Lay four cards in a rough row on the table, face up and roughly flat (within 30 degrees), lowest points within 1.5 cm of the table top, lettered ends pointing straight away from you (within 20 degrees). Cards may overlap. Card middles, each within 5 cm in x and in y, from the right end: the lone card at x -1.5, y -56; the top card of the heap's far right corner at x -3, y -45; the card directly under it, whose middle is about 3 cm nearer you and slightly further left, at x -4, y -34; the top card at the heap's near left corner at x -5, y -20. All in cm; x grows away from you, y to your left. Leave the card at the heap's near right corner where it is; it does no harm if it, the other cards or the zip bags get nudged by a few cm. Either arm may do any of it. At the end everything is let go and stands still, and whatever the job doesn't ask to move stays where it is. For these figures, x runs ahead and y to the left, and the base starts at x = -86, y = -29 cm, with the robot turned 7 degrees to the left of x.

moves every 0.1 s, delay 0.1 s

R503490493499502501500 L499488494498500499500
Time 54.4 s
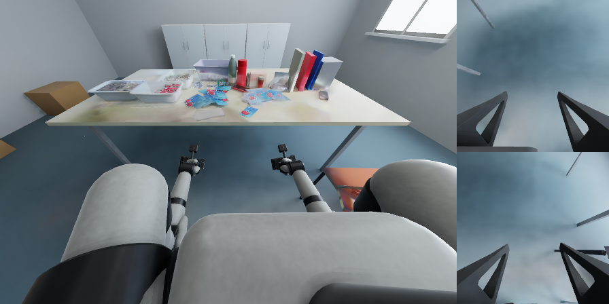C547 R581660382511569572598480504089e573604266 L442658381487567573598520498090e454604264

R507480486498504502500 L500476490497500498500
R509476482497505502500 L498467488498500498500
R513478481496505501500 L497470487497500498500
R510480480496505502500 L499473485496501498500
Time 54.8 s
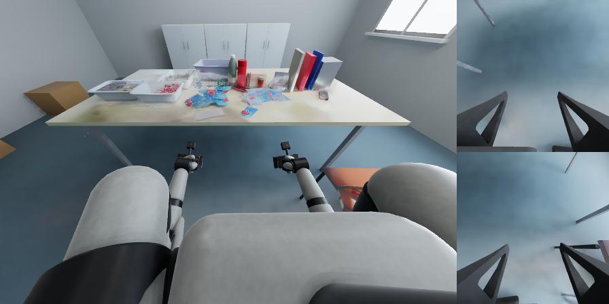C547 R581652378512570570598483501089e574605263 L441649377488569571598518499090e451604261

R509478481497505502500e492506489 L499472485496501498500
R509478481497505502500e490506490 L499470486497500498500
R506479481497505504500 L500470487497500498500
R505478482497505504500 L501472486496501497500
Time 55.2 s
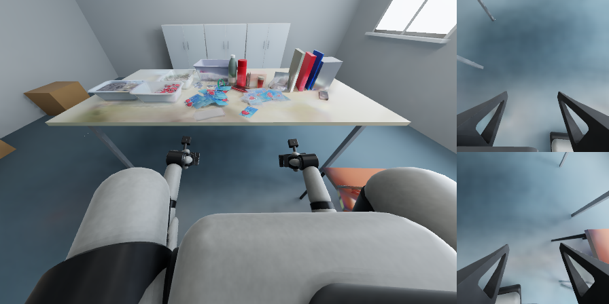C547 R586643371516573566599484494089e572607259 L439637371488573567599516500090e448604259

R506477482497505503500 L500471487496501497500
R505477482497505503500 L499469487497501498500
R506477482497505503500 L501467488498501498500
R507477482497505503500 L500467489497501498500
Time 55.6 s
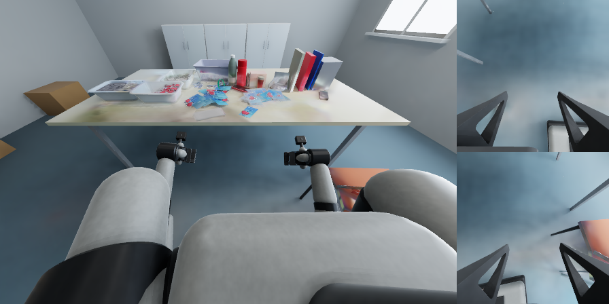C547 R588633364517576563599488488089e571608257 L438626365490578562599513500090e446603259

R506477483497505503500 L501469489497501497500
R507476483497505503500 L501467489498501497500
R506475484498505503500 L500468488497501498500
R507473485498505503500 L495467486496500500500e479468496
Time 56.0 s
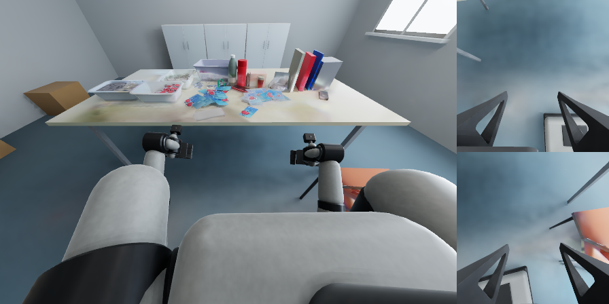C547 R591625356518580558598491482089e570607257 L439615360494580559600508498090e442599261

R506471483497505503500 L491466486498501499500
R506480488497503501500 L497476491497499500500
R506483486497503501500 L499477491498500500500
R504486491 L503483493496499500500
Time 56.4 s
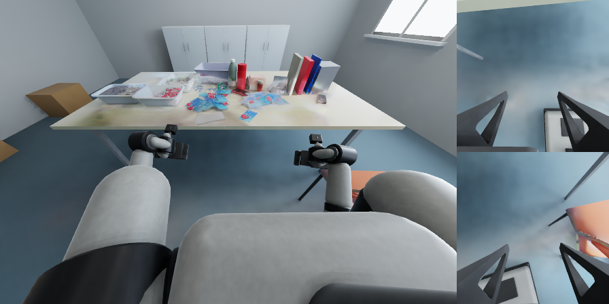C546 R595623350518581556597494476089e573606254 L438612354495582557600508498090e439596257

R505481489498503501500 L500477491498501498500
R504484492 L500482494497499499500
R505480489498503502500e488473495 L500477491496499499500
R506476485497504502500e487473496 L500473488498502498500
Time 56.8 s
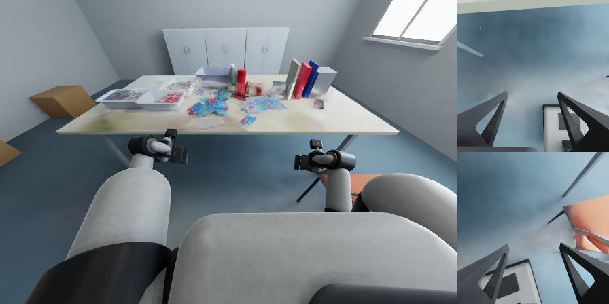C546 R599631351520582554596494473089e574610255 L439618355495584555600506499090e441599258

R501481489498503503500 L500478490496499499500
R504479489498503502500 L499476491498500499500
R503486491 L503483494496499499500
R504481488498503502500 L499478491497500499500
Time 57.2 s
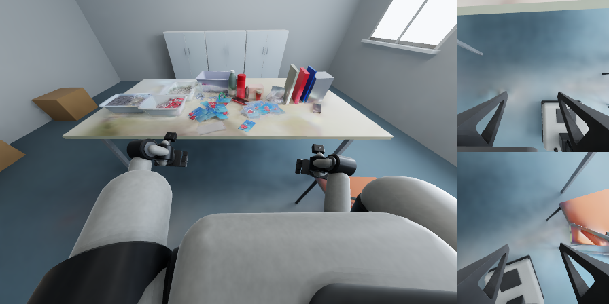C546 R597630344520584551595496470089e567607249 L436617349497585553600504499090e438596253

R503486492e490471493 L500483493496499500500
R504481489498503502500e488471495 L500478490495499499500
R505475485498504503500 L497472488498501498500
R502479490499502503500 L499478490496499499500
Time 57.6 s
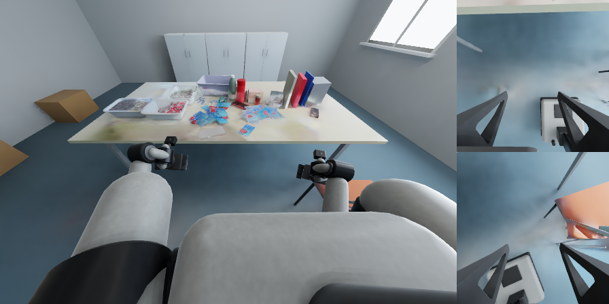C546 R597638338520585548594497466089e562610245 L433623343498587550600502499090e435599248

R504480488498503502500 L498476491498500500500
R502487492498502502500 L503483493496499500500
R502481489498503502500 L500477490495498499500
R505476485498504503500 L499472488498501498500
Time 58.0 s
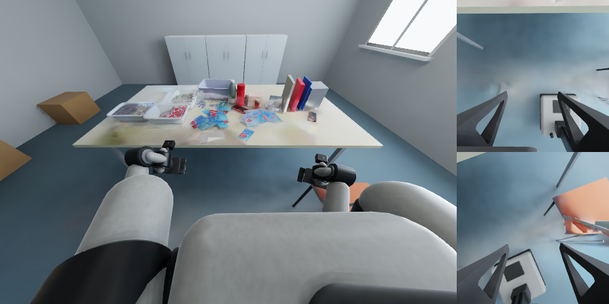C546 R606642339520587546593498463089e569611247 L440626344498588547600502500090e443599250

R504481488499503502500 L499478491496499499500
R503480489498503502500 L499476491497501499500
R501486492498502502500 L502483493496499499500
R500490496 L500489496497498500500
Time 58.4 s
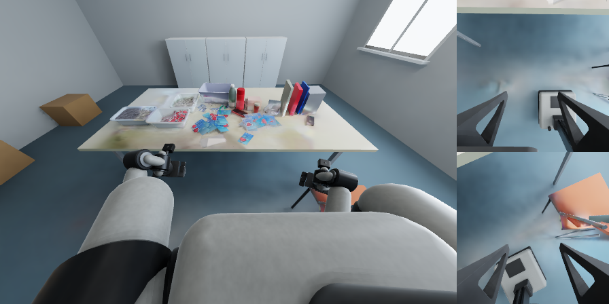C547 R601650329522588543590499457089e559616241 L433632339501590544600500498090e434604246

R499496498 L502496499
hold
L501502499
L501502499
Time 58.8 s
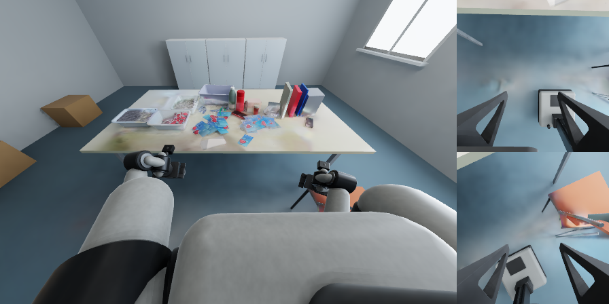C546 R603653332521588542591499458089e561616243 L434635340500590543600500500090e437604247

hold
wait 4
B504502500
B508505500
B513508500
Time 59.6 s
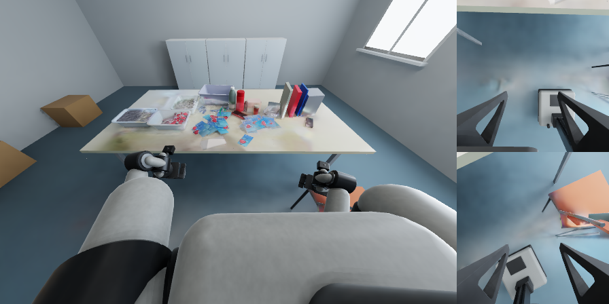C546 R603653332520588542591499458089e561616244 L434635340500590543600500501090e437604247

B515510500
B517511500
B517511500
B517511500
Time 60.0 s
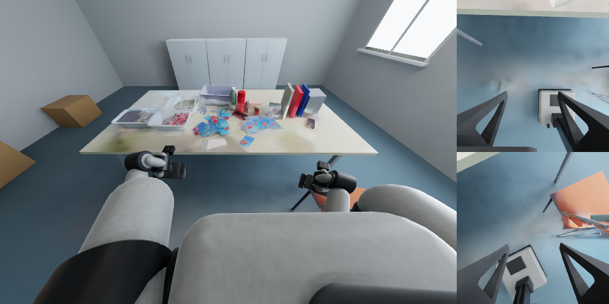C546 R597647329521588542590499457089e555610241 L429629338500590543600500500090e431598245

B517511500
B516511500
B516511500
B516511500
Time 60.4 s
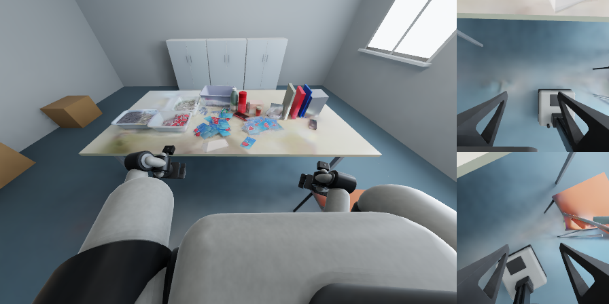C546 R603649331520588542591499458089e561612243 L435631339500590543600500501090e438599247

B516511500
B517511500
B517511500
B517511500
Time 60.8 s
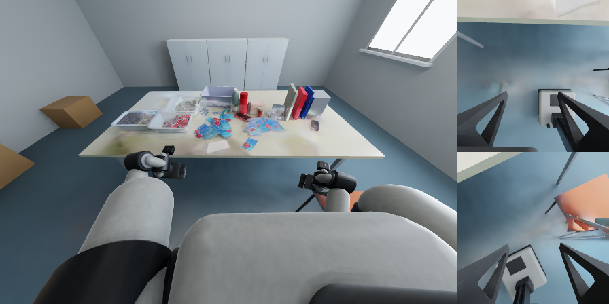C547 R601649332520588542591499459089e561612243 L433631337499590543600500502090e437600245

B517511500
B516510500
B516510500
B516510500
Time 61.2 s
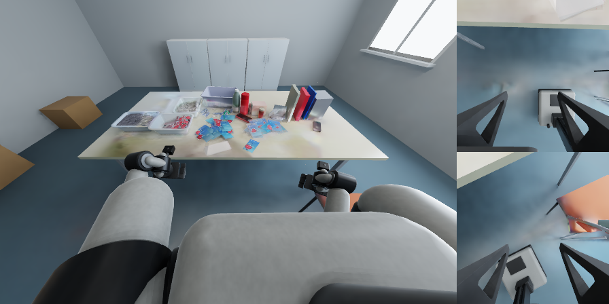C546 R604650331520588542591499458089e562613242 L435632339500590543600500501090e438601246

B516511500
B517511500
B517511500
B517511500
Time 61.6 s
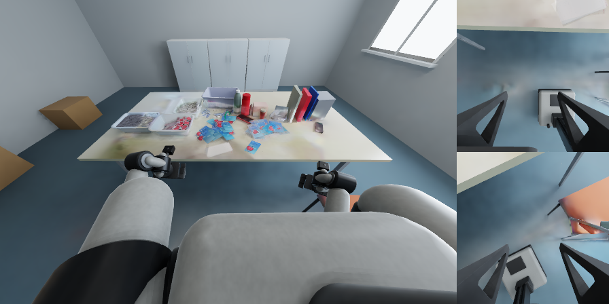C546 R602648330521588542590499457089e559611242 L433630340500590543600500500090e435599247

B517511500
B516511500
B516511500
B516511500
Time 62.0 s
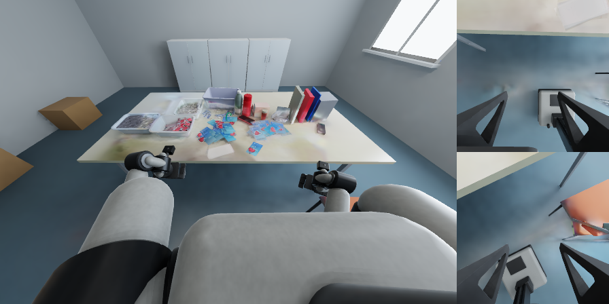C546 R601649332520588542591499458089e559612243 L432631340500590543600500501090e435600247

B517511500
B517511500
B517511500
B517511500
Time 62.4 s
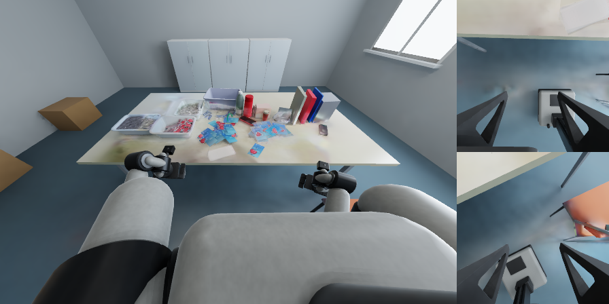C547 R606649327521588542590499456089e562612239 L438632338501590543600500498090e438600245

B516511499
B516511500
B516511500
B517511500
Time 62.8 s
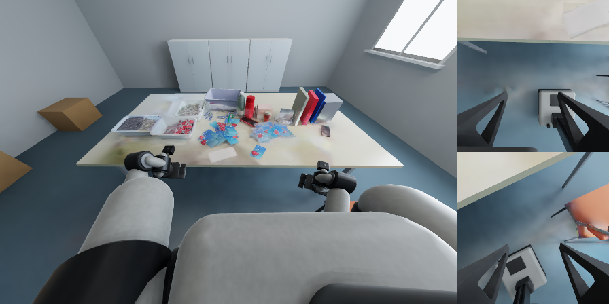C546 R603649333520588542591499458089e561612245 L434631341500590543600500501090e437600248

B517511500
B517511500
B517511500
B516511500
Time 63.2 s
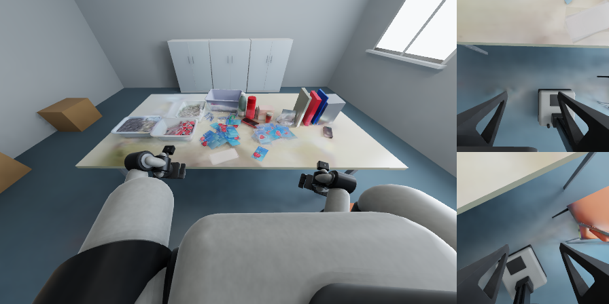C546 R602650332520588542591499459089e561612244 L434632339499590543600500501090e437600246

B516511500
B516510500
B516510500
B517510500
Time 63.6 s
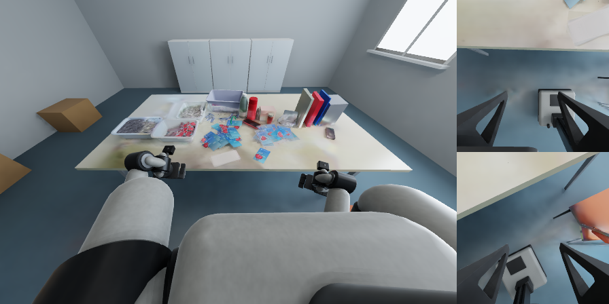C547 R604651331520588542591499458089e562614242 L435633338499590543600500501090e439602245

B517511500
B517511500
B517511500
B516511500
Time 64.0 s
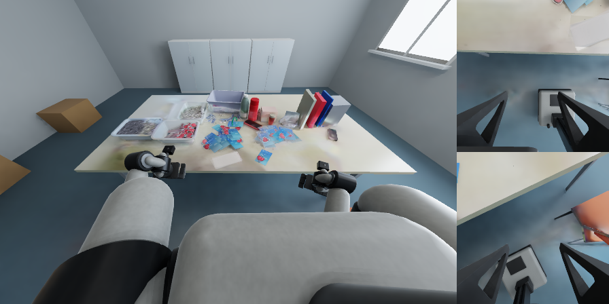C546 R604651331520588542591499458089e561613242 L435633339500590543600500500090e438601246

B516511500
B516511500
B517511500
B517511500
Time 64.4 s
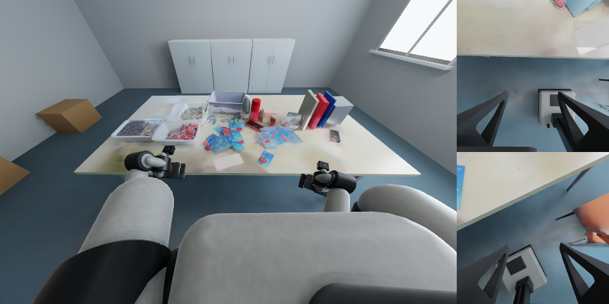C546 R603649331520588542591499457089e560612243 L434631340500590543600500500090e437600247

B517511500
B517511500
B516511499
B516511499
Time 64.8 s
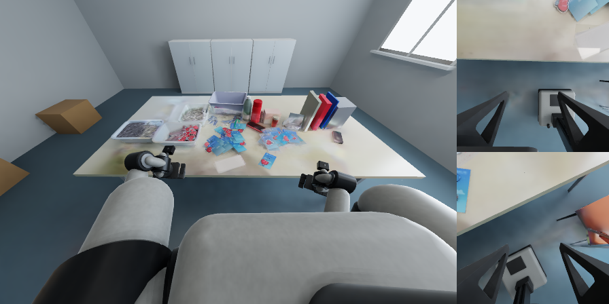C546 R604649332520588542591499458089e562612243 L435631339500590543600500501090e438600246

B516511500
B516511500
B517511500
B517511500
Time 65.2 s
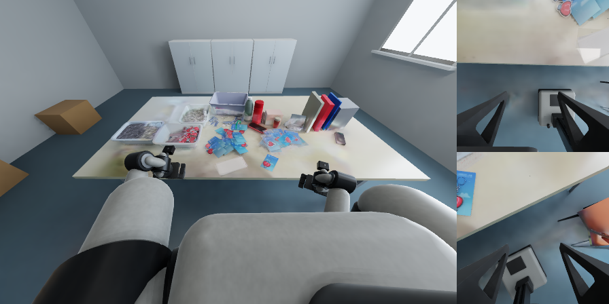C546 R601647335520588542590499457089e559610246 L433629344500590543600500500090e435598251

B517511500
B517511500
B516511500
B516511500
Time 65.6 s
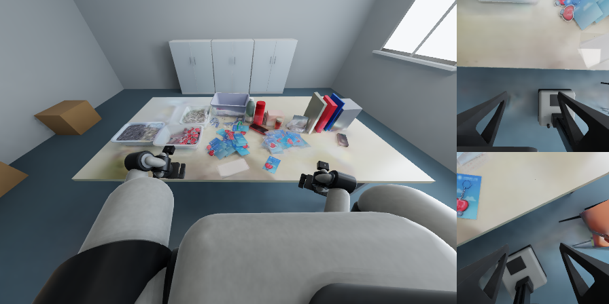C546 R603646333520588542591499458089e561609244 L434628341500590543600500501090e437597248

B516511500
B517510500
B517510500
B517511500
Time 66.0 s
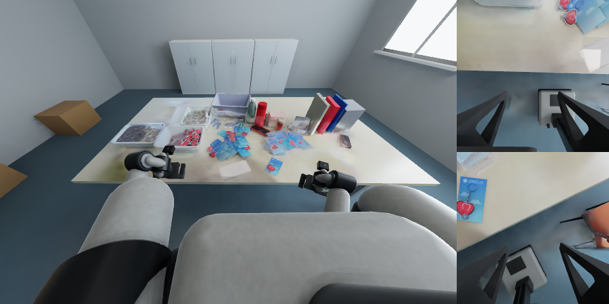C546 R600650334520588542591499458089e558612245 L432632341500590543600500501090e435600249

B517511500
B516511500
B516511500
B516511499
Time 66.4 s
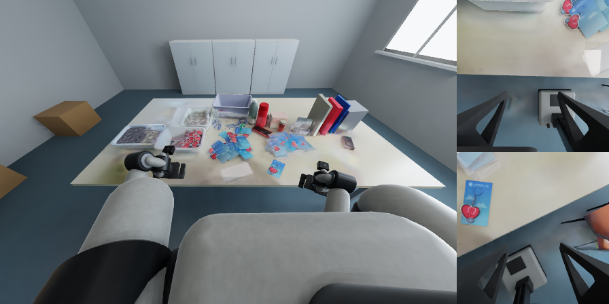C545 R600649332519588543591499460089e560612242 L432631337499590543600500503090e436600244

B517511499
B517511500
B517511500
B517511500
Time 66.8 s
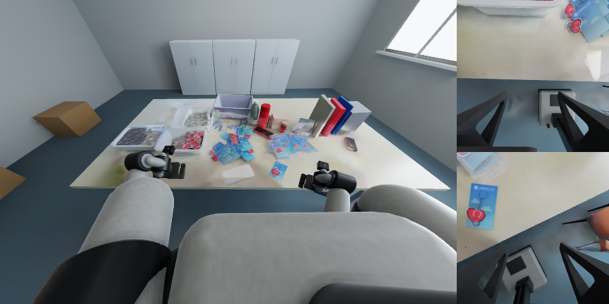C546 R604652330520588542590499457089e561615241 L435634339500590543600500500090e438603246

B516511500
B516511500
B516511500
B516511500
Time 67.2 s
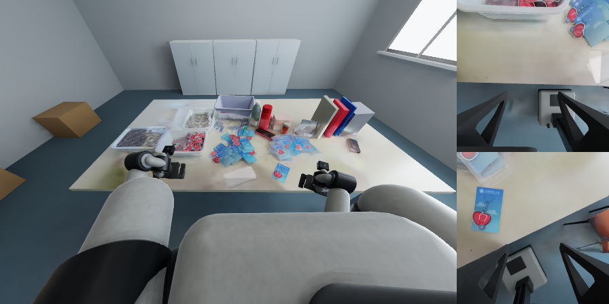C547 R597651328521588542590499456089e553614240 L428633339500590543600500499090e430602246

B517511500
B517511500
B517511500
B517511500
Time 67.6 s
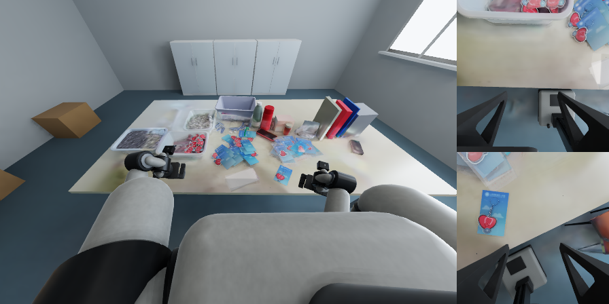C547 R603651331520588542591499458089e561614242 L434633338499590543600500501090e438602245

B517510499
B516510499
B516510500
B516511500
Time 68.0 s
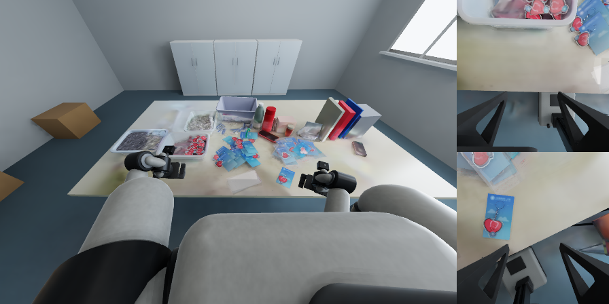C546 R601649330520588542591499458089e559612241 L432631338500590543600500501090e436600245

B516511500
B517511500
B517511500
B517511500
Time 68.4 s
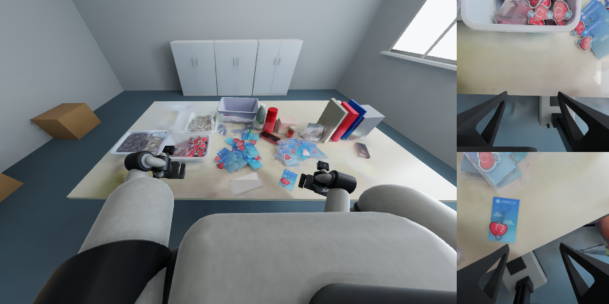C545 R603648337519588543591499459089e562611248 L434630342499590543600500502090e439599249

B517511500
B516511499
B516511500
B516511500
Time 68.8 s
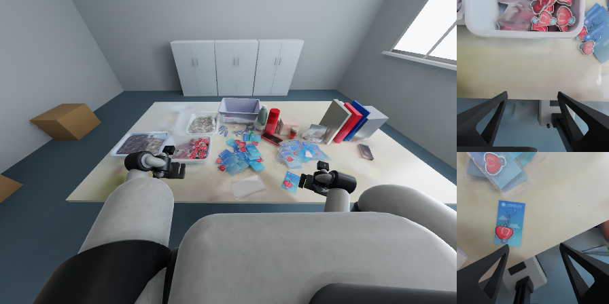C546 R604650337520588542591499458089e562613248 L436632345500590543600500500090e438601252

B517511500
B517511500
B517511500
B517511500
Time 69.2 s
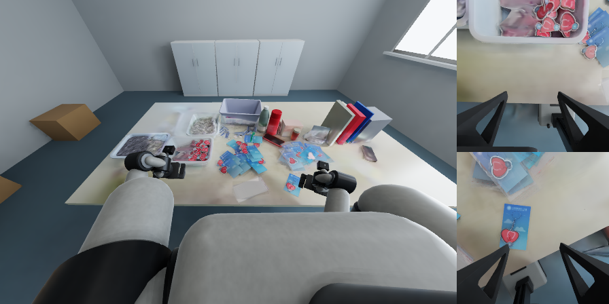C546 R602649332520588542591499457089e559612243 L433631340500590543600500500090e436600247

B516511500
B516511500
B516511500
B516511500
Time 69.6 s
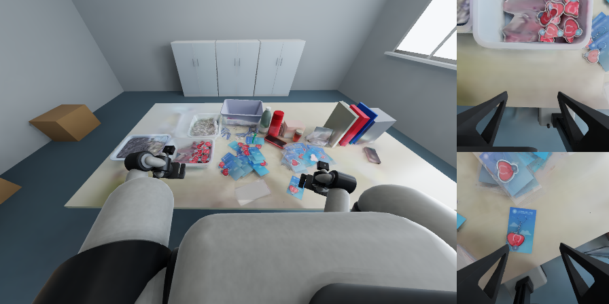C546 R603648332520588542591499459089e562611242 L434630338499590543600500502090e438599245

B517511500
B517511499
B517511499
B517511500
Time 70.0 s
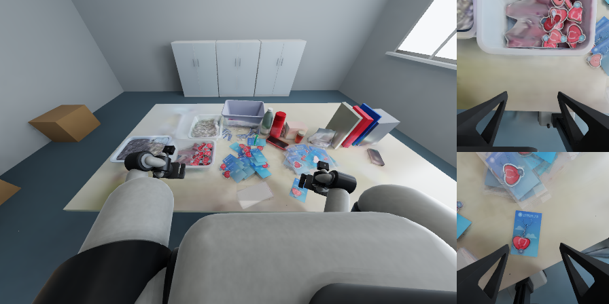C546 R599650330521588542590499457089e556613242 L430632340500590543600500500090e432601247

B516510500
B516510500
B516511500
B516511500
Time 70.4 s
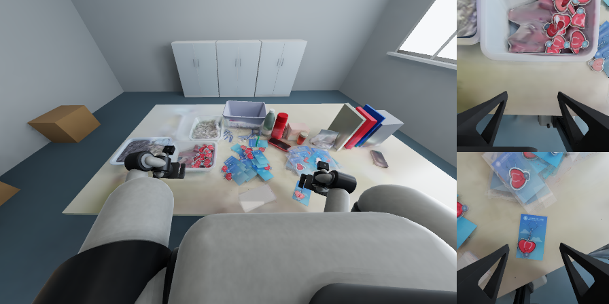C546 R603650331520588542591499458089e561613243 L435632339500590543600500501090e437601247

B517511500
B517511500
B517511500
B517511500
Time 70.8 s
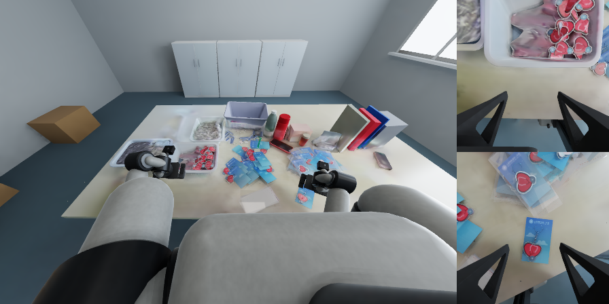C547 R602651332520588542591499458089e561614243 L434633339499590543600500501090e437601246

B512508500
B508506500
B504503500
hold
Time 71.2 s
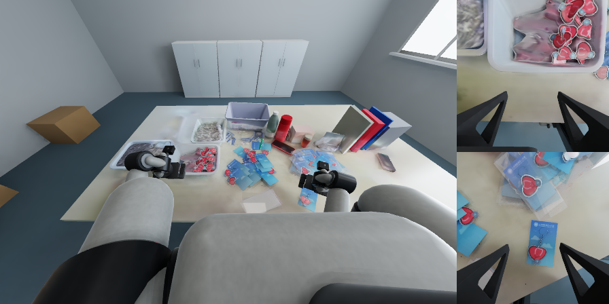C546 R600651330520588542590499457089e558614242 L432633339500590543600500500090e434601246

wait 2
R506511494500504500500
R512523487500508500500
R510522485499506500500
R508520484499505500500
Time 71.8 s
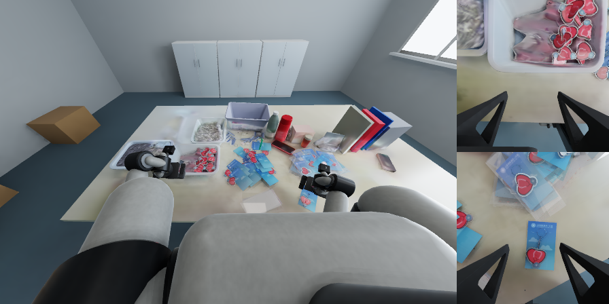C546 R603655329522588542588500453089e556614241 L432633339500590543600500500090e434601246

R510517488500506499500
R510518487499507500500e485500501
R505515489498504500500e486500502
R500511498
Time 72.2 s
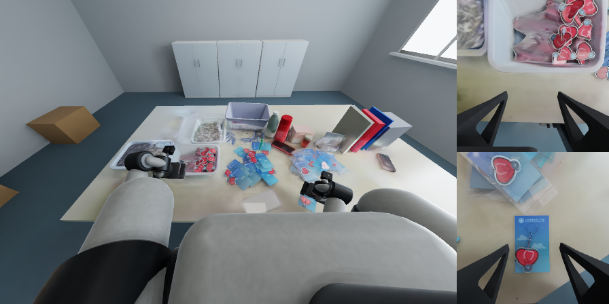C546 R606662324526588539584499446089e552614240 L432633339500590543600500500090e434601246

R498510502
R498511501
R498508502
R499507502
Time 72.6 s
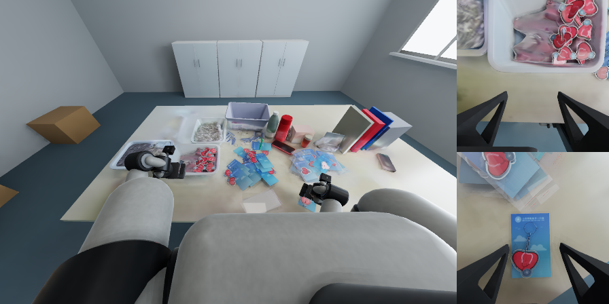C546 R606666324527588539584499445089e550614240 L432633339500590543600500500090e434601246

R499507502
R499507502e493499505
R499503502e496499503 Le500499500
R497502504
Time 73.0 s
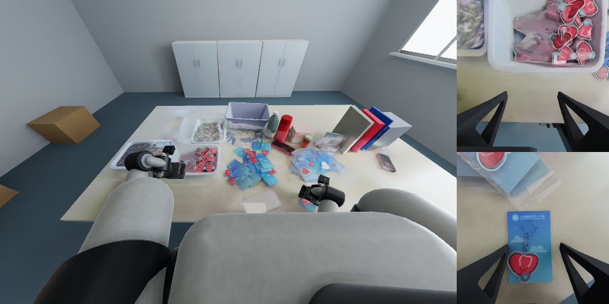C546 R606669324527588538583498445089e549614241 L432633339500590543600500500090e434601246

R499500504
hold
R501498501
R501498501
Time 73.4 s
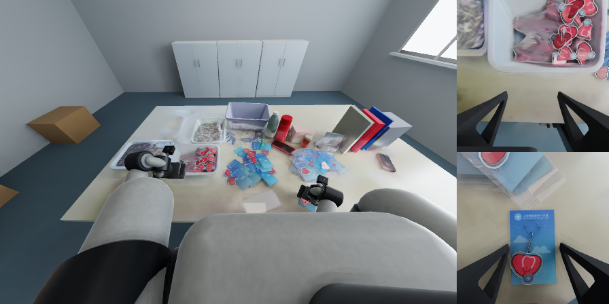C546 R606670324526589538584499445089e549614241 L432633339500590543600500500090e434601246

R501498501
R501498502
R500498501
hold
hold
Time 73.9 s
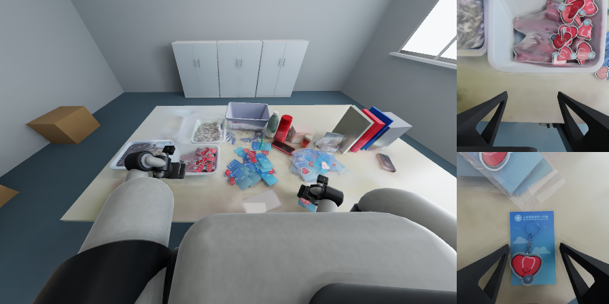C546 R606670325527588539584499445089e549614241 L432633339500590543600500500090e434601246

hold
hold
R499500501501501501500
Re501499500 Le500499500
R498500501
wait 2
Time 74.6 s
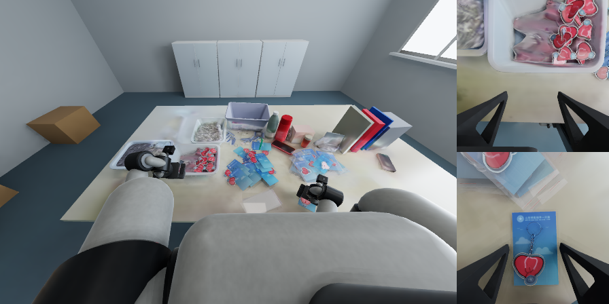C546 R605669325526588540583500445089e549614241 L432633339500590543600500500090e434601246

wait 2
R500501499
hold
R500501499
R500502500
R500502500
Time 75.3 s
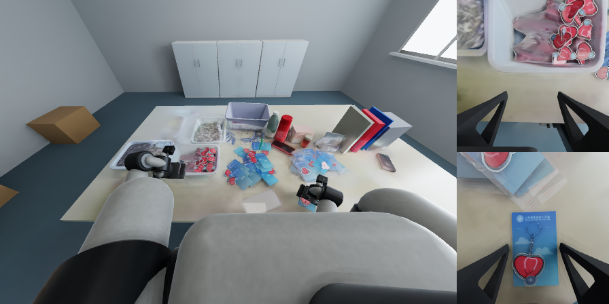C546 R605670325526588540583500445089e549614241 L432633339500590543600500500090e434601246

R499502500
R500500500
hold
hold
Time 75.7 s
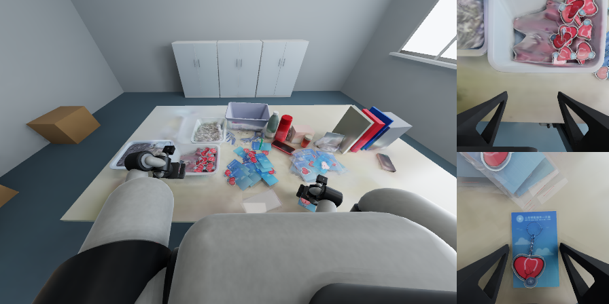C546 R605670325526588540583500444089e549614241 L432633339500590543600500500090e434601246

hold
R500501499
hold
R500501500500500500495
R500501500500500500495
R499501500500500500495
R499501499500500500495
R499501500500500500495
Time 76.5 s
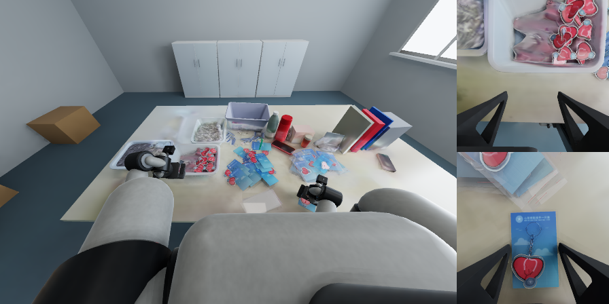C546 R605670325527588540583500444083e549614241 L432633339500590543600500500090e434601246

R500500500500500500495
R500500500500500500495
R500500500500500500495
R500500500500500500495
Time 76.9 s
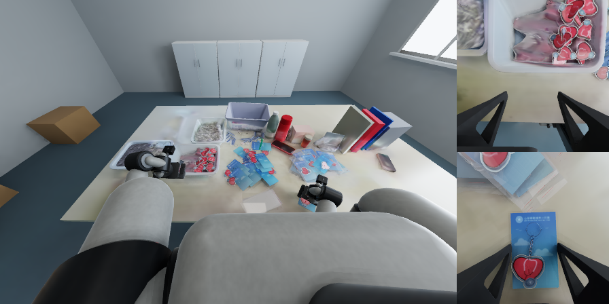C546 R605670326527588540583500444079e549614241 L432633339500590543600500500090e434601246

R500494500500500500507
R500488500
R503476499
R508466500
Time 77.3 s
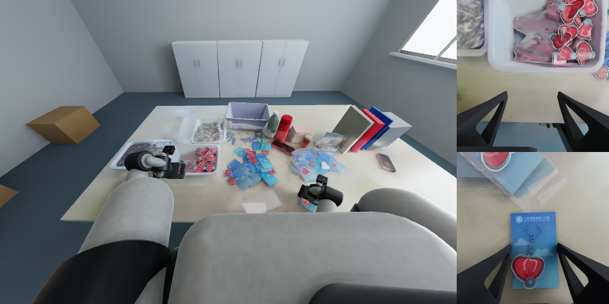C546 R605669325526588539583500444079e549614241 L432633339500590543600500500090e434601246

R507476501
R503488503
R499496502
R499497501
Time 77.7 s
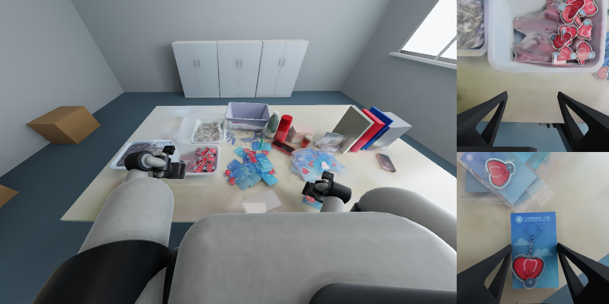C546 R608662325528588539583499444079e550614242 L432633339500590543600500500090e434601246

R498497501
R499497501
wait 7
R514498499
R529497497
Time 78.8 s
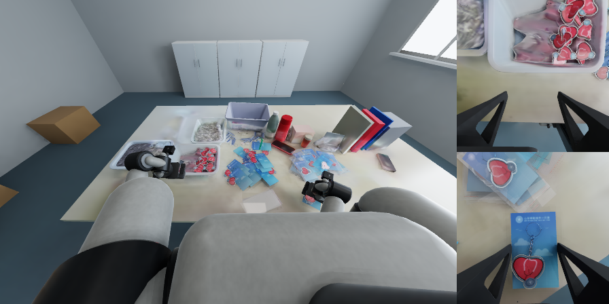C546 R607662325526588540583500445079e551614242 L432633339500590543600500500090e434601246

R535496496
R532497497499496500500
R534498497500493500500
R540497495499494499500
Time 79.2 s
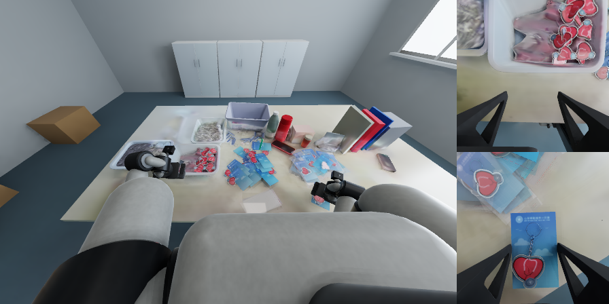C546 R619661324524588541585501448079e561613242 L432633339500590543600500500090e434601246

R540498496499493498500
R538498500501490499500
R540498498501490499500
R541499495500491498500
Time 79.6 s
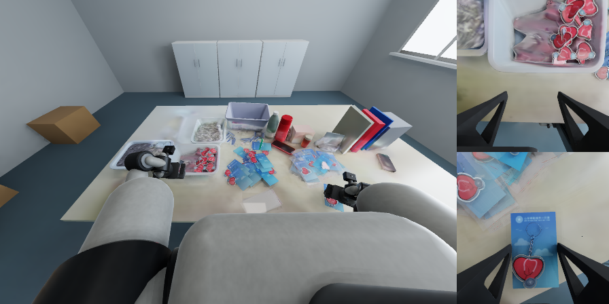C546 R634661322519588543591501458079e576609239 L432633339500590543600500500090e434601246

R539499495500490498500
R539499495500490499500
R540500493499491499500
R540500493499491499500
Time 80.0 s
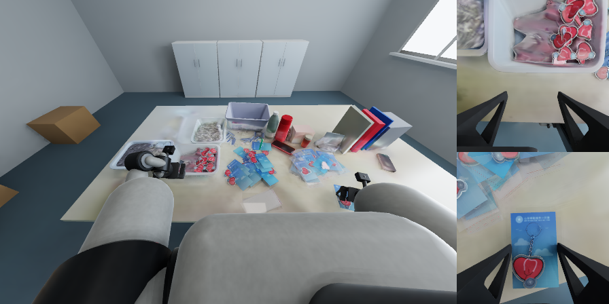C546 R648661321513588545596501470079e589602237 L432633339500590543600500500090e434601246

R537499496500490499500
R537498496500490498500
R537497498500490498500
R529498499500493499500
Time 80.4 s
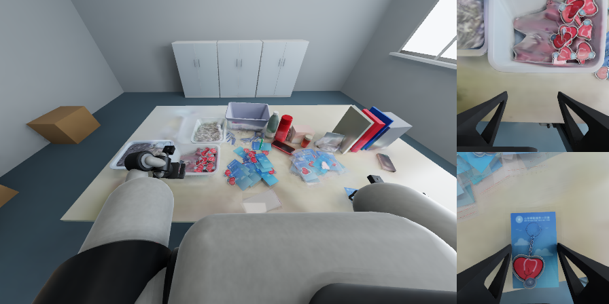C546 R662662318507588546599501483079e599594239 L432633339500590543600500500090e434601246

R526500499500495498500
R522503500500495499500
R520504499500495499500
R514500500500497498500
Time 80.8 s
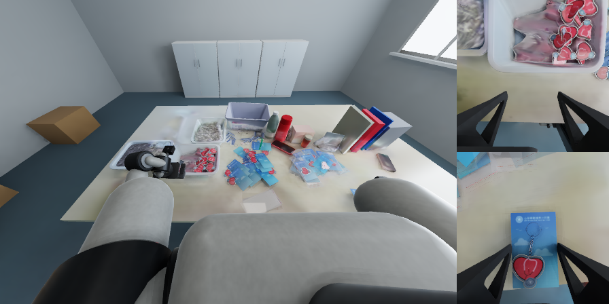C546 R671664317503589546600501490079e604589244 L432633339500590543600500500090e434601246

R509501502
R506506501
R506508499
R505507500
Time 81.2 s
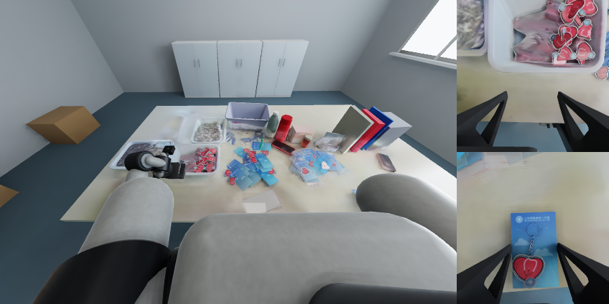C546 R675666317504588546600500492079e606587248 L432633339500590543600500500090e434601246

R504504502
R503504502
R502507501
R501508500
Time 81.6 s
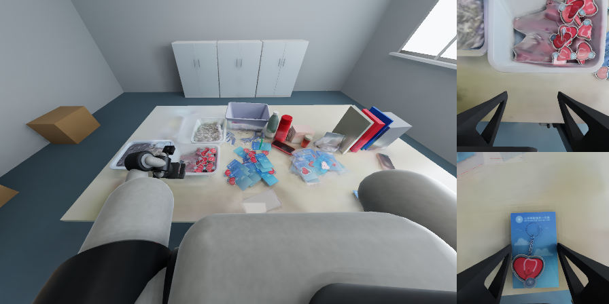C546 R677667317504588546600500492079e606586251 L432633339500590543600500500090e434601246

R500504501500499500514
R500501502500499500511
R500499502500499499508
hold
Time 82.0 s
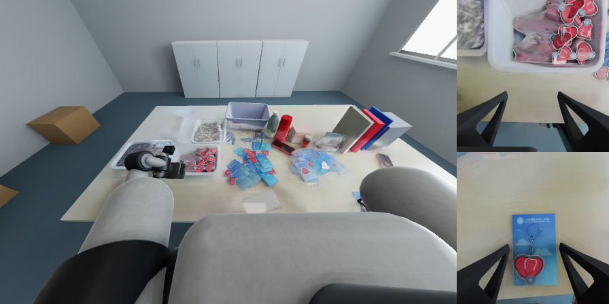C546 R677669317503589546600500492088e606586253 L432633339500590543600500500090e434601246

hold
R500503497
R500502498
hold
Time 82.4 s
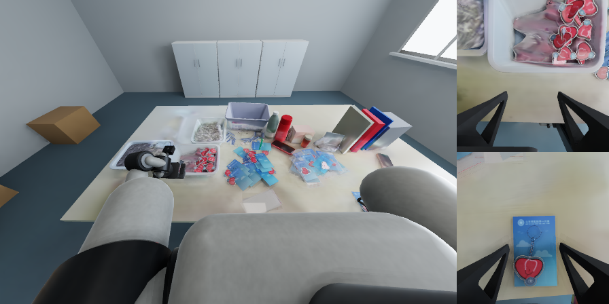C546 R677668318503588547600500493088e606586253 L432633339500590543600500500090e434601246

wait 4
R498482501
R496465502
R487466508500499501500
R477478513500497502500
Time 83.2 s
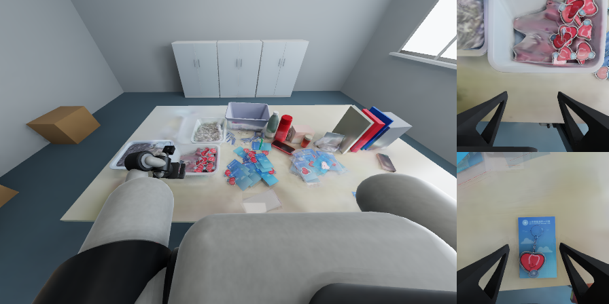C546 R675662318504588546600499493088e606587247 L432633339500590543600500500090e434601246

R468486518500496503500
R477494509499499503500
R477497511500499503500
R474497516501498502500
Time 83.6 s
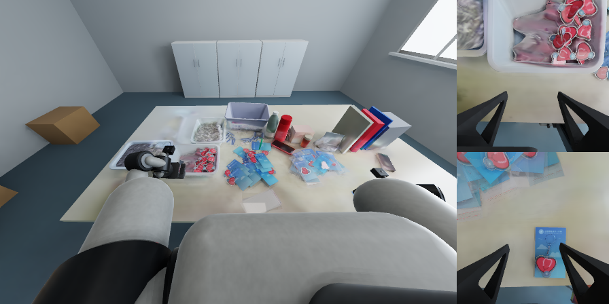C546 R666656324500589546600501497088e605588243 L432633339500590543600500500090e434601246

R466497521501497503500
R476497515
R475498515500498502500
R472496519501498502500
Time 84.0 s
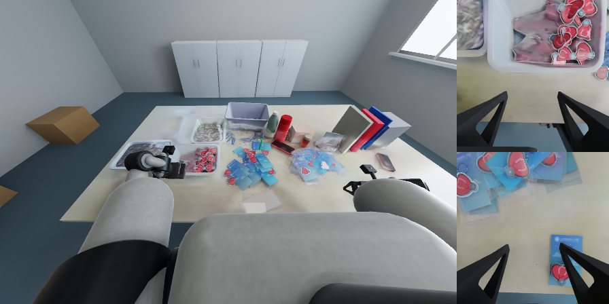C546 R656656330496589546600504500088e604590243 L432633339500590543600500500090e434601246

R466495524501497503500
R476495518501498502500
R477494518501498502500
R473494519501498502500
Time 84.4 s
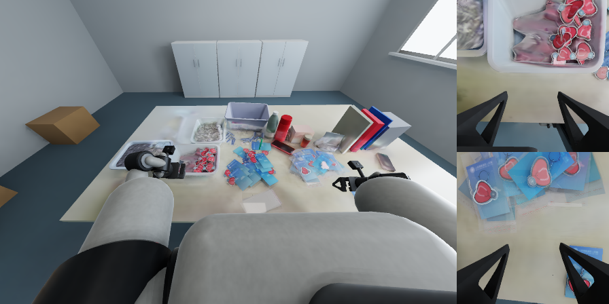C546 R645656336492588546600506504088e602591244 L432633339500590543600500500090e434601246

R466493524501497502500
R475494518501498502500
R477494518501498502500
R473494519501498502500
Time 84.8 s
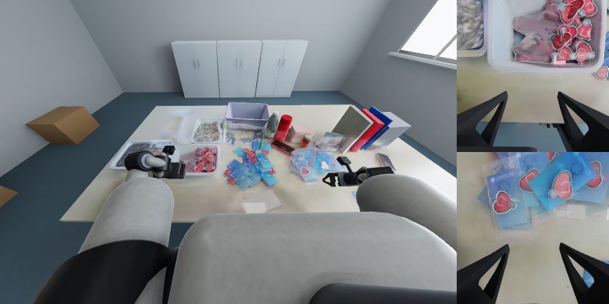C546 R635656342489588547599509508088e601593247 L432633339500590543600500500090e434601246

R466493524501497502500
R476493518
R477493518501498502500
R473494519500497502500
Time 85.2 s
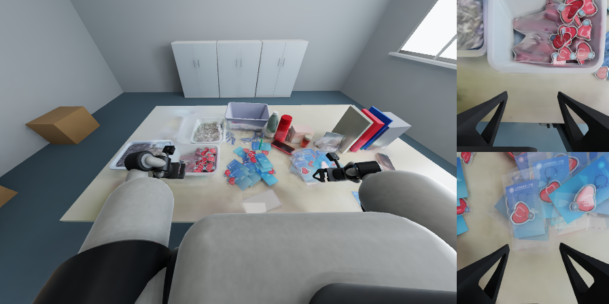C546 R624655349485587547599511511088e599594251 L432633339500590543600500500090e434601246

R467493523501497502500
R477493518
R478493518501498501500
R475494519500497501500
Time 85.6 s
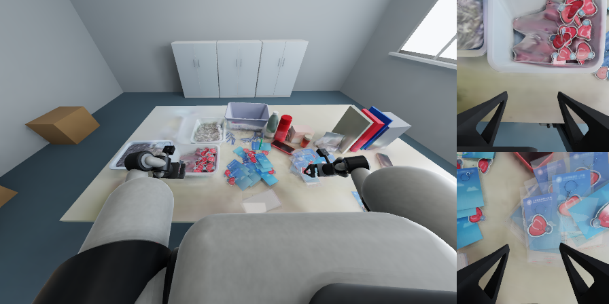C546 R613654355481586547598514515088e597595255 L432633339500590543600500500090e434601246

R468493523500497502500
R479494516
R479494516501498501500
R475496518500498501500
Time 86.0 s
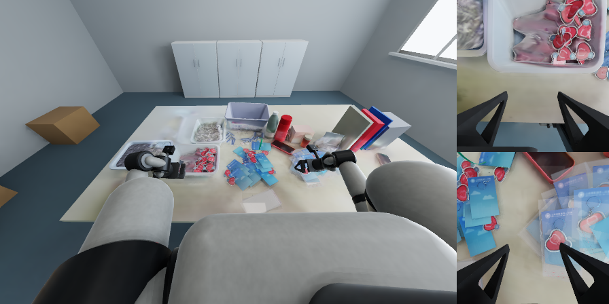C546 R602653362477585546597516519088e594595261 L432633339500590543600500500090e434601246

R468494522500497502500
R478493517
R480493517501498501500
R475496517500498501500
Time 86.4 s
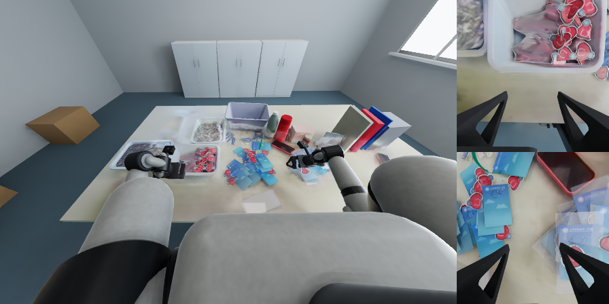C546 R592652369473585546596518523088e591595266 L432633339500590543600500500090e434601246

R467494522500497502500
R477493517
R480492517501498501500
R475495518500498501500
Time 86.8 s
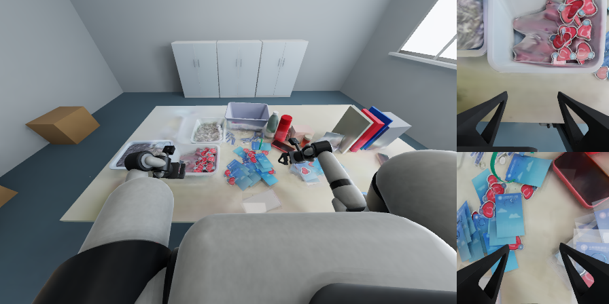C546 R581652375469584545594521527088e587594273 L432633339500590543600500500090e434601246

R468495522501497501500
R475492518501497501500
R478495517501498501500
R478500516501498501500
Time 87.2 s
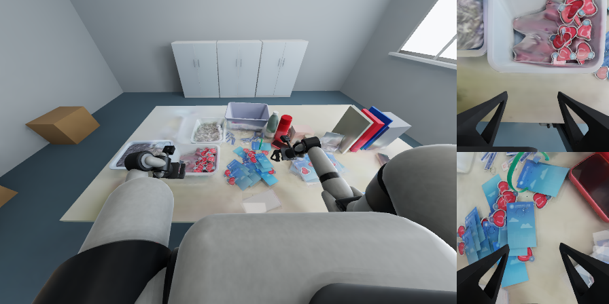C546 R571652381466583543593523530088e582593279 L432633339500590543600500500090e434601246

R475501516
R477499513
R488497510501499500500
R492500507
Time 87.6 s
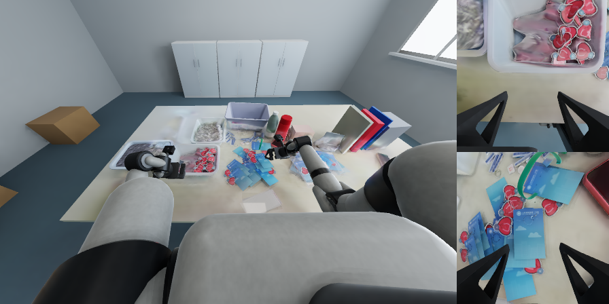C546 R563654385464583543592524531088e578592283 L432633339500590543600500500090e434601246

R495504504
R494505502
R494504501
R496504501
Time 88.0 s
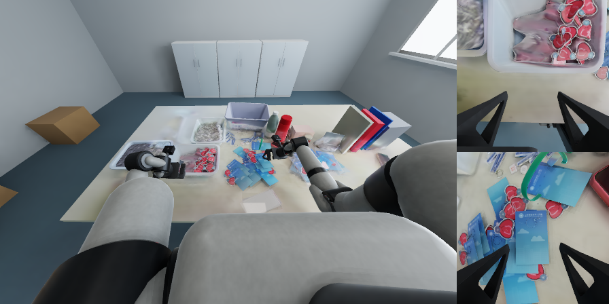C546 R561656386463582543592524532088e576592284 L432633339500590543600500500090e434601246

R496505501
R496505501
R497503501
hold
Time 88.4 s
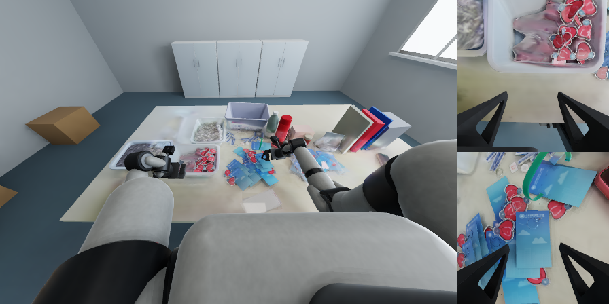C546 R559658386463582544592524532088e575592285 L432633339500590543600500500090e434601246

hold
hold
hold
hold
R497506502
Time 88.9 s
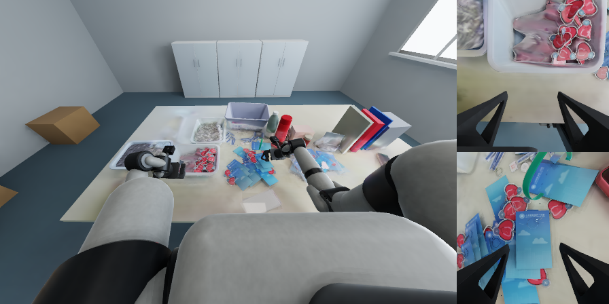C546 R559658386464582544592524532088e574592285 L432633339500590543600500500090e434601246

R493513504500500499500
R492515502
R492510504
R497507504
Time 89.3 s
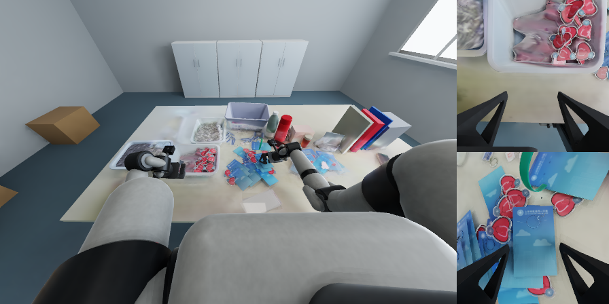C546 R557665386464583543592523532088e572592286 L432633339500590543600500500090e434601246

R498506502
R499504501
R499502502
R500499502501500500495
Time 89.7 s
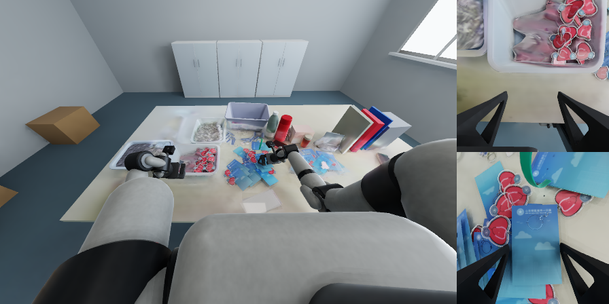C546 R555668386464583543592523533088e570592287 L432633339500590543600500500090e434601246

R500499501501500500495
R501499500500500500495
R502499500500500500495
R502498500500500500495
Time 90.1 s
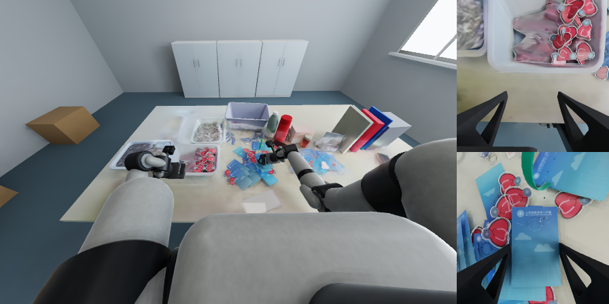C546 R555668387464583543592522533082e570592288 L432633339500590543600500500090e434601246

R502498500500500500495
R501499500500500500495
R501499500500500500495
R501499500500500500495
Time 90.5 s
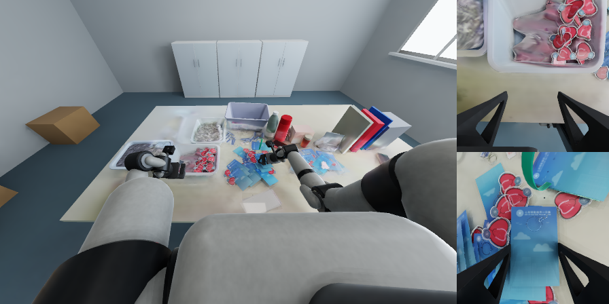C546 R555668387464583543592522533079e570592287 L432633339500590543600500500090e434601246

R504496492500500500507
R507494483
R507499484
R506491480
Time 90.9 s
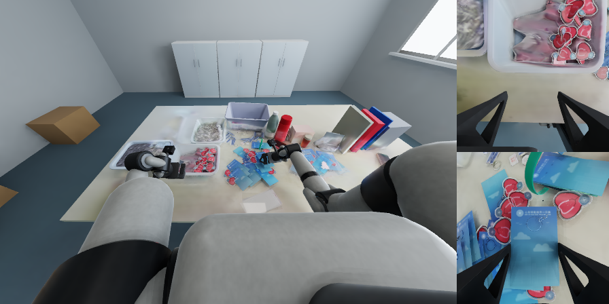C546 R557664385464582545592521534079e573594283 L432633339500590543600500500090e434601246

R504472479
R505476488
R504494495
R502504496
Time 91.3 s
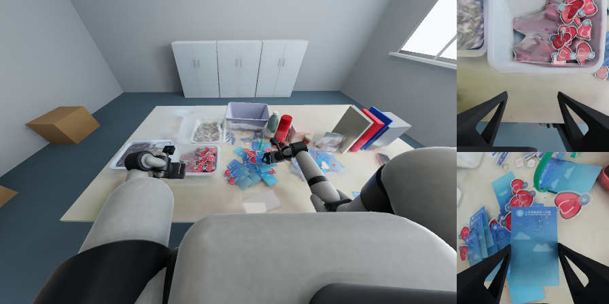C546 R558656380464582545591522534079e577597277 L432633339500590543600500500090e434601246

R501503497
R500502498
R500502498
hold
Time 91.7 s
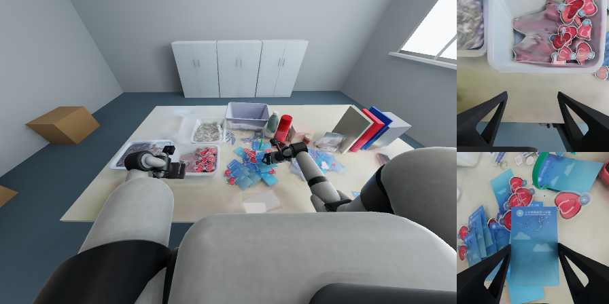C546 R558657380464582544592522534079e577597277 L432633339500590543600500500090e434601246

hold
hold
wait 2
R512498491
R524496482
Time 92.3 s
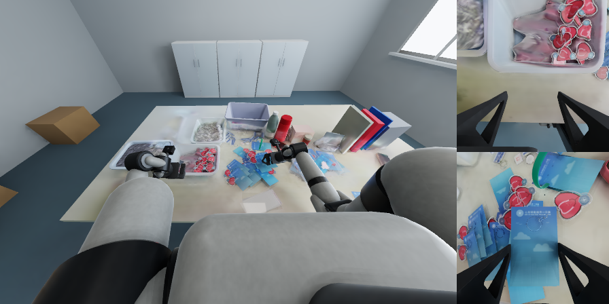C546 R558658379464582544592522534079e578597276 L432633339500590543600500500090e434601246

R530497478
R529499478499501499500
R526500477500502499500
R528500476500503499500
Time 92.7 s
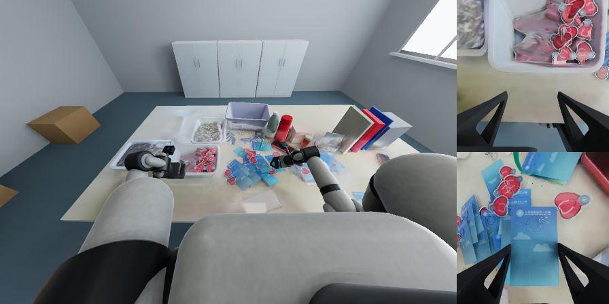C546 R570657371467583545593520531079e584599269 L432633339500590543600500500090e434601246

R517502483
R516502484499502499500
R521499482501503499500
R529500477500504498500
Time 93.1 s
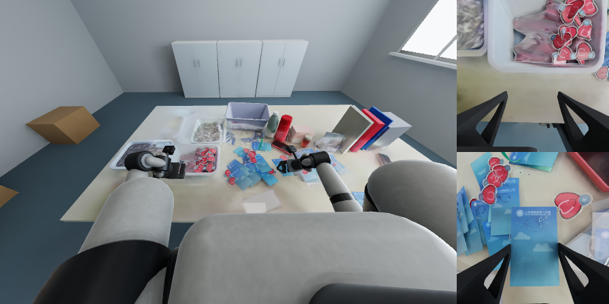C546 R579657365470583546594518528079e587600261 L432633339500590543600500500090e434601246

R519503483499502498500
R515501484500502499500
R521498483501503499500
R529501477500504498500
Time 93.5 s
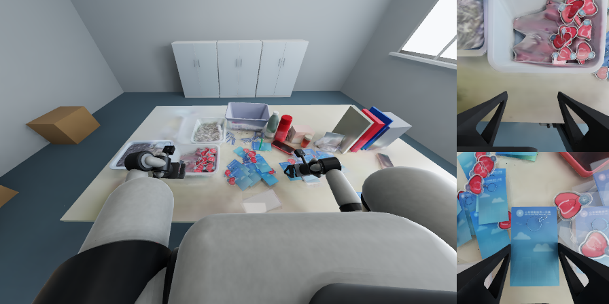C546 R589658358475584548596515523079e589601254 L432633339500590543600500500090e434601246

R516502484
R514501485501502500500
R520498484502503499500
R529499479501504498500
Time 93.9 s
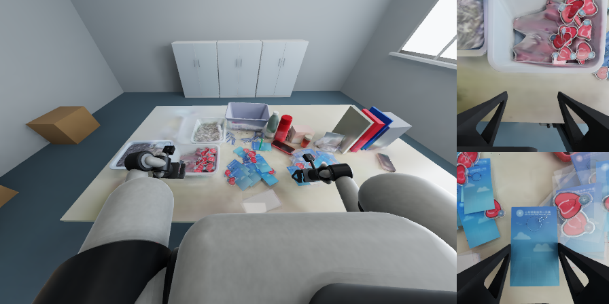C546 R598659350480585549598513517079e590601247 L432633339500590543600500500090e434601246

R515501486
R514500487501501499500
R521498485502502498500
R529500478501504498500
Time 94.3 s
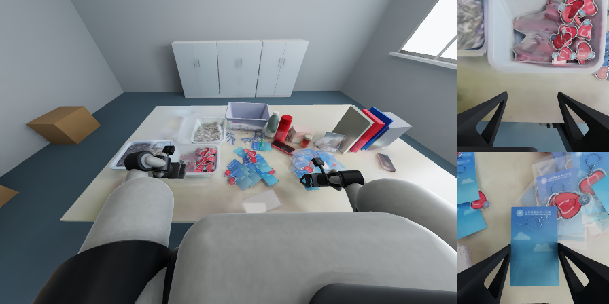C546 R608659343485585550599510512079e591601241 L432633339500590543600500500090e434601246

R515501486
R514501487501502499500
R521499485501502499500
R529500478501504498500
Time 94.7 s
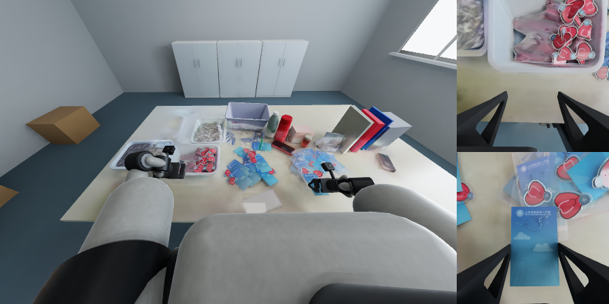C546 R617660337490586551599508507079e591601236 L432633339500590543600500500090e434601246

R516500487
R514502486501502499500
R520501484501502499500
R529501478501504498500
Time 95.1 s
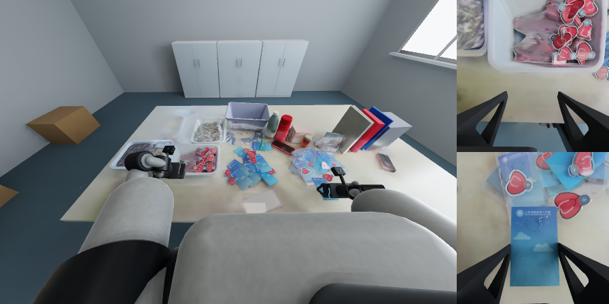C546 R626660330495585552600504503079e591601231 L432633339500590543600500500090e434601246

R517501486
R515501487500502500500
R522499485501502499500
R524500483501503498500
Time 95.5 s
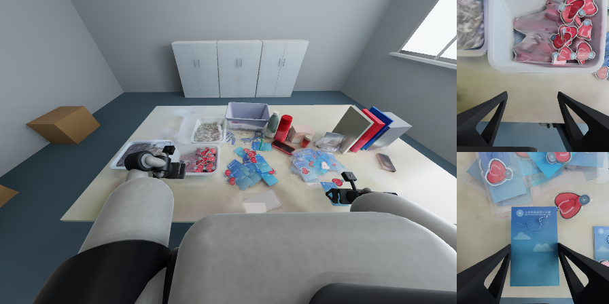C546 R635661323499585552600502498079e591600228 L432633339500590543600500500090e434601246

R519504485500502499500
R515505489501501499500
R514505489501501499500
R509502493
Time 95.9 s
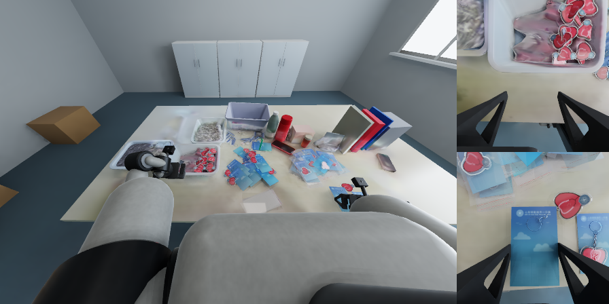C546 R643663317503585552600500493079e591599226 L432633339500590543600500500090e434601246

R505505497
R503506499
R503507499
R502505500
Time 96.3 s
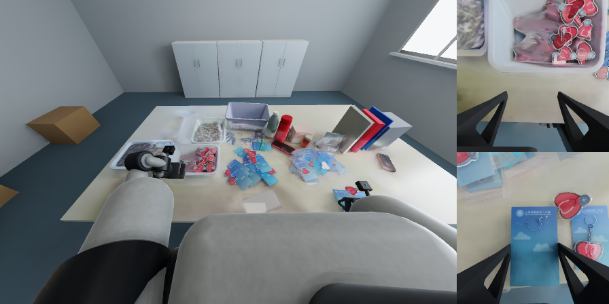C546 R646665314504585552600500492079e591599225 L432633339500590543600500500090e434601246

R501505500
R502503502
R501504502
R501503503
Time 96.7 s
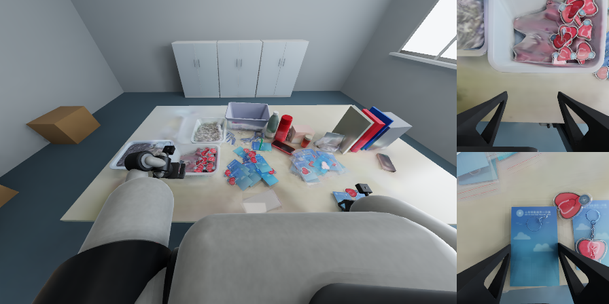C546 R647668313504585552600500492079e591599225 L432633339500590543600500500090e434601246

R500500504501499499514
R499498505501499500511
R499497505501499500508
R499497505
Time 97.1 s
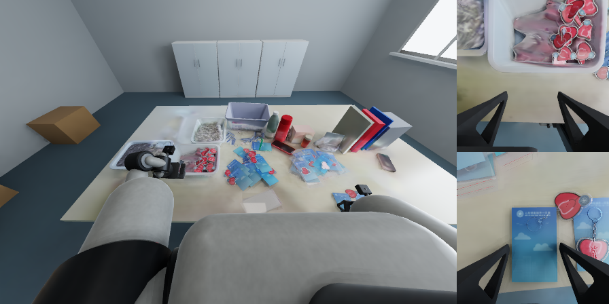C546 R648669313504585552600500492088e591600226 L432633339500590543600500500090e434601246

R499498504
R499498504
R499498504
R499498502
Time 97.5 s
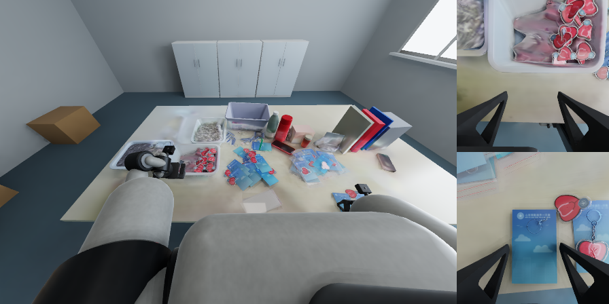C546 R648669313504585552600500492088e591600226 L432633339500590543600500500090e434601246

hold
hold
hold
R498484501
R497468502
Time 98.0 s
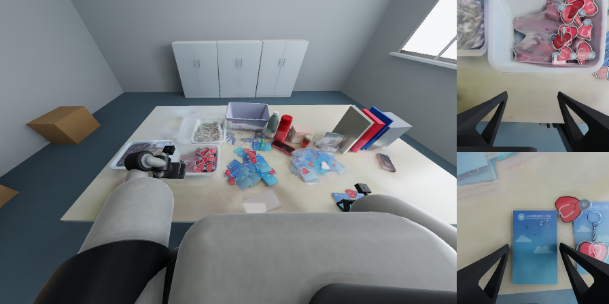C546 R647668314504585552600500493088e591599226 L432633339500590543600500500090e434601246

R488467509500499500500
R478478514499497501500
R472486515498497502500
R472491516498497502500
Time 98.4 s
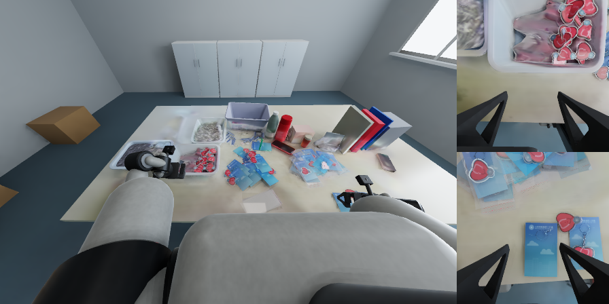C546 R642657318502585553600500495088e591599225 L432633339500590543600500500090e434601246

R471494520498497501500
R470495523499496501500
R472494524500496501500
R473495522499497501500
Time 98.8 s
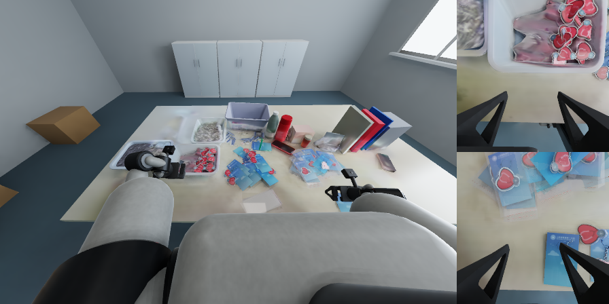C546 R630656326497586551600503501088e592600228 L432633339500590543600500500090e434601246

R471495522499497501500
R471493523499496500500
R472494522499497500500
R473495522499497500500
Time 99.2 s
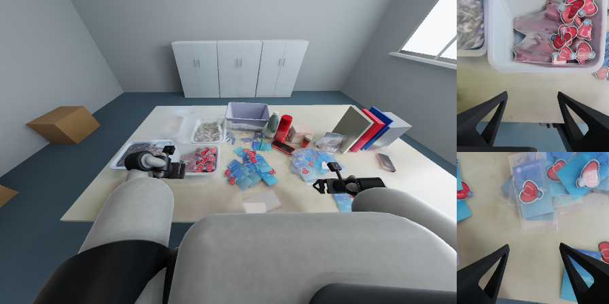C546 R617655335492586550600505507088e592600234 L432633339500590543600500500090e434601246

R473495523499497501500
R472494523499497501500
R473494523499497500500
R473495522499497500500
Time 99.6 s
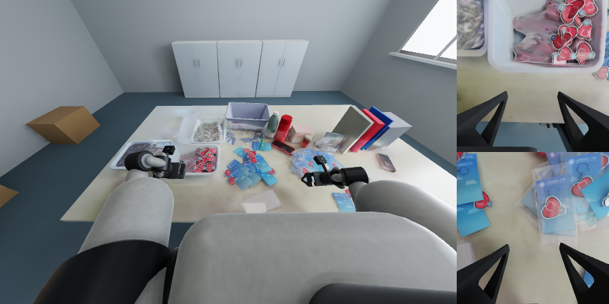C546 R605654344487587548599507513088e592601242 L432633339500590543600500500090e434601246

R473495522499497500500
R475496521499497500500
R474495522499497501500
R474495522499497501500
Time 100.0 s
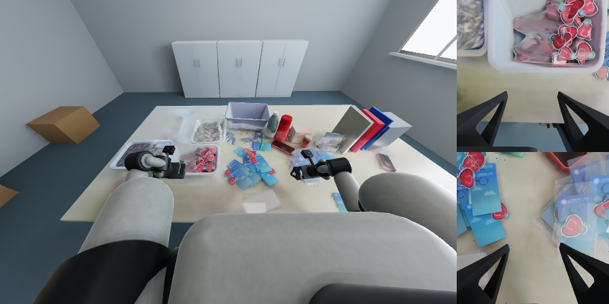C546 R592653353483587547598509519088e590601250 L432633339500590543600500500090e434601246

R473495522499497500500
R473496522499497500500
R473496522499497500500
R474495522499497500500
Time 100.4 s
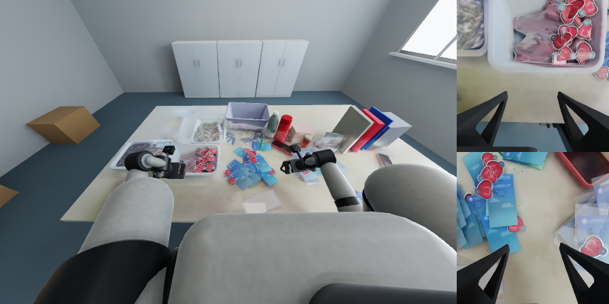C546 R580652361479587545596511525088e587600259 L432633339500590543600500500090e434601246

R472495522499497501500
R473495523498497501500
R473495522498497500500
R473498521499497500500
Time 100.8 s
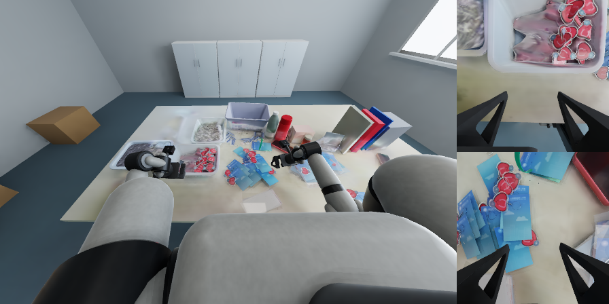C546 R568651370475587542595513530088e583598269 L432633339500590543600500500090e434601246

R475502518
R480505513500499500500
R483503511500498500500e495493513
R492500508e499493510
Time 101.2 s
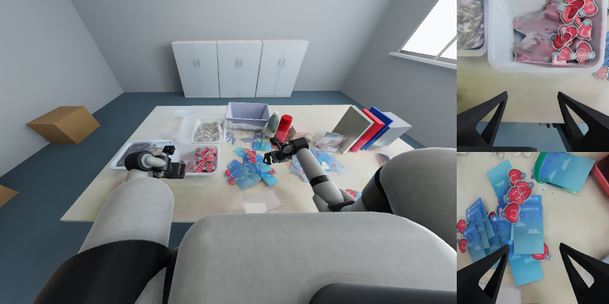C546 R559653375473587540593514533088e579597276 L432633339500590543600500500090e434601246

R496502504
R497507501
R497510500
R498509499
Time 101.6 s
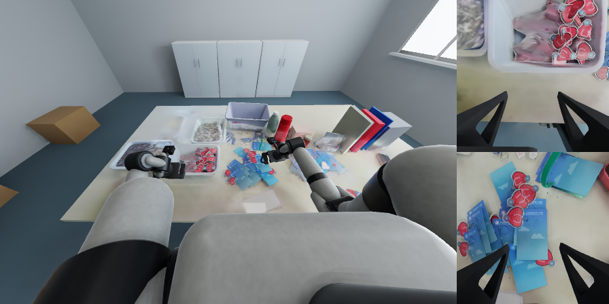C546 R556654377472587540593515534088e577596279 L432633339500590543600500500090e434601246

R497508499
R498508499
R498509498
R498507498
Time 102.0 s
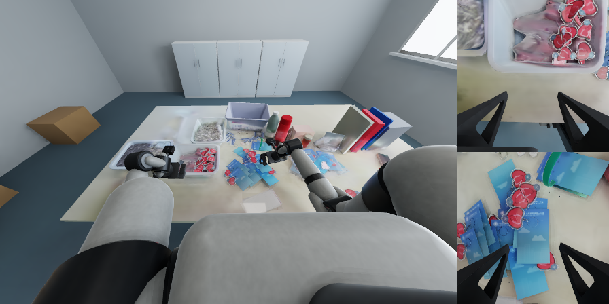C546 R555656378472587540593514534088e576596279 L432633339500590543600500500090e434601246

R499505498
R501504498
R502503498
R501502498
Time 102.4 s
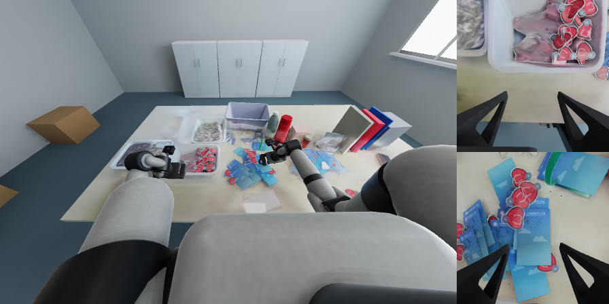C546 R554657378472587540593514534088e576596279 L432633339500590543600500500090e434601246

R501502498
R501502498
hold
hold
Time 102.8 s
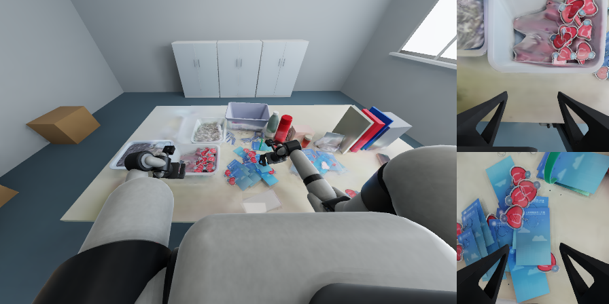C546 R554658378472587540593514534088e575596279 L432633339500590543600500500090e434601246

hold
R498507500
R495514500500501499500
R494516500
R493514500
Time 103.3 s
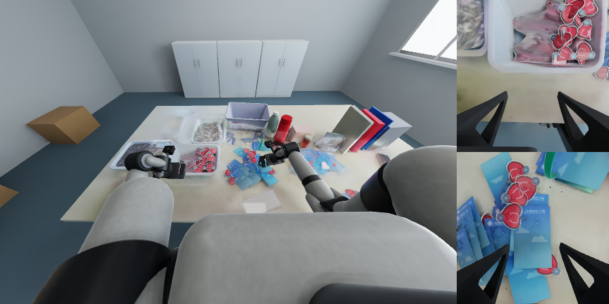C546 R554662377474588540594513533088e574597279 L432633339500590543600500500090e434601246

R497511500
R499509500
R499506500
R499504500
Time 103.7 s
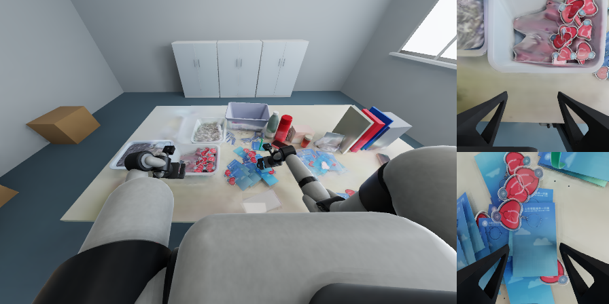C546 R553666377474588540594513533088e572597279 L432633339500590543600500500090e434601246

R499501501501500500495
R499500501500500500495
R500500500500500500495
R500499500500500500495
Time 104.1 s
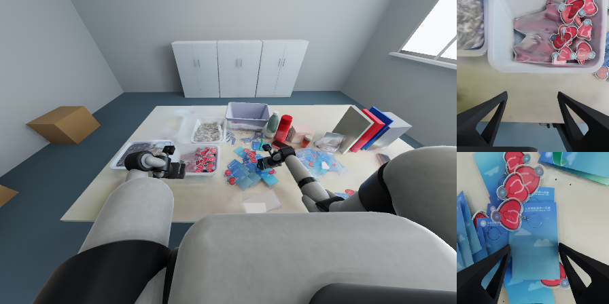C546 R552667377474587541594513533084e572598279 L432633339500590543600500500090e434601246

R500499501500500500495
R501499500500500500495
R501499500500500500495
R501499500500500500495
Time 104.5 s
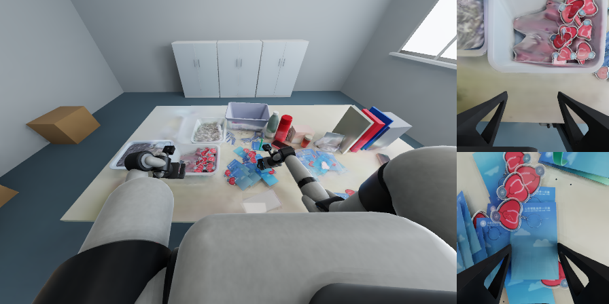C546 R552667377474587541594513533079e572598279 L432633339500590543600500500090e434601246

R500499500500500500495
R501493501500500500507
R502487501
R503476497
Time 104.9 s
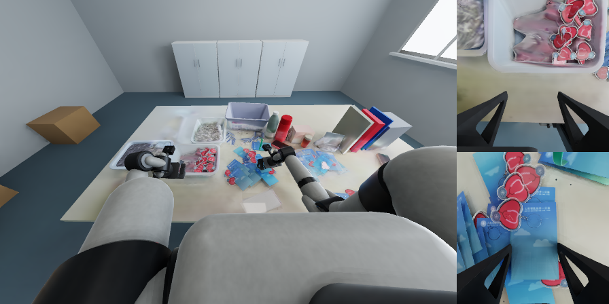C546 R552666377474588541594513533079e572598279 L432633339500590543600500500090e434601246

R504469492
R503479493
R503496495
R503503496
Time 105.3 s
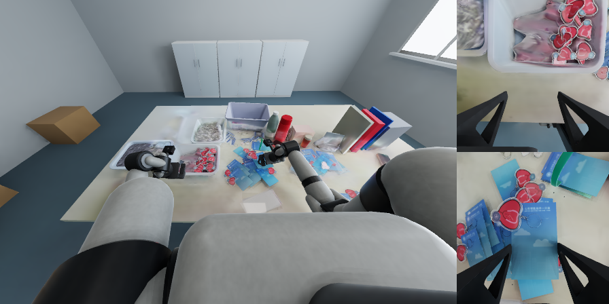C546 R552657377473587542593512534079e575598277 L432633339500590543600500500090e434601246

R503502496
R502501497
R502501497
R502500498
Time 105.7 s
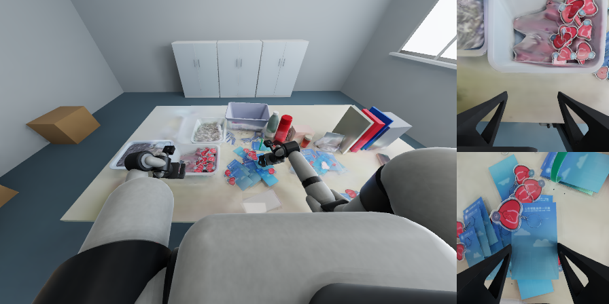C546 R552658376474587541593512534079e575598277 L432633339500590543600500500090e434601246

hold
hold
hold
hold
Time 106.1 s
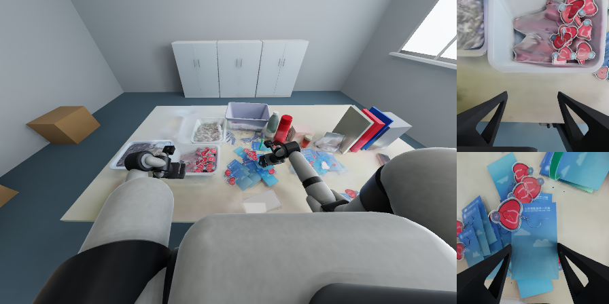C546 R553658375474588540594513533079e576598276 L432633339500590543600500500090e434601246

R511498490
R521497480
R529499474
R528502472499501499500
R525502472499503499500
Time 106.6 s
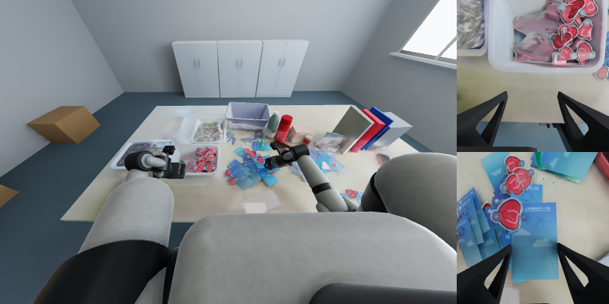C546 R562657369476588542594511532079e581600270 L432633339500590543600500500090e434601246

R525503472499504499500
R517503480
R517504480500502500500
R521501478501504499500
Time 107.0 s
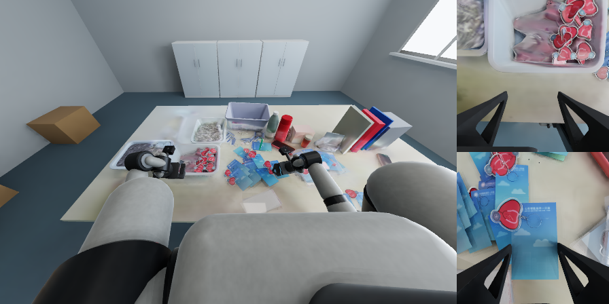C546 R571657360479588542596510527079e585602260 L432633339500590543600500500090e434601246

R527503473500505498500
R515505479499503500500
R516504480499503500500
R520501479500504499500
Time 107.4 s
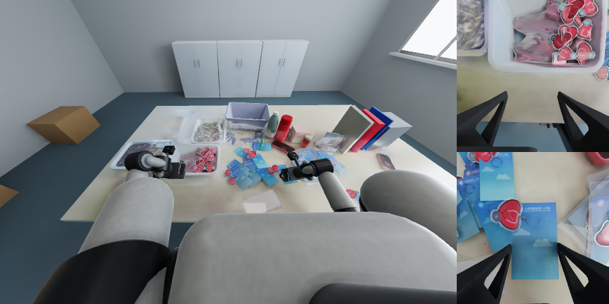C546 R580658352483588544597509521079e587603251 L432633339500590543600500500090e434601246

R527502474500505498500
R516504479
R515504480500503500500
R519501480501503500500
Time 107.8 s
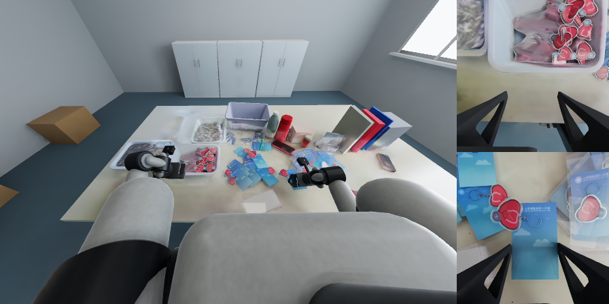C546 R590659343488589544599506515079e588603242 L432633339500590543600500500090e434601246

R525502476501504499500e505496475
R514503482
R516502482500503499500
R521500481501504498500
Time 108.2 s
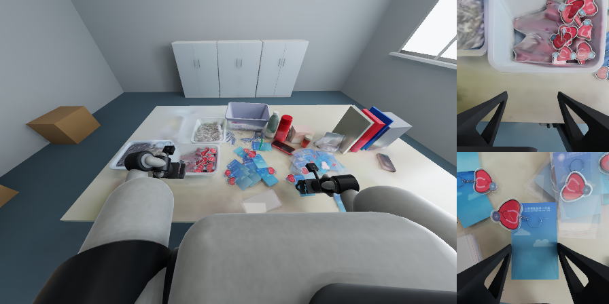C546 R598660334491589545599505509079e589603234 L432633339500590543600500500090e434601246

R526501476501505498500
R514503483
R514502483501502500500
R520500481502503500500
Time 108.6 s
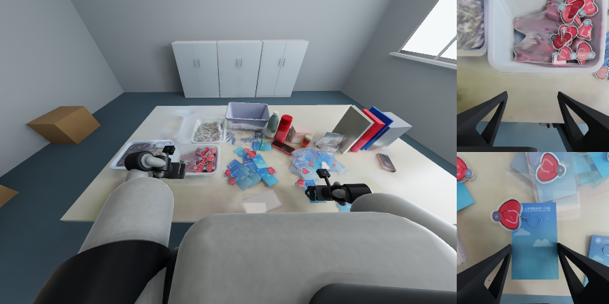C546 R607661326497589545600502503079e588602227 L432633339500590543600500500090e434601246

R524502478501505499500
R517506479500504500500
R515506484501503500500
R514507485
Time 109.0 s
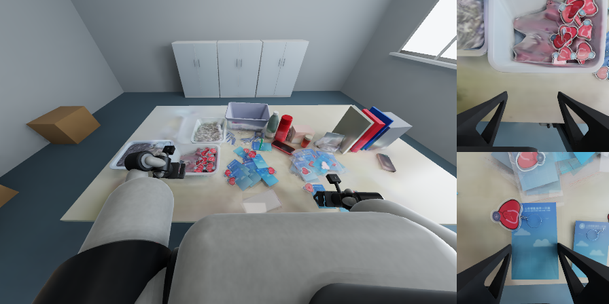C546 R616661319502589546600499497079e587601221 L432633339500590543600500500090e434601246

R507505491
R503507495
R502508498501500501500
R503509497
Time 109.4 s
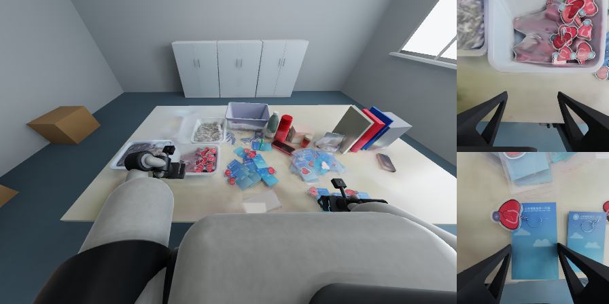C546 R620664315503589546600499495079e586601219 L432633339500590543600500500090e434601246

R502507498
R502506499
R501507499
R500508498
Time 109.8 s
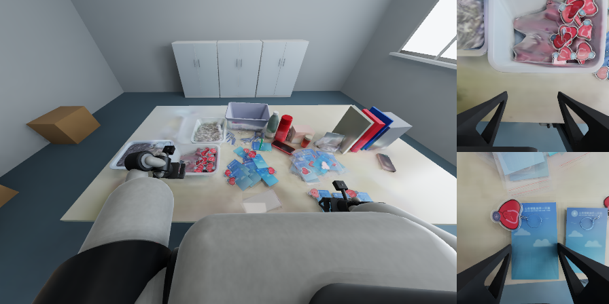C546 R622666314503588547600500494079e586601218 L432633339500590543600500500090e434601246

R500508498
R499505500
R499502501501500500514
R498500502501500500511
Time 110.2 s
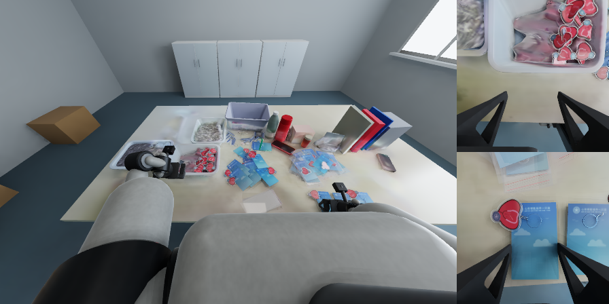C546 R623668313503588547600500494080e586601218 L432633339500590543600500500090e434601246

R498500502501499500508
R498501501
hold
hold
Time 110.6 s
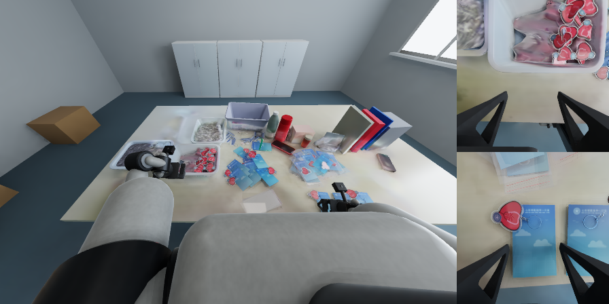C546 R622668313503588547600499494088e586601218 L432633339500590543600500500090e434601246

hold
hold
hold
hold
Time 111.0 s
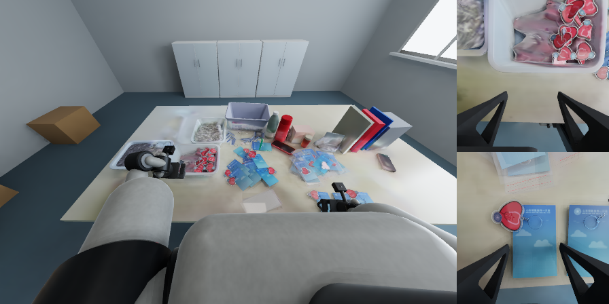C546 R622669313503588547600500495088e586601218 L432633339500590543600500500090e434601246

R498482501
R496464502
R484464507500497499500
R471478511500495499500
R464486511500494499500
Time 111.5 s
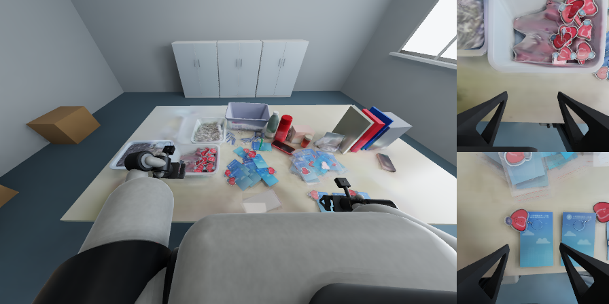C546 R618659315502588548600499497088e586600217 L432633339500590543600500500090e434601246

R480489507500496498500
R480493508500496498500
R474497508500495498500
R465494513501493497500
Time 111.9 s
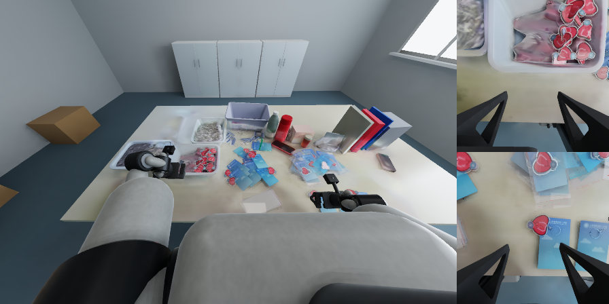C546 R607657318499588548600499504088e585601217 L432633339500590543600500500090e434601246

R479494510500496497500
R479494510500495497500
R475492513501494496500
R466492515501493497500
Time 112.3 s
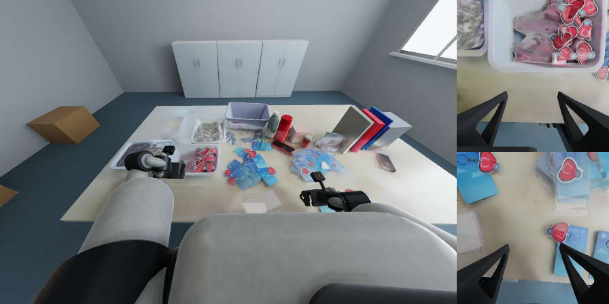C546 R595656321497588548599497512088e585601219 L432633339500590543600500500090e434601246

R479493511501495497500
R481492512501495496500e511496512
R475493513501494496500e512497515
R465493516501492498500
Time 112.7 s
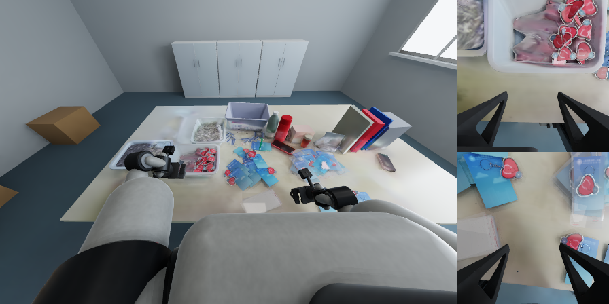C546 R584655325496587548598494520088e587602222 L432633339500590543600500500090e434601246

R480493511501496497500
R481492512501496496500
R476493513501495496500
R467492515501493497500e507498525
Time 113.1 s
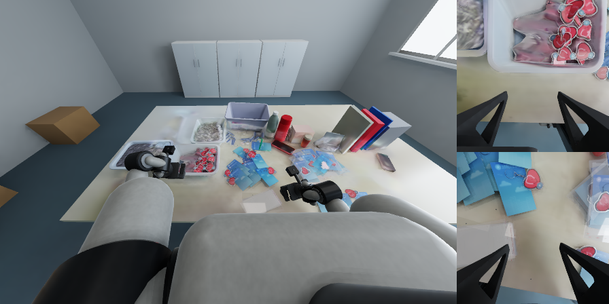C546 R571655329493587548596492528088e588602228 L432633339500590543600500500090e434601246

R483492513501496496500e507497519
R481493512501495497500
R476495512501494496500
R468494514501493497500
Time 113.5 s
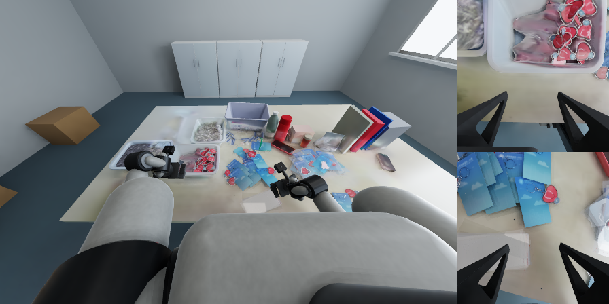C546 R559653333491587549593490536088e589602235 L432633339500590543600500500090e434601246

R482493514501496497500
R482492514502496497500
R476494514501495496500
R467494515501494497500
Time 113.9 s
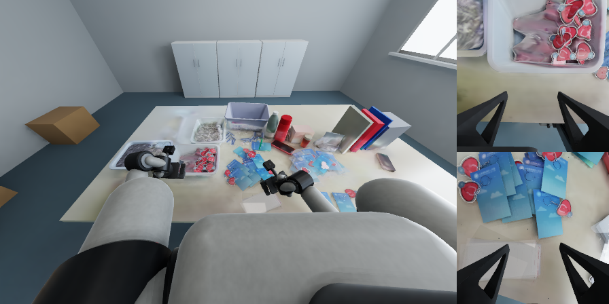C546 R548653337489587548589487544088e587603243 L432633339500590543600500500090e434601246

R481492515502496497500
R481492514502496497500
R475495514501495496500e484502521
R467493516501494497500e480503524
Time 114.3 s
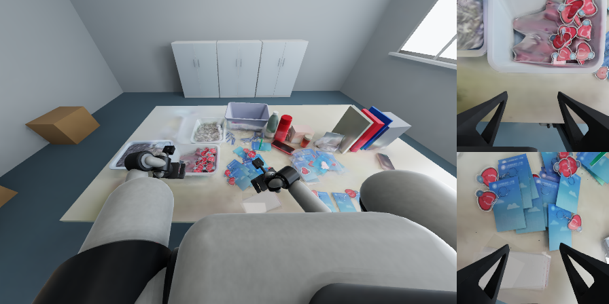C546 R537652341488587548585484550088e584603251 L432633339500590543600500500090e434601246

R476492513501496499500
R480497512501496498500
R479503511501495497500
R476503511501495498500
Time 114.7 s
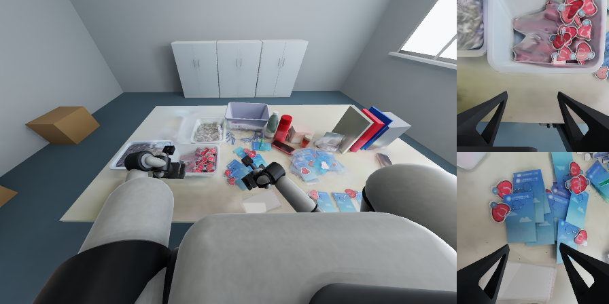C546 R527652344487587548581482556088e578604258 L432633339500590543600500500090e434601246

R481498513502497499500
R490497511e489501507
R495501507e491502501
R498507503
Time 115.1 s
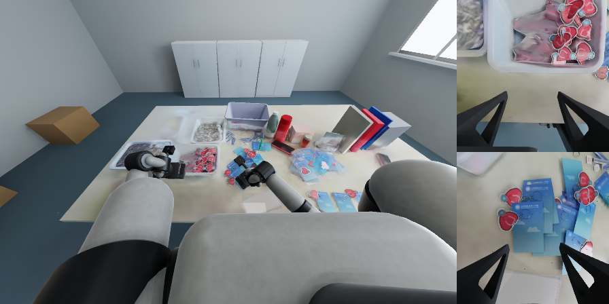C546 R520653348486586548578480559088e574604262 L432633339500590543600500500090e434601246

R499511500
R500509500
R499505501
R499505501
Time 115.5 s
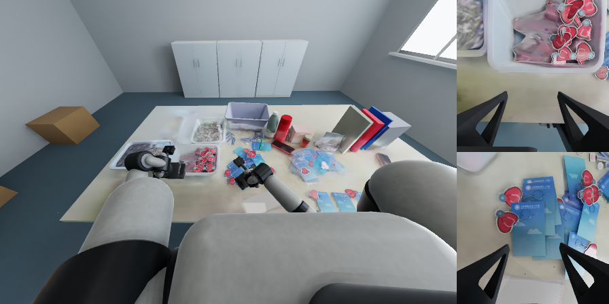C546 R519657348486586548578479559088e572605262 L432633339500590543600500500090e434601246

R499507500
R499506500
R499502500
Re496502497
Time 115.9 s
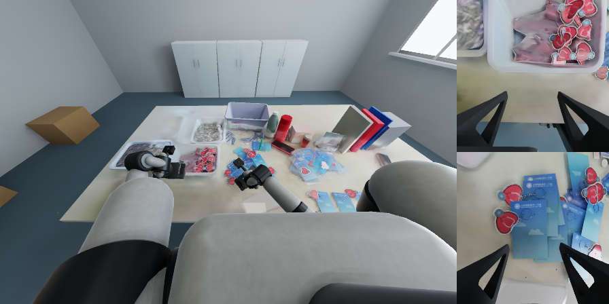C546 R519659348486586548578480559088e572605262 L432633339500590543600500500090e434601246

Re497501497
hold
R501498500
R502498501
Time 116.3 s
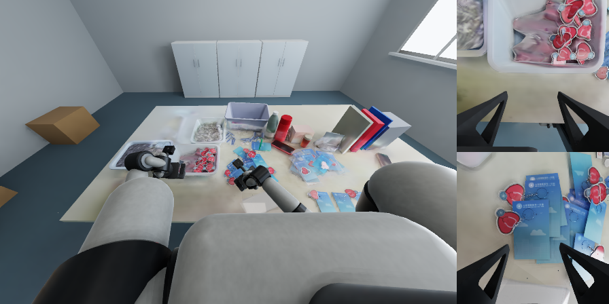C546 R518660348486587548578480560088e571606261 L432633339500590543600500500090e434601246

R501498501
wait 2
R501503500
R500506501500499499500
R499507501
R500507503
R498505504502500499500
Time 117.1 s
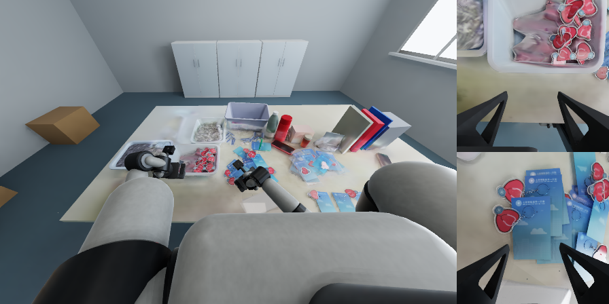C546 R519662348486587547578480560088e571606261 L432633339500590543600500500090e434601246

R498506504
R497505503
R498505503
R499506503
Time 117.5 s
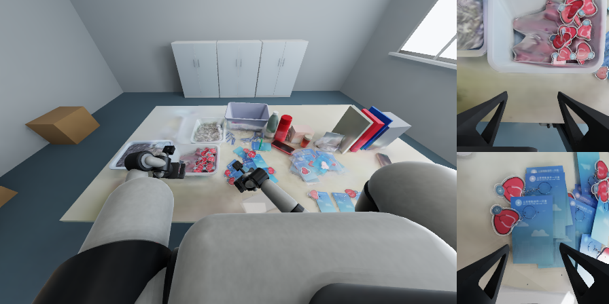C546 R518665348487587548577479560088e570606261 L432633339500590543600500500090e434601246

R499506503e494502497
R500504503e495502496
R497503500
R500504499
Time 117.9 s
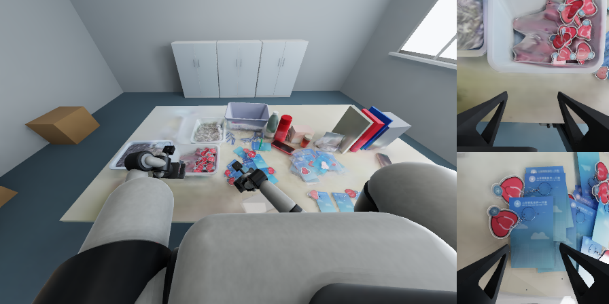C546 R518666349487586549577477560088e568607261 L432633339500590543600500500090e434601246

R500503500
R501503499
R501504499
R501504499
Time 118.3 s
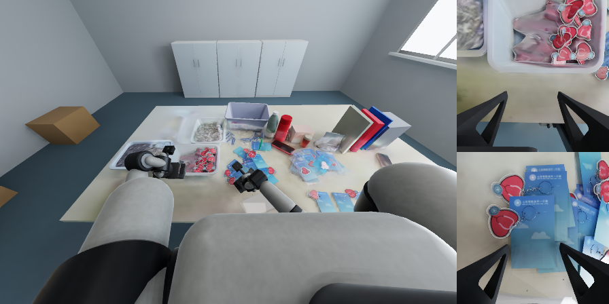C546 R518667349487586549577478560088e568607261 L432633339500590543600500500090e434601246

R501504499
R502504499
R502504498
R502504498
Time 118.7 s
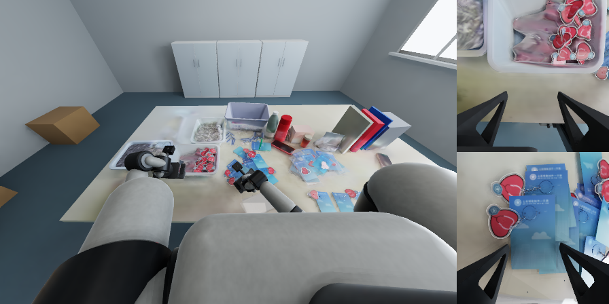C546 R518667349487586549577478560088e568607261 L432633339500590543600500500090e434601246

R502504498
R503504499
R503504499
R503505498
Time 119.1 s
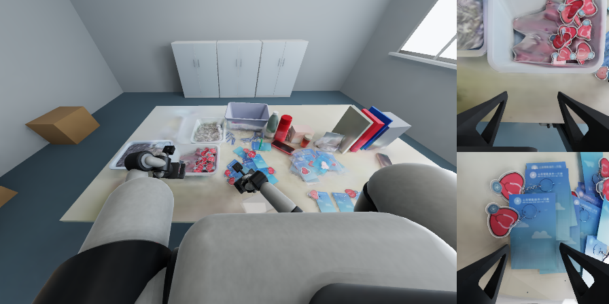C546 R519668349487586549577478559088e568607260 L432633339500590543600500500090e434601246

R502504498
R503505497
R500500500
hold
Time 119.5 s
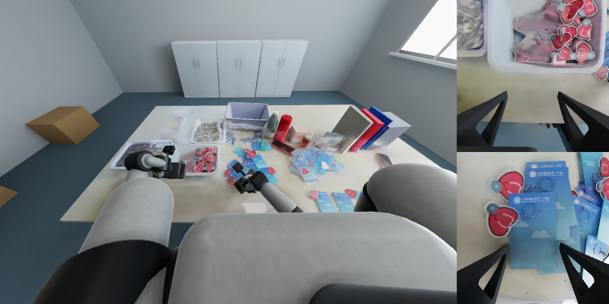C546 R519668349486586549577478559088e569607260 L432633339500590543600500500090e434601246

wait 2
R501502499
R501502498
R501502498500500500495
R501501499500500500495
R501501499500500500495
R501501499500500500495
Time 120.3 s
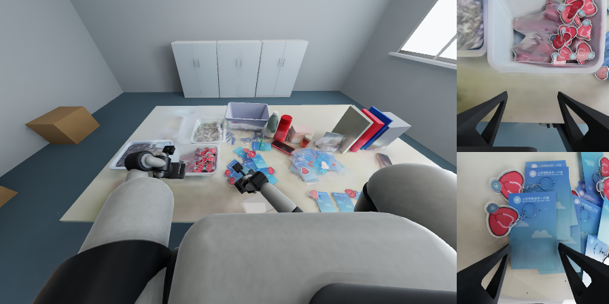C546 R519668349486586549577478560084e569607260 L432633339500590543600500500090e434601246

R500501500500500500495
R501501499500500500495
R501500500500500500495
R501500500500500500495
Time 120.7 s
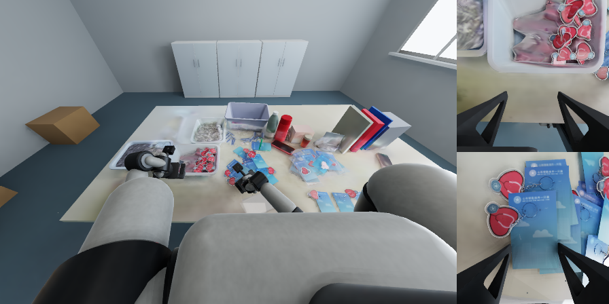C546 R519668349486586549577478560080e569607260 L432633339500590543600500500090e434601246

R501500500500500500495
R499494499500500500507
R498488498
R501477495
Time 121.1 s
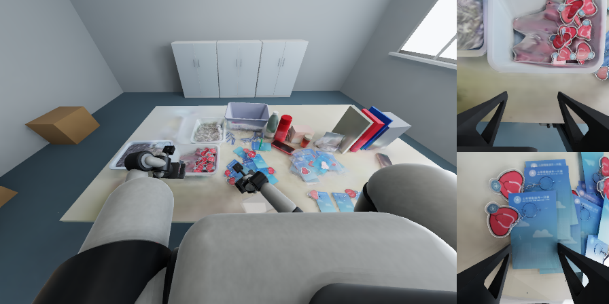C546 R519668348487586549577478559079e569607260 L432633339500590543600500500090e434601246

R503468494
R502478495
R499493496
R498500497
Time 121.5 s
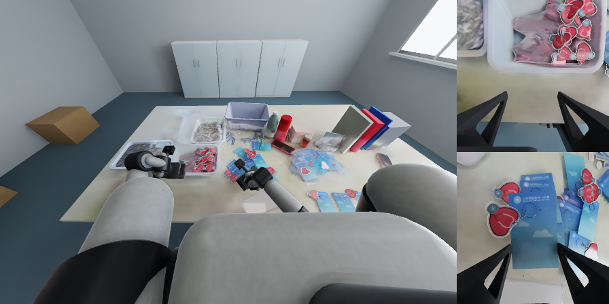C546 R521659348487585551578477559079e571606259 L432633339500590543600500500090e434601246

R498499498
R497499498
R497499498
R498498499
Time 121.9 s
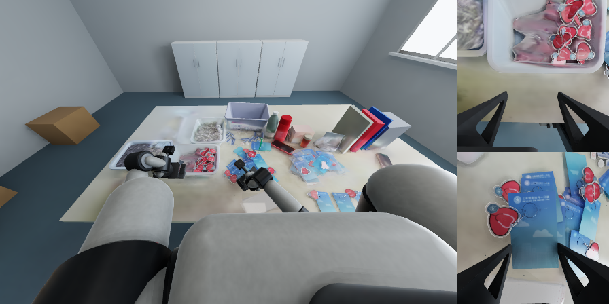C546 R521659347487586550578477559079e572606259 L432633339500590543600500500090e434601246

R499498500
R499498501
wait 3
R513497493
R526496486
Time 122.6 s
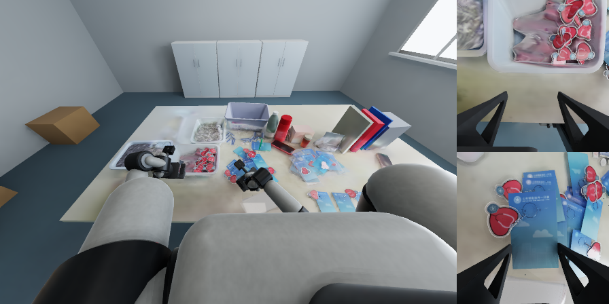C546 R521659347486586549577478559079e572606258 L432633339500590543600500500090e434601246

R533498483500501500500
R535503481498505500500
R532503480498507502500
R533502480499509503500
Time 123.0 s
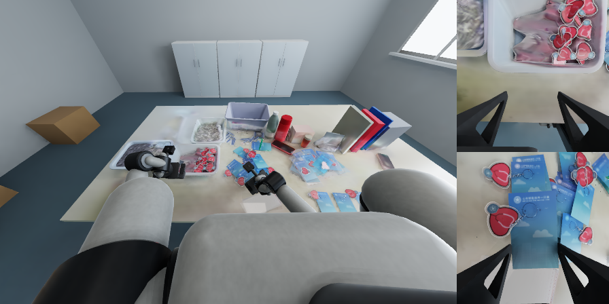C546 R532658341488586550580479556079e579605250 L432633339500590543600500500089e434601246

R523503485499505502500
R520503485499506502500
R525501485499509504500
R534502483499512504500
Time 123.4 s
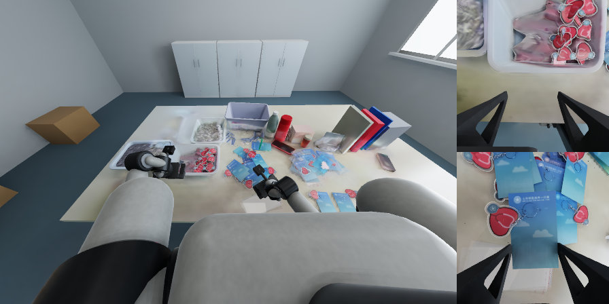C546 R543658335491586549586482547079e581606241 L432633339500590543600500500089e434601246

R519504486499507503500
R516503485499507503500
R524500485500509504500
R534501483499512504500e499497474
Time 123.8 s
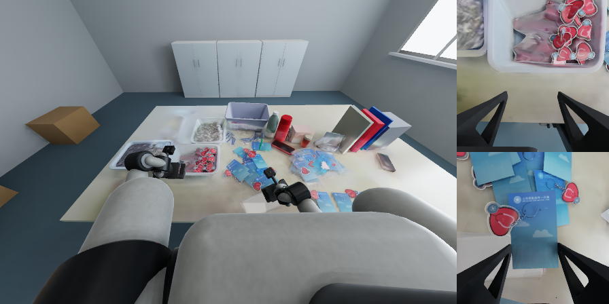C546 R554659330494587549592486536079e581606232 L432633339500590543600500500089e434601246

R516502488499507504500e501497485
R518500490500507502500
R528499488501510502500
R535501483500512503500
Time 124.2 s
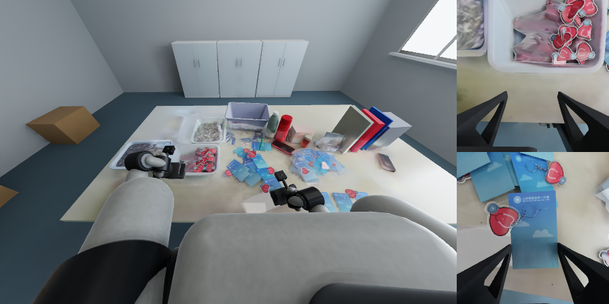C546 R564660325496588548597491524079e580606225 L432633339500590543600500500089e434601246

R515502488500507504500
R516501489500507504500
R524499488500509505500e496497487
R528500487500510503500e498496487
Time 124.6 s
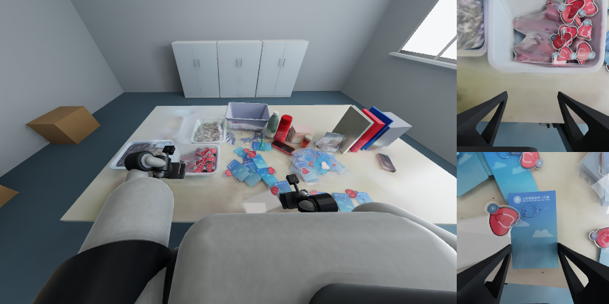C546 R574661319498588547599496512079e576606218 L432633339500590543600500500089e434601246

R521504488500508502500
R519506489500507502500
R520507490500507502500
R510503495500504502500
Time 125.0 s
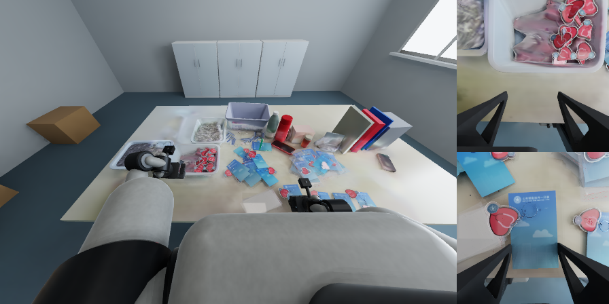C546 R583662315501588547600498501079e575605214 L432633339500590543600500500089e434601246

R506505497
R505508498e507496497
R506509497e508495497
R508507497
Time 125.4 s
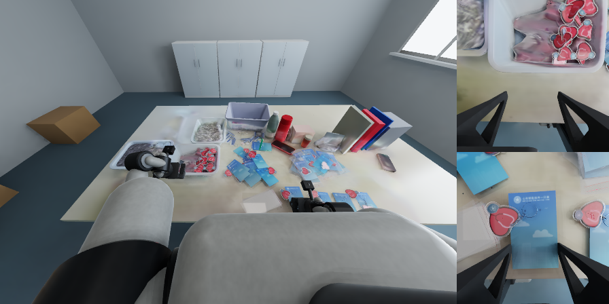C546 R584665314499588547600502499079e575604213 L432633339500590543600500500089e434601246

R507504499
R506505499
R505506499
R505507498
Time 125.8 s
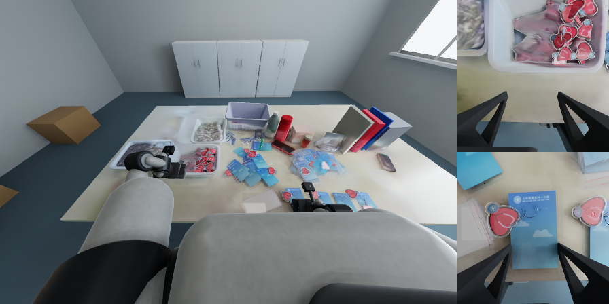C546 R586667313500588547600501498079e576604213 L432633339500590543600500500089e434601246

R504503499501500499514
R503500500501500499511
R502499500501500499508
R502499500
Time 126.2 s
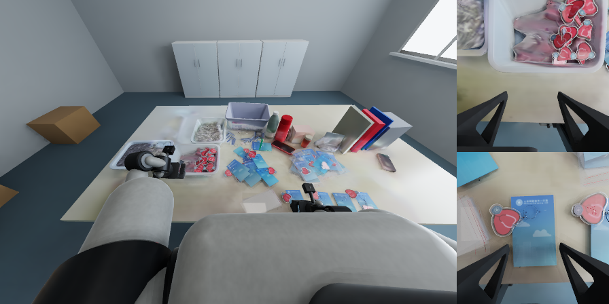C546 R587669312500588547600501498088e577604212 L432633339500590543600500500089e434601246

R502499501e505497500
R503499501e505497501
R502499500
hold
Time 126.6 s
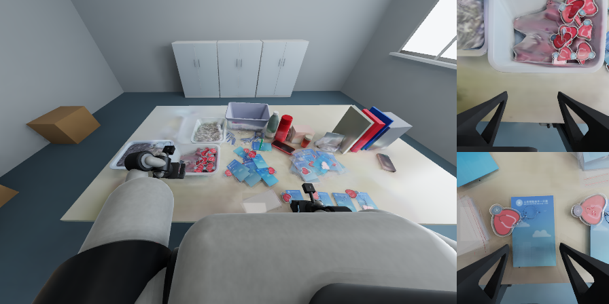C546 R587669313501588547600500498088e578603212 L432633339500590543600500500089e434601246

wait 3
R502484503
R503469505
R516460514
R526462520
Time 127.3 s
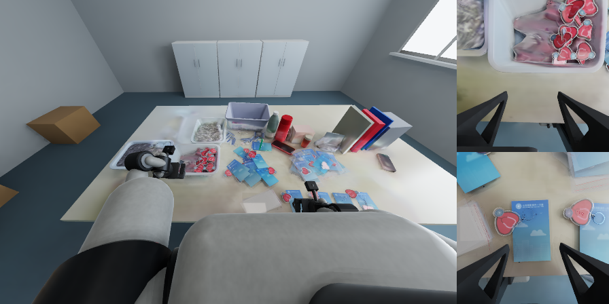C546 R589662313501588547600500498088e579603213 L432633339500590543600500500089e434601246

R538463526
R539467526
R541470524e536484528
R541469525e538480528
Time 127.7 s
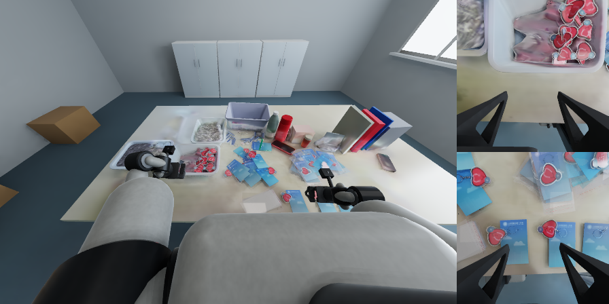C546 R603649322501588547600500498088e587601221 L432633339500590543600500500089e434601246

R526479516
R509490507
R495499500
R496500499
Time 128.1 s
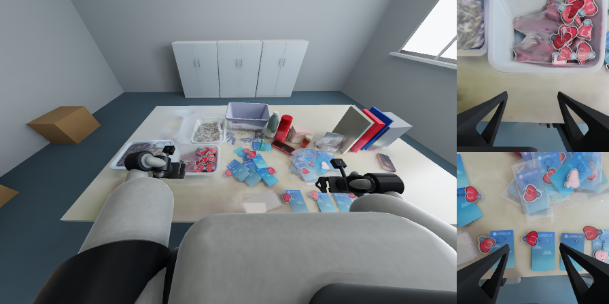C546 R614642327503588548600498497088e595597227 L432633339500590543600500500089e434601246

R497500499
R497500499
R498499500
R498499500
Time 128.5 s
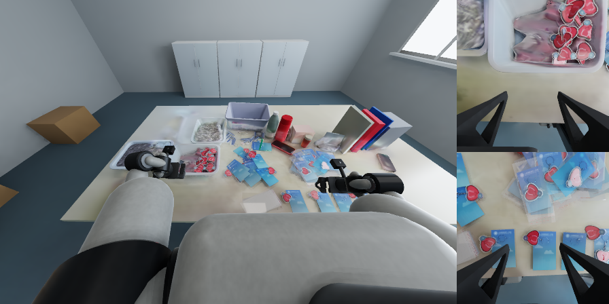C546 R613643327502588548600499497088e595597227 L432633339500590543600500500089e434601246

hold
hold
hold
hold
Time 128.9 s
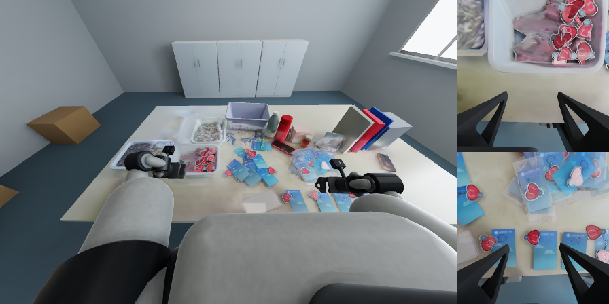C546 R613643327502588547600499498088e595597227 L432633339500590543600500500089e434601246

hold
hold
hold
hold
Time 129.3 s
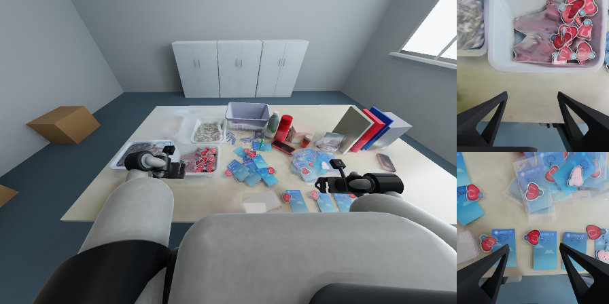C546 R613643327502588547600499498088e595597227 L432633339500590543600500500089e434601246

hold
hold
hold
hold
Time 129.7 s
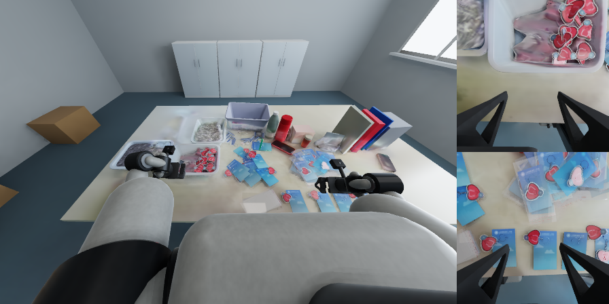C546 R613643327502588547600499498088e595597227 L432633339500590543600500500089e434601246

hold
hold
hold
hold
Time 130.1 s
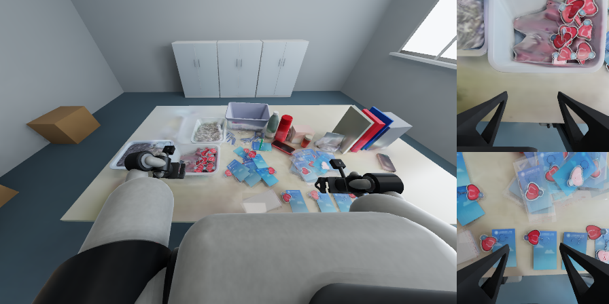C546 R613643327502588547600499498088e595597227 L432633339500590543600500500089e434601246

done
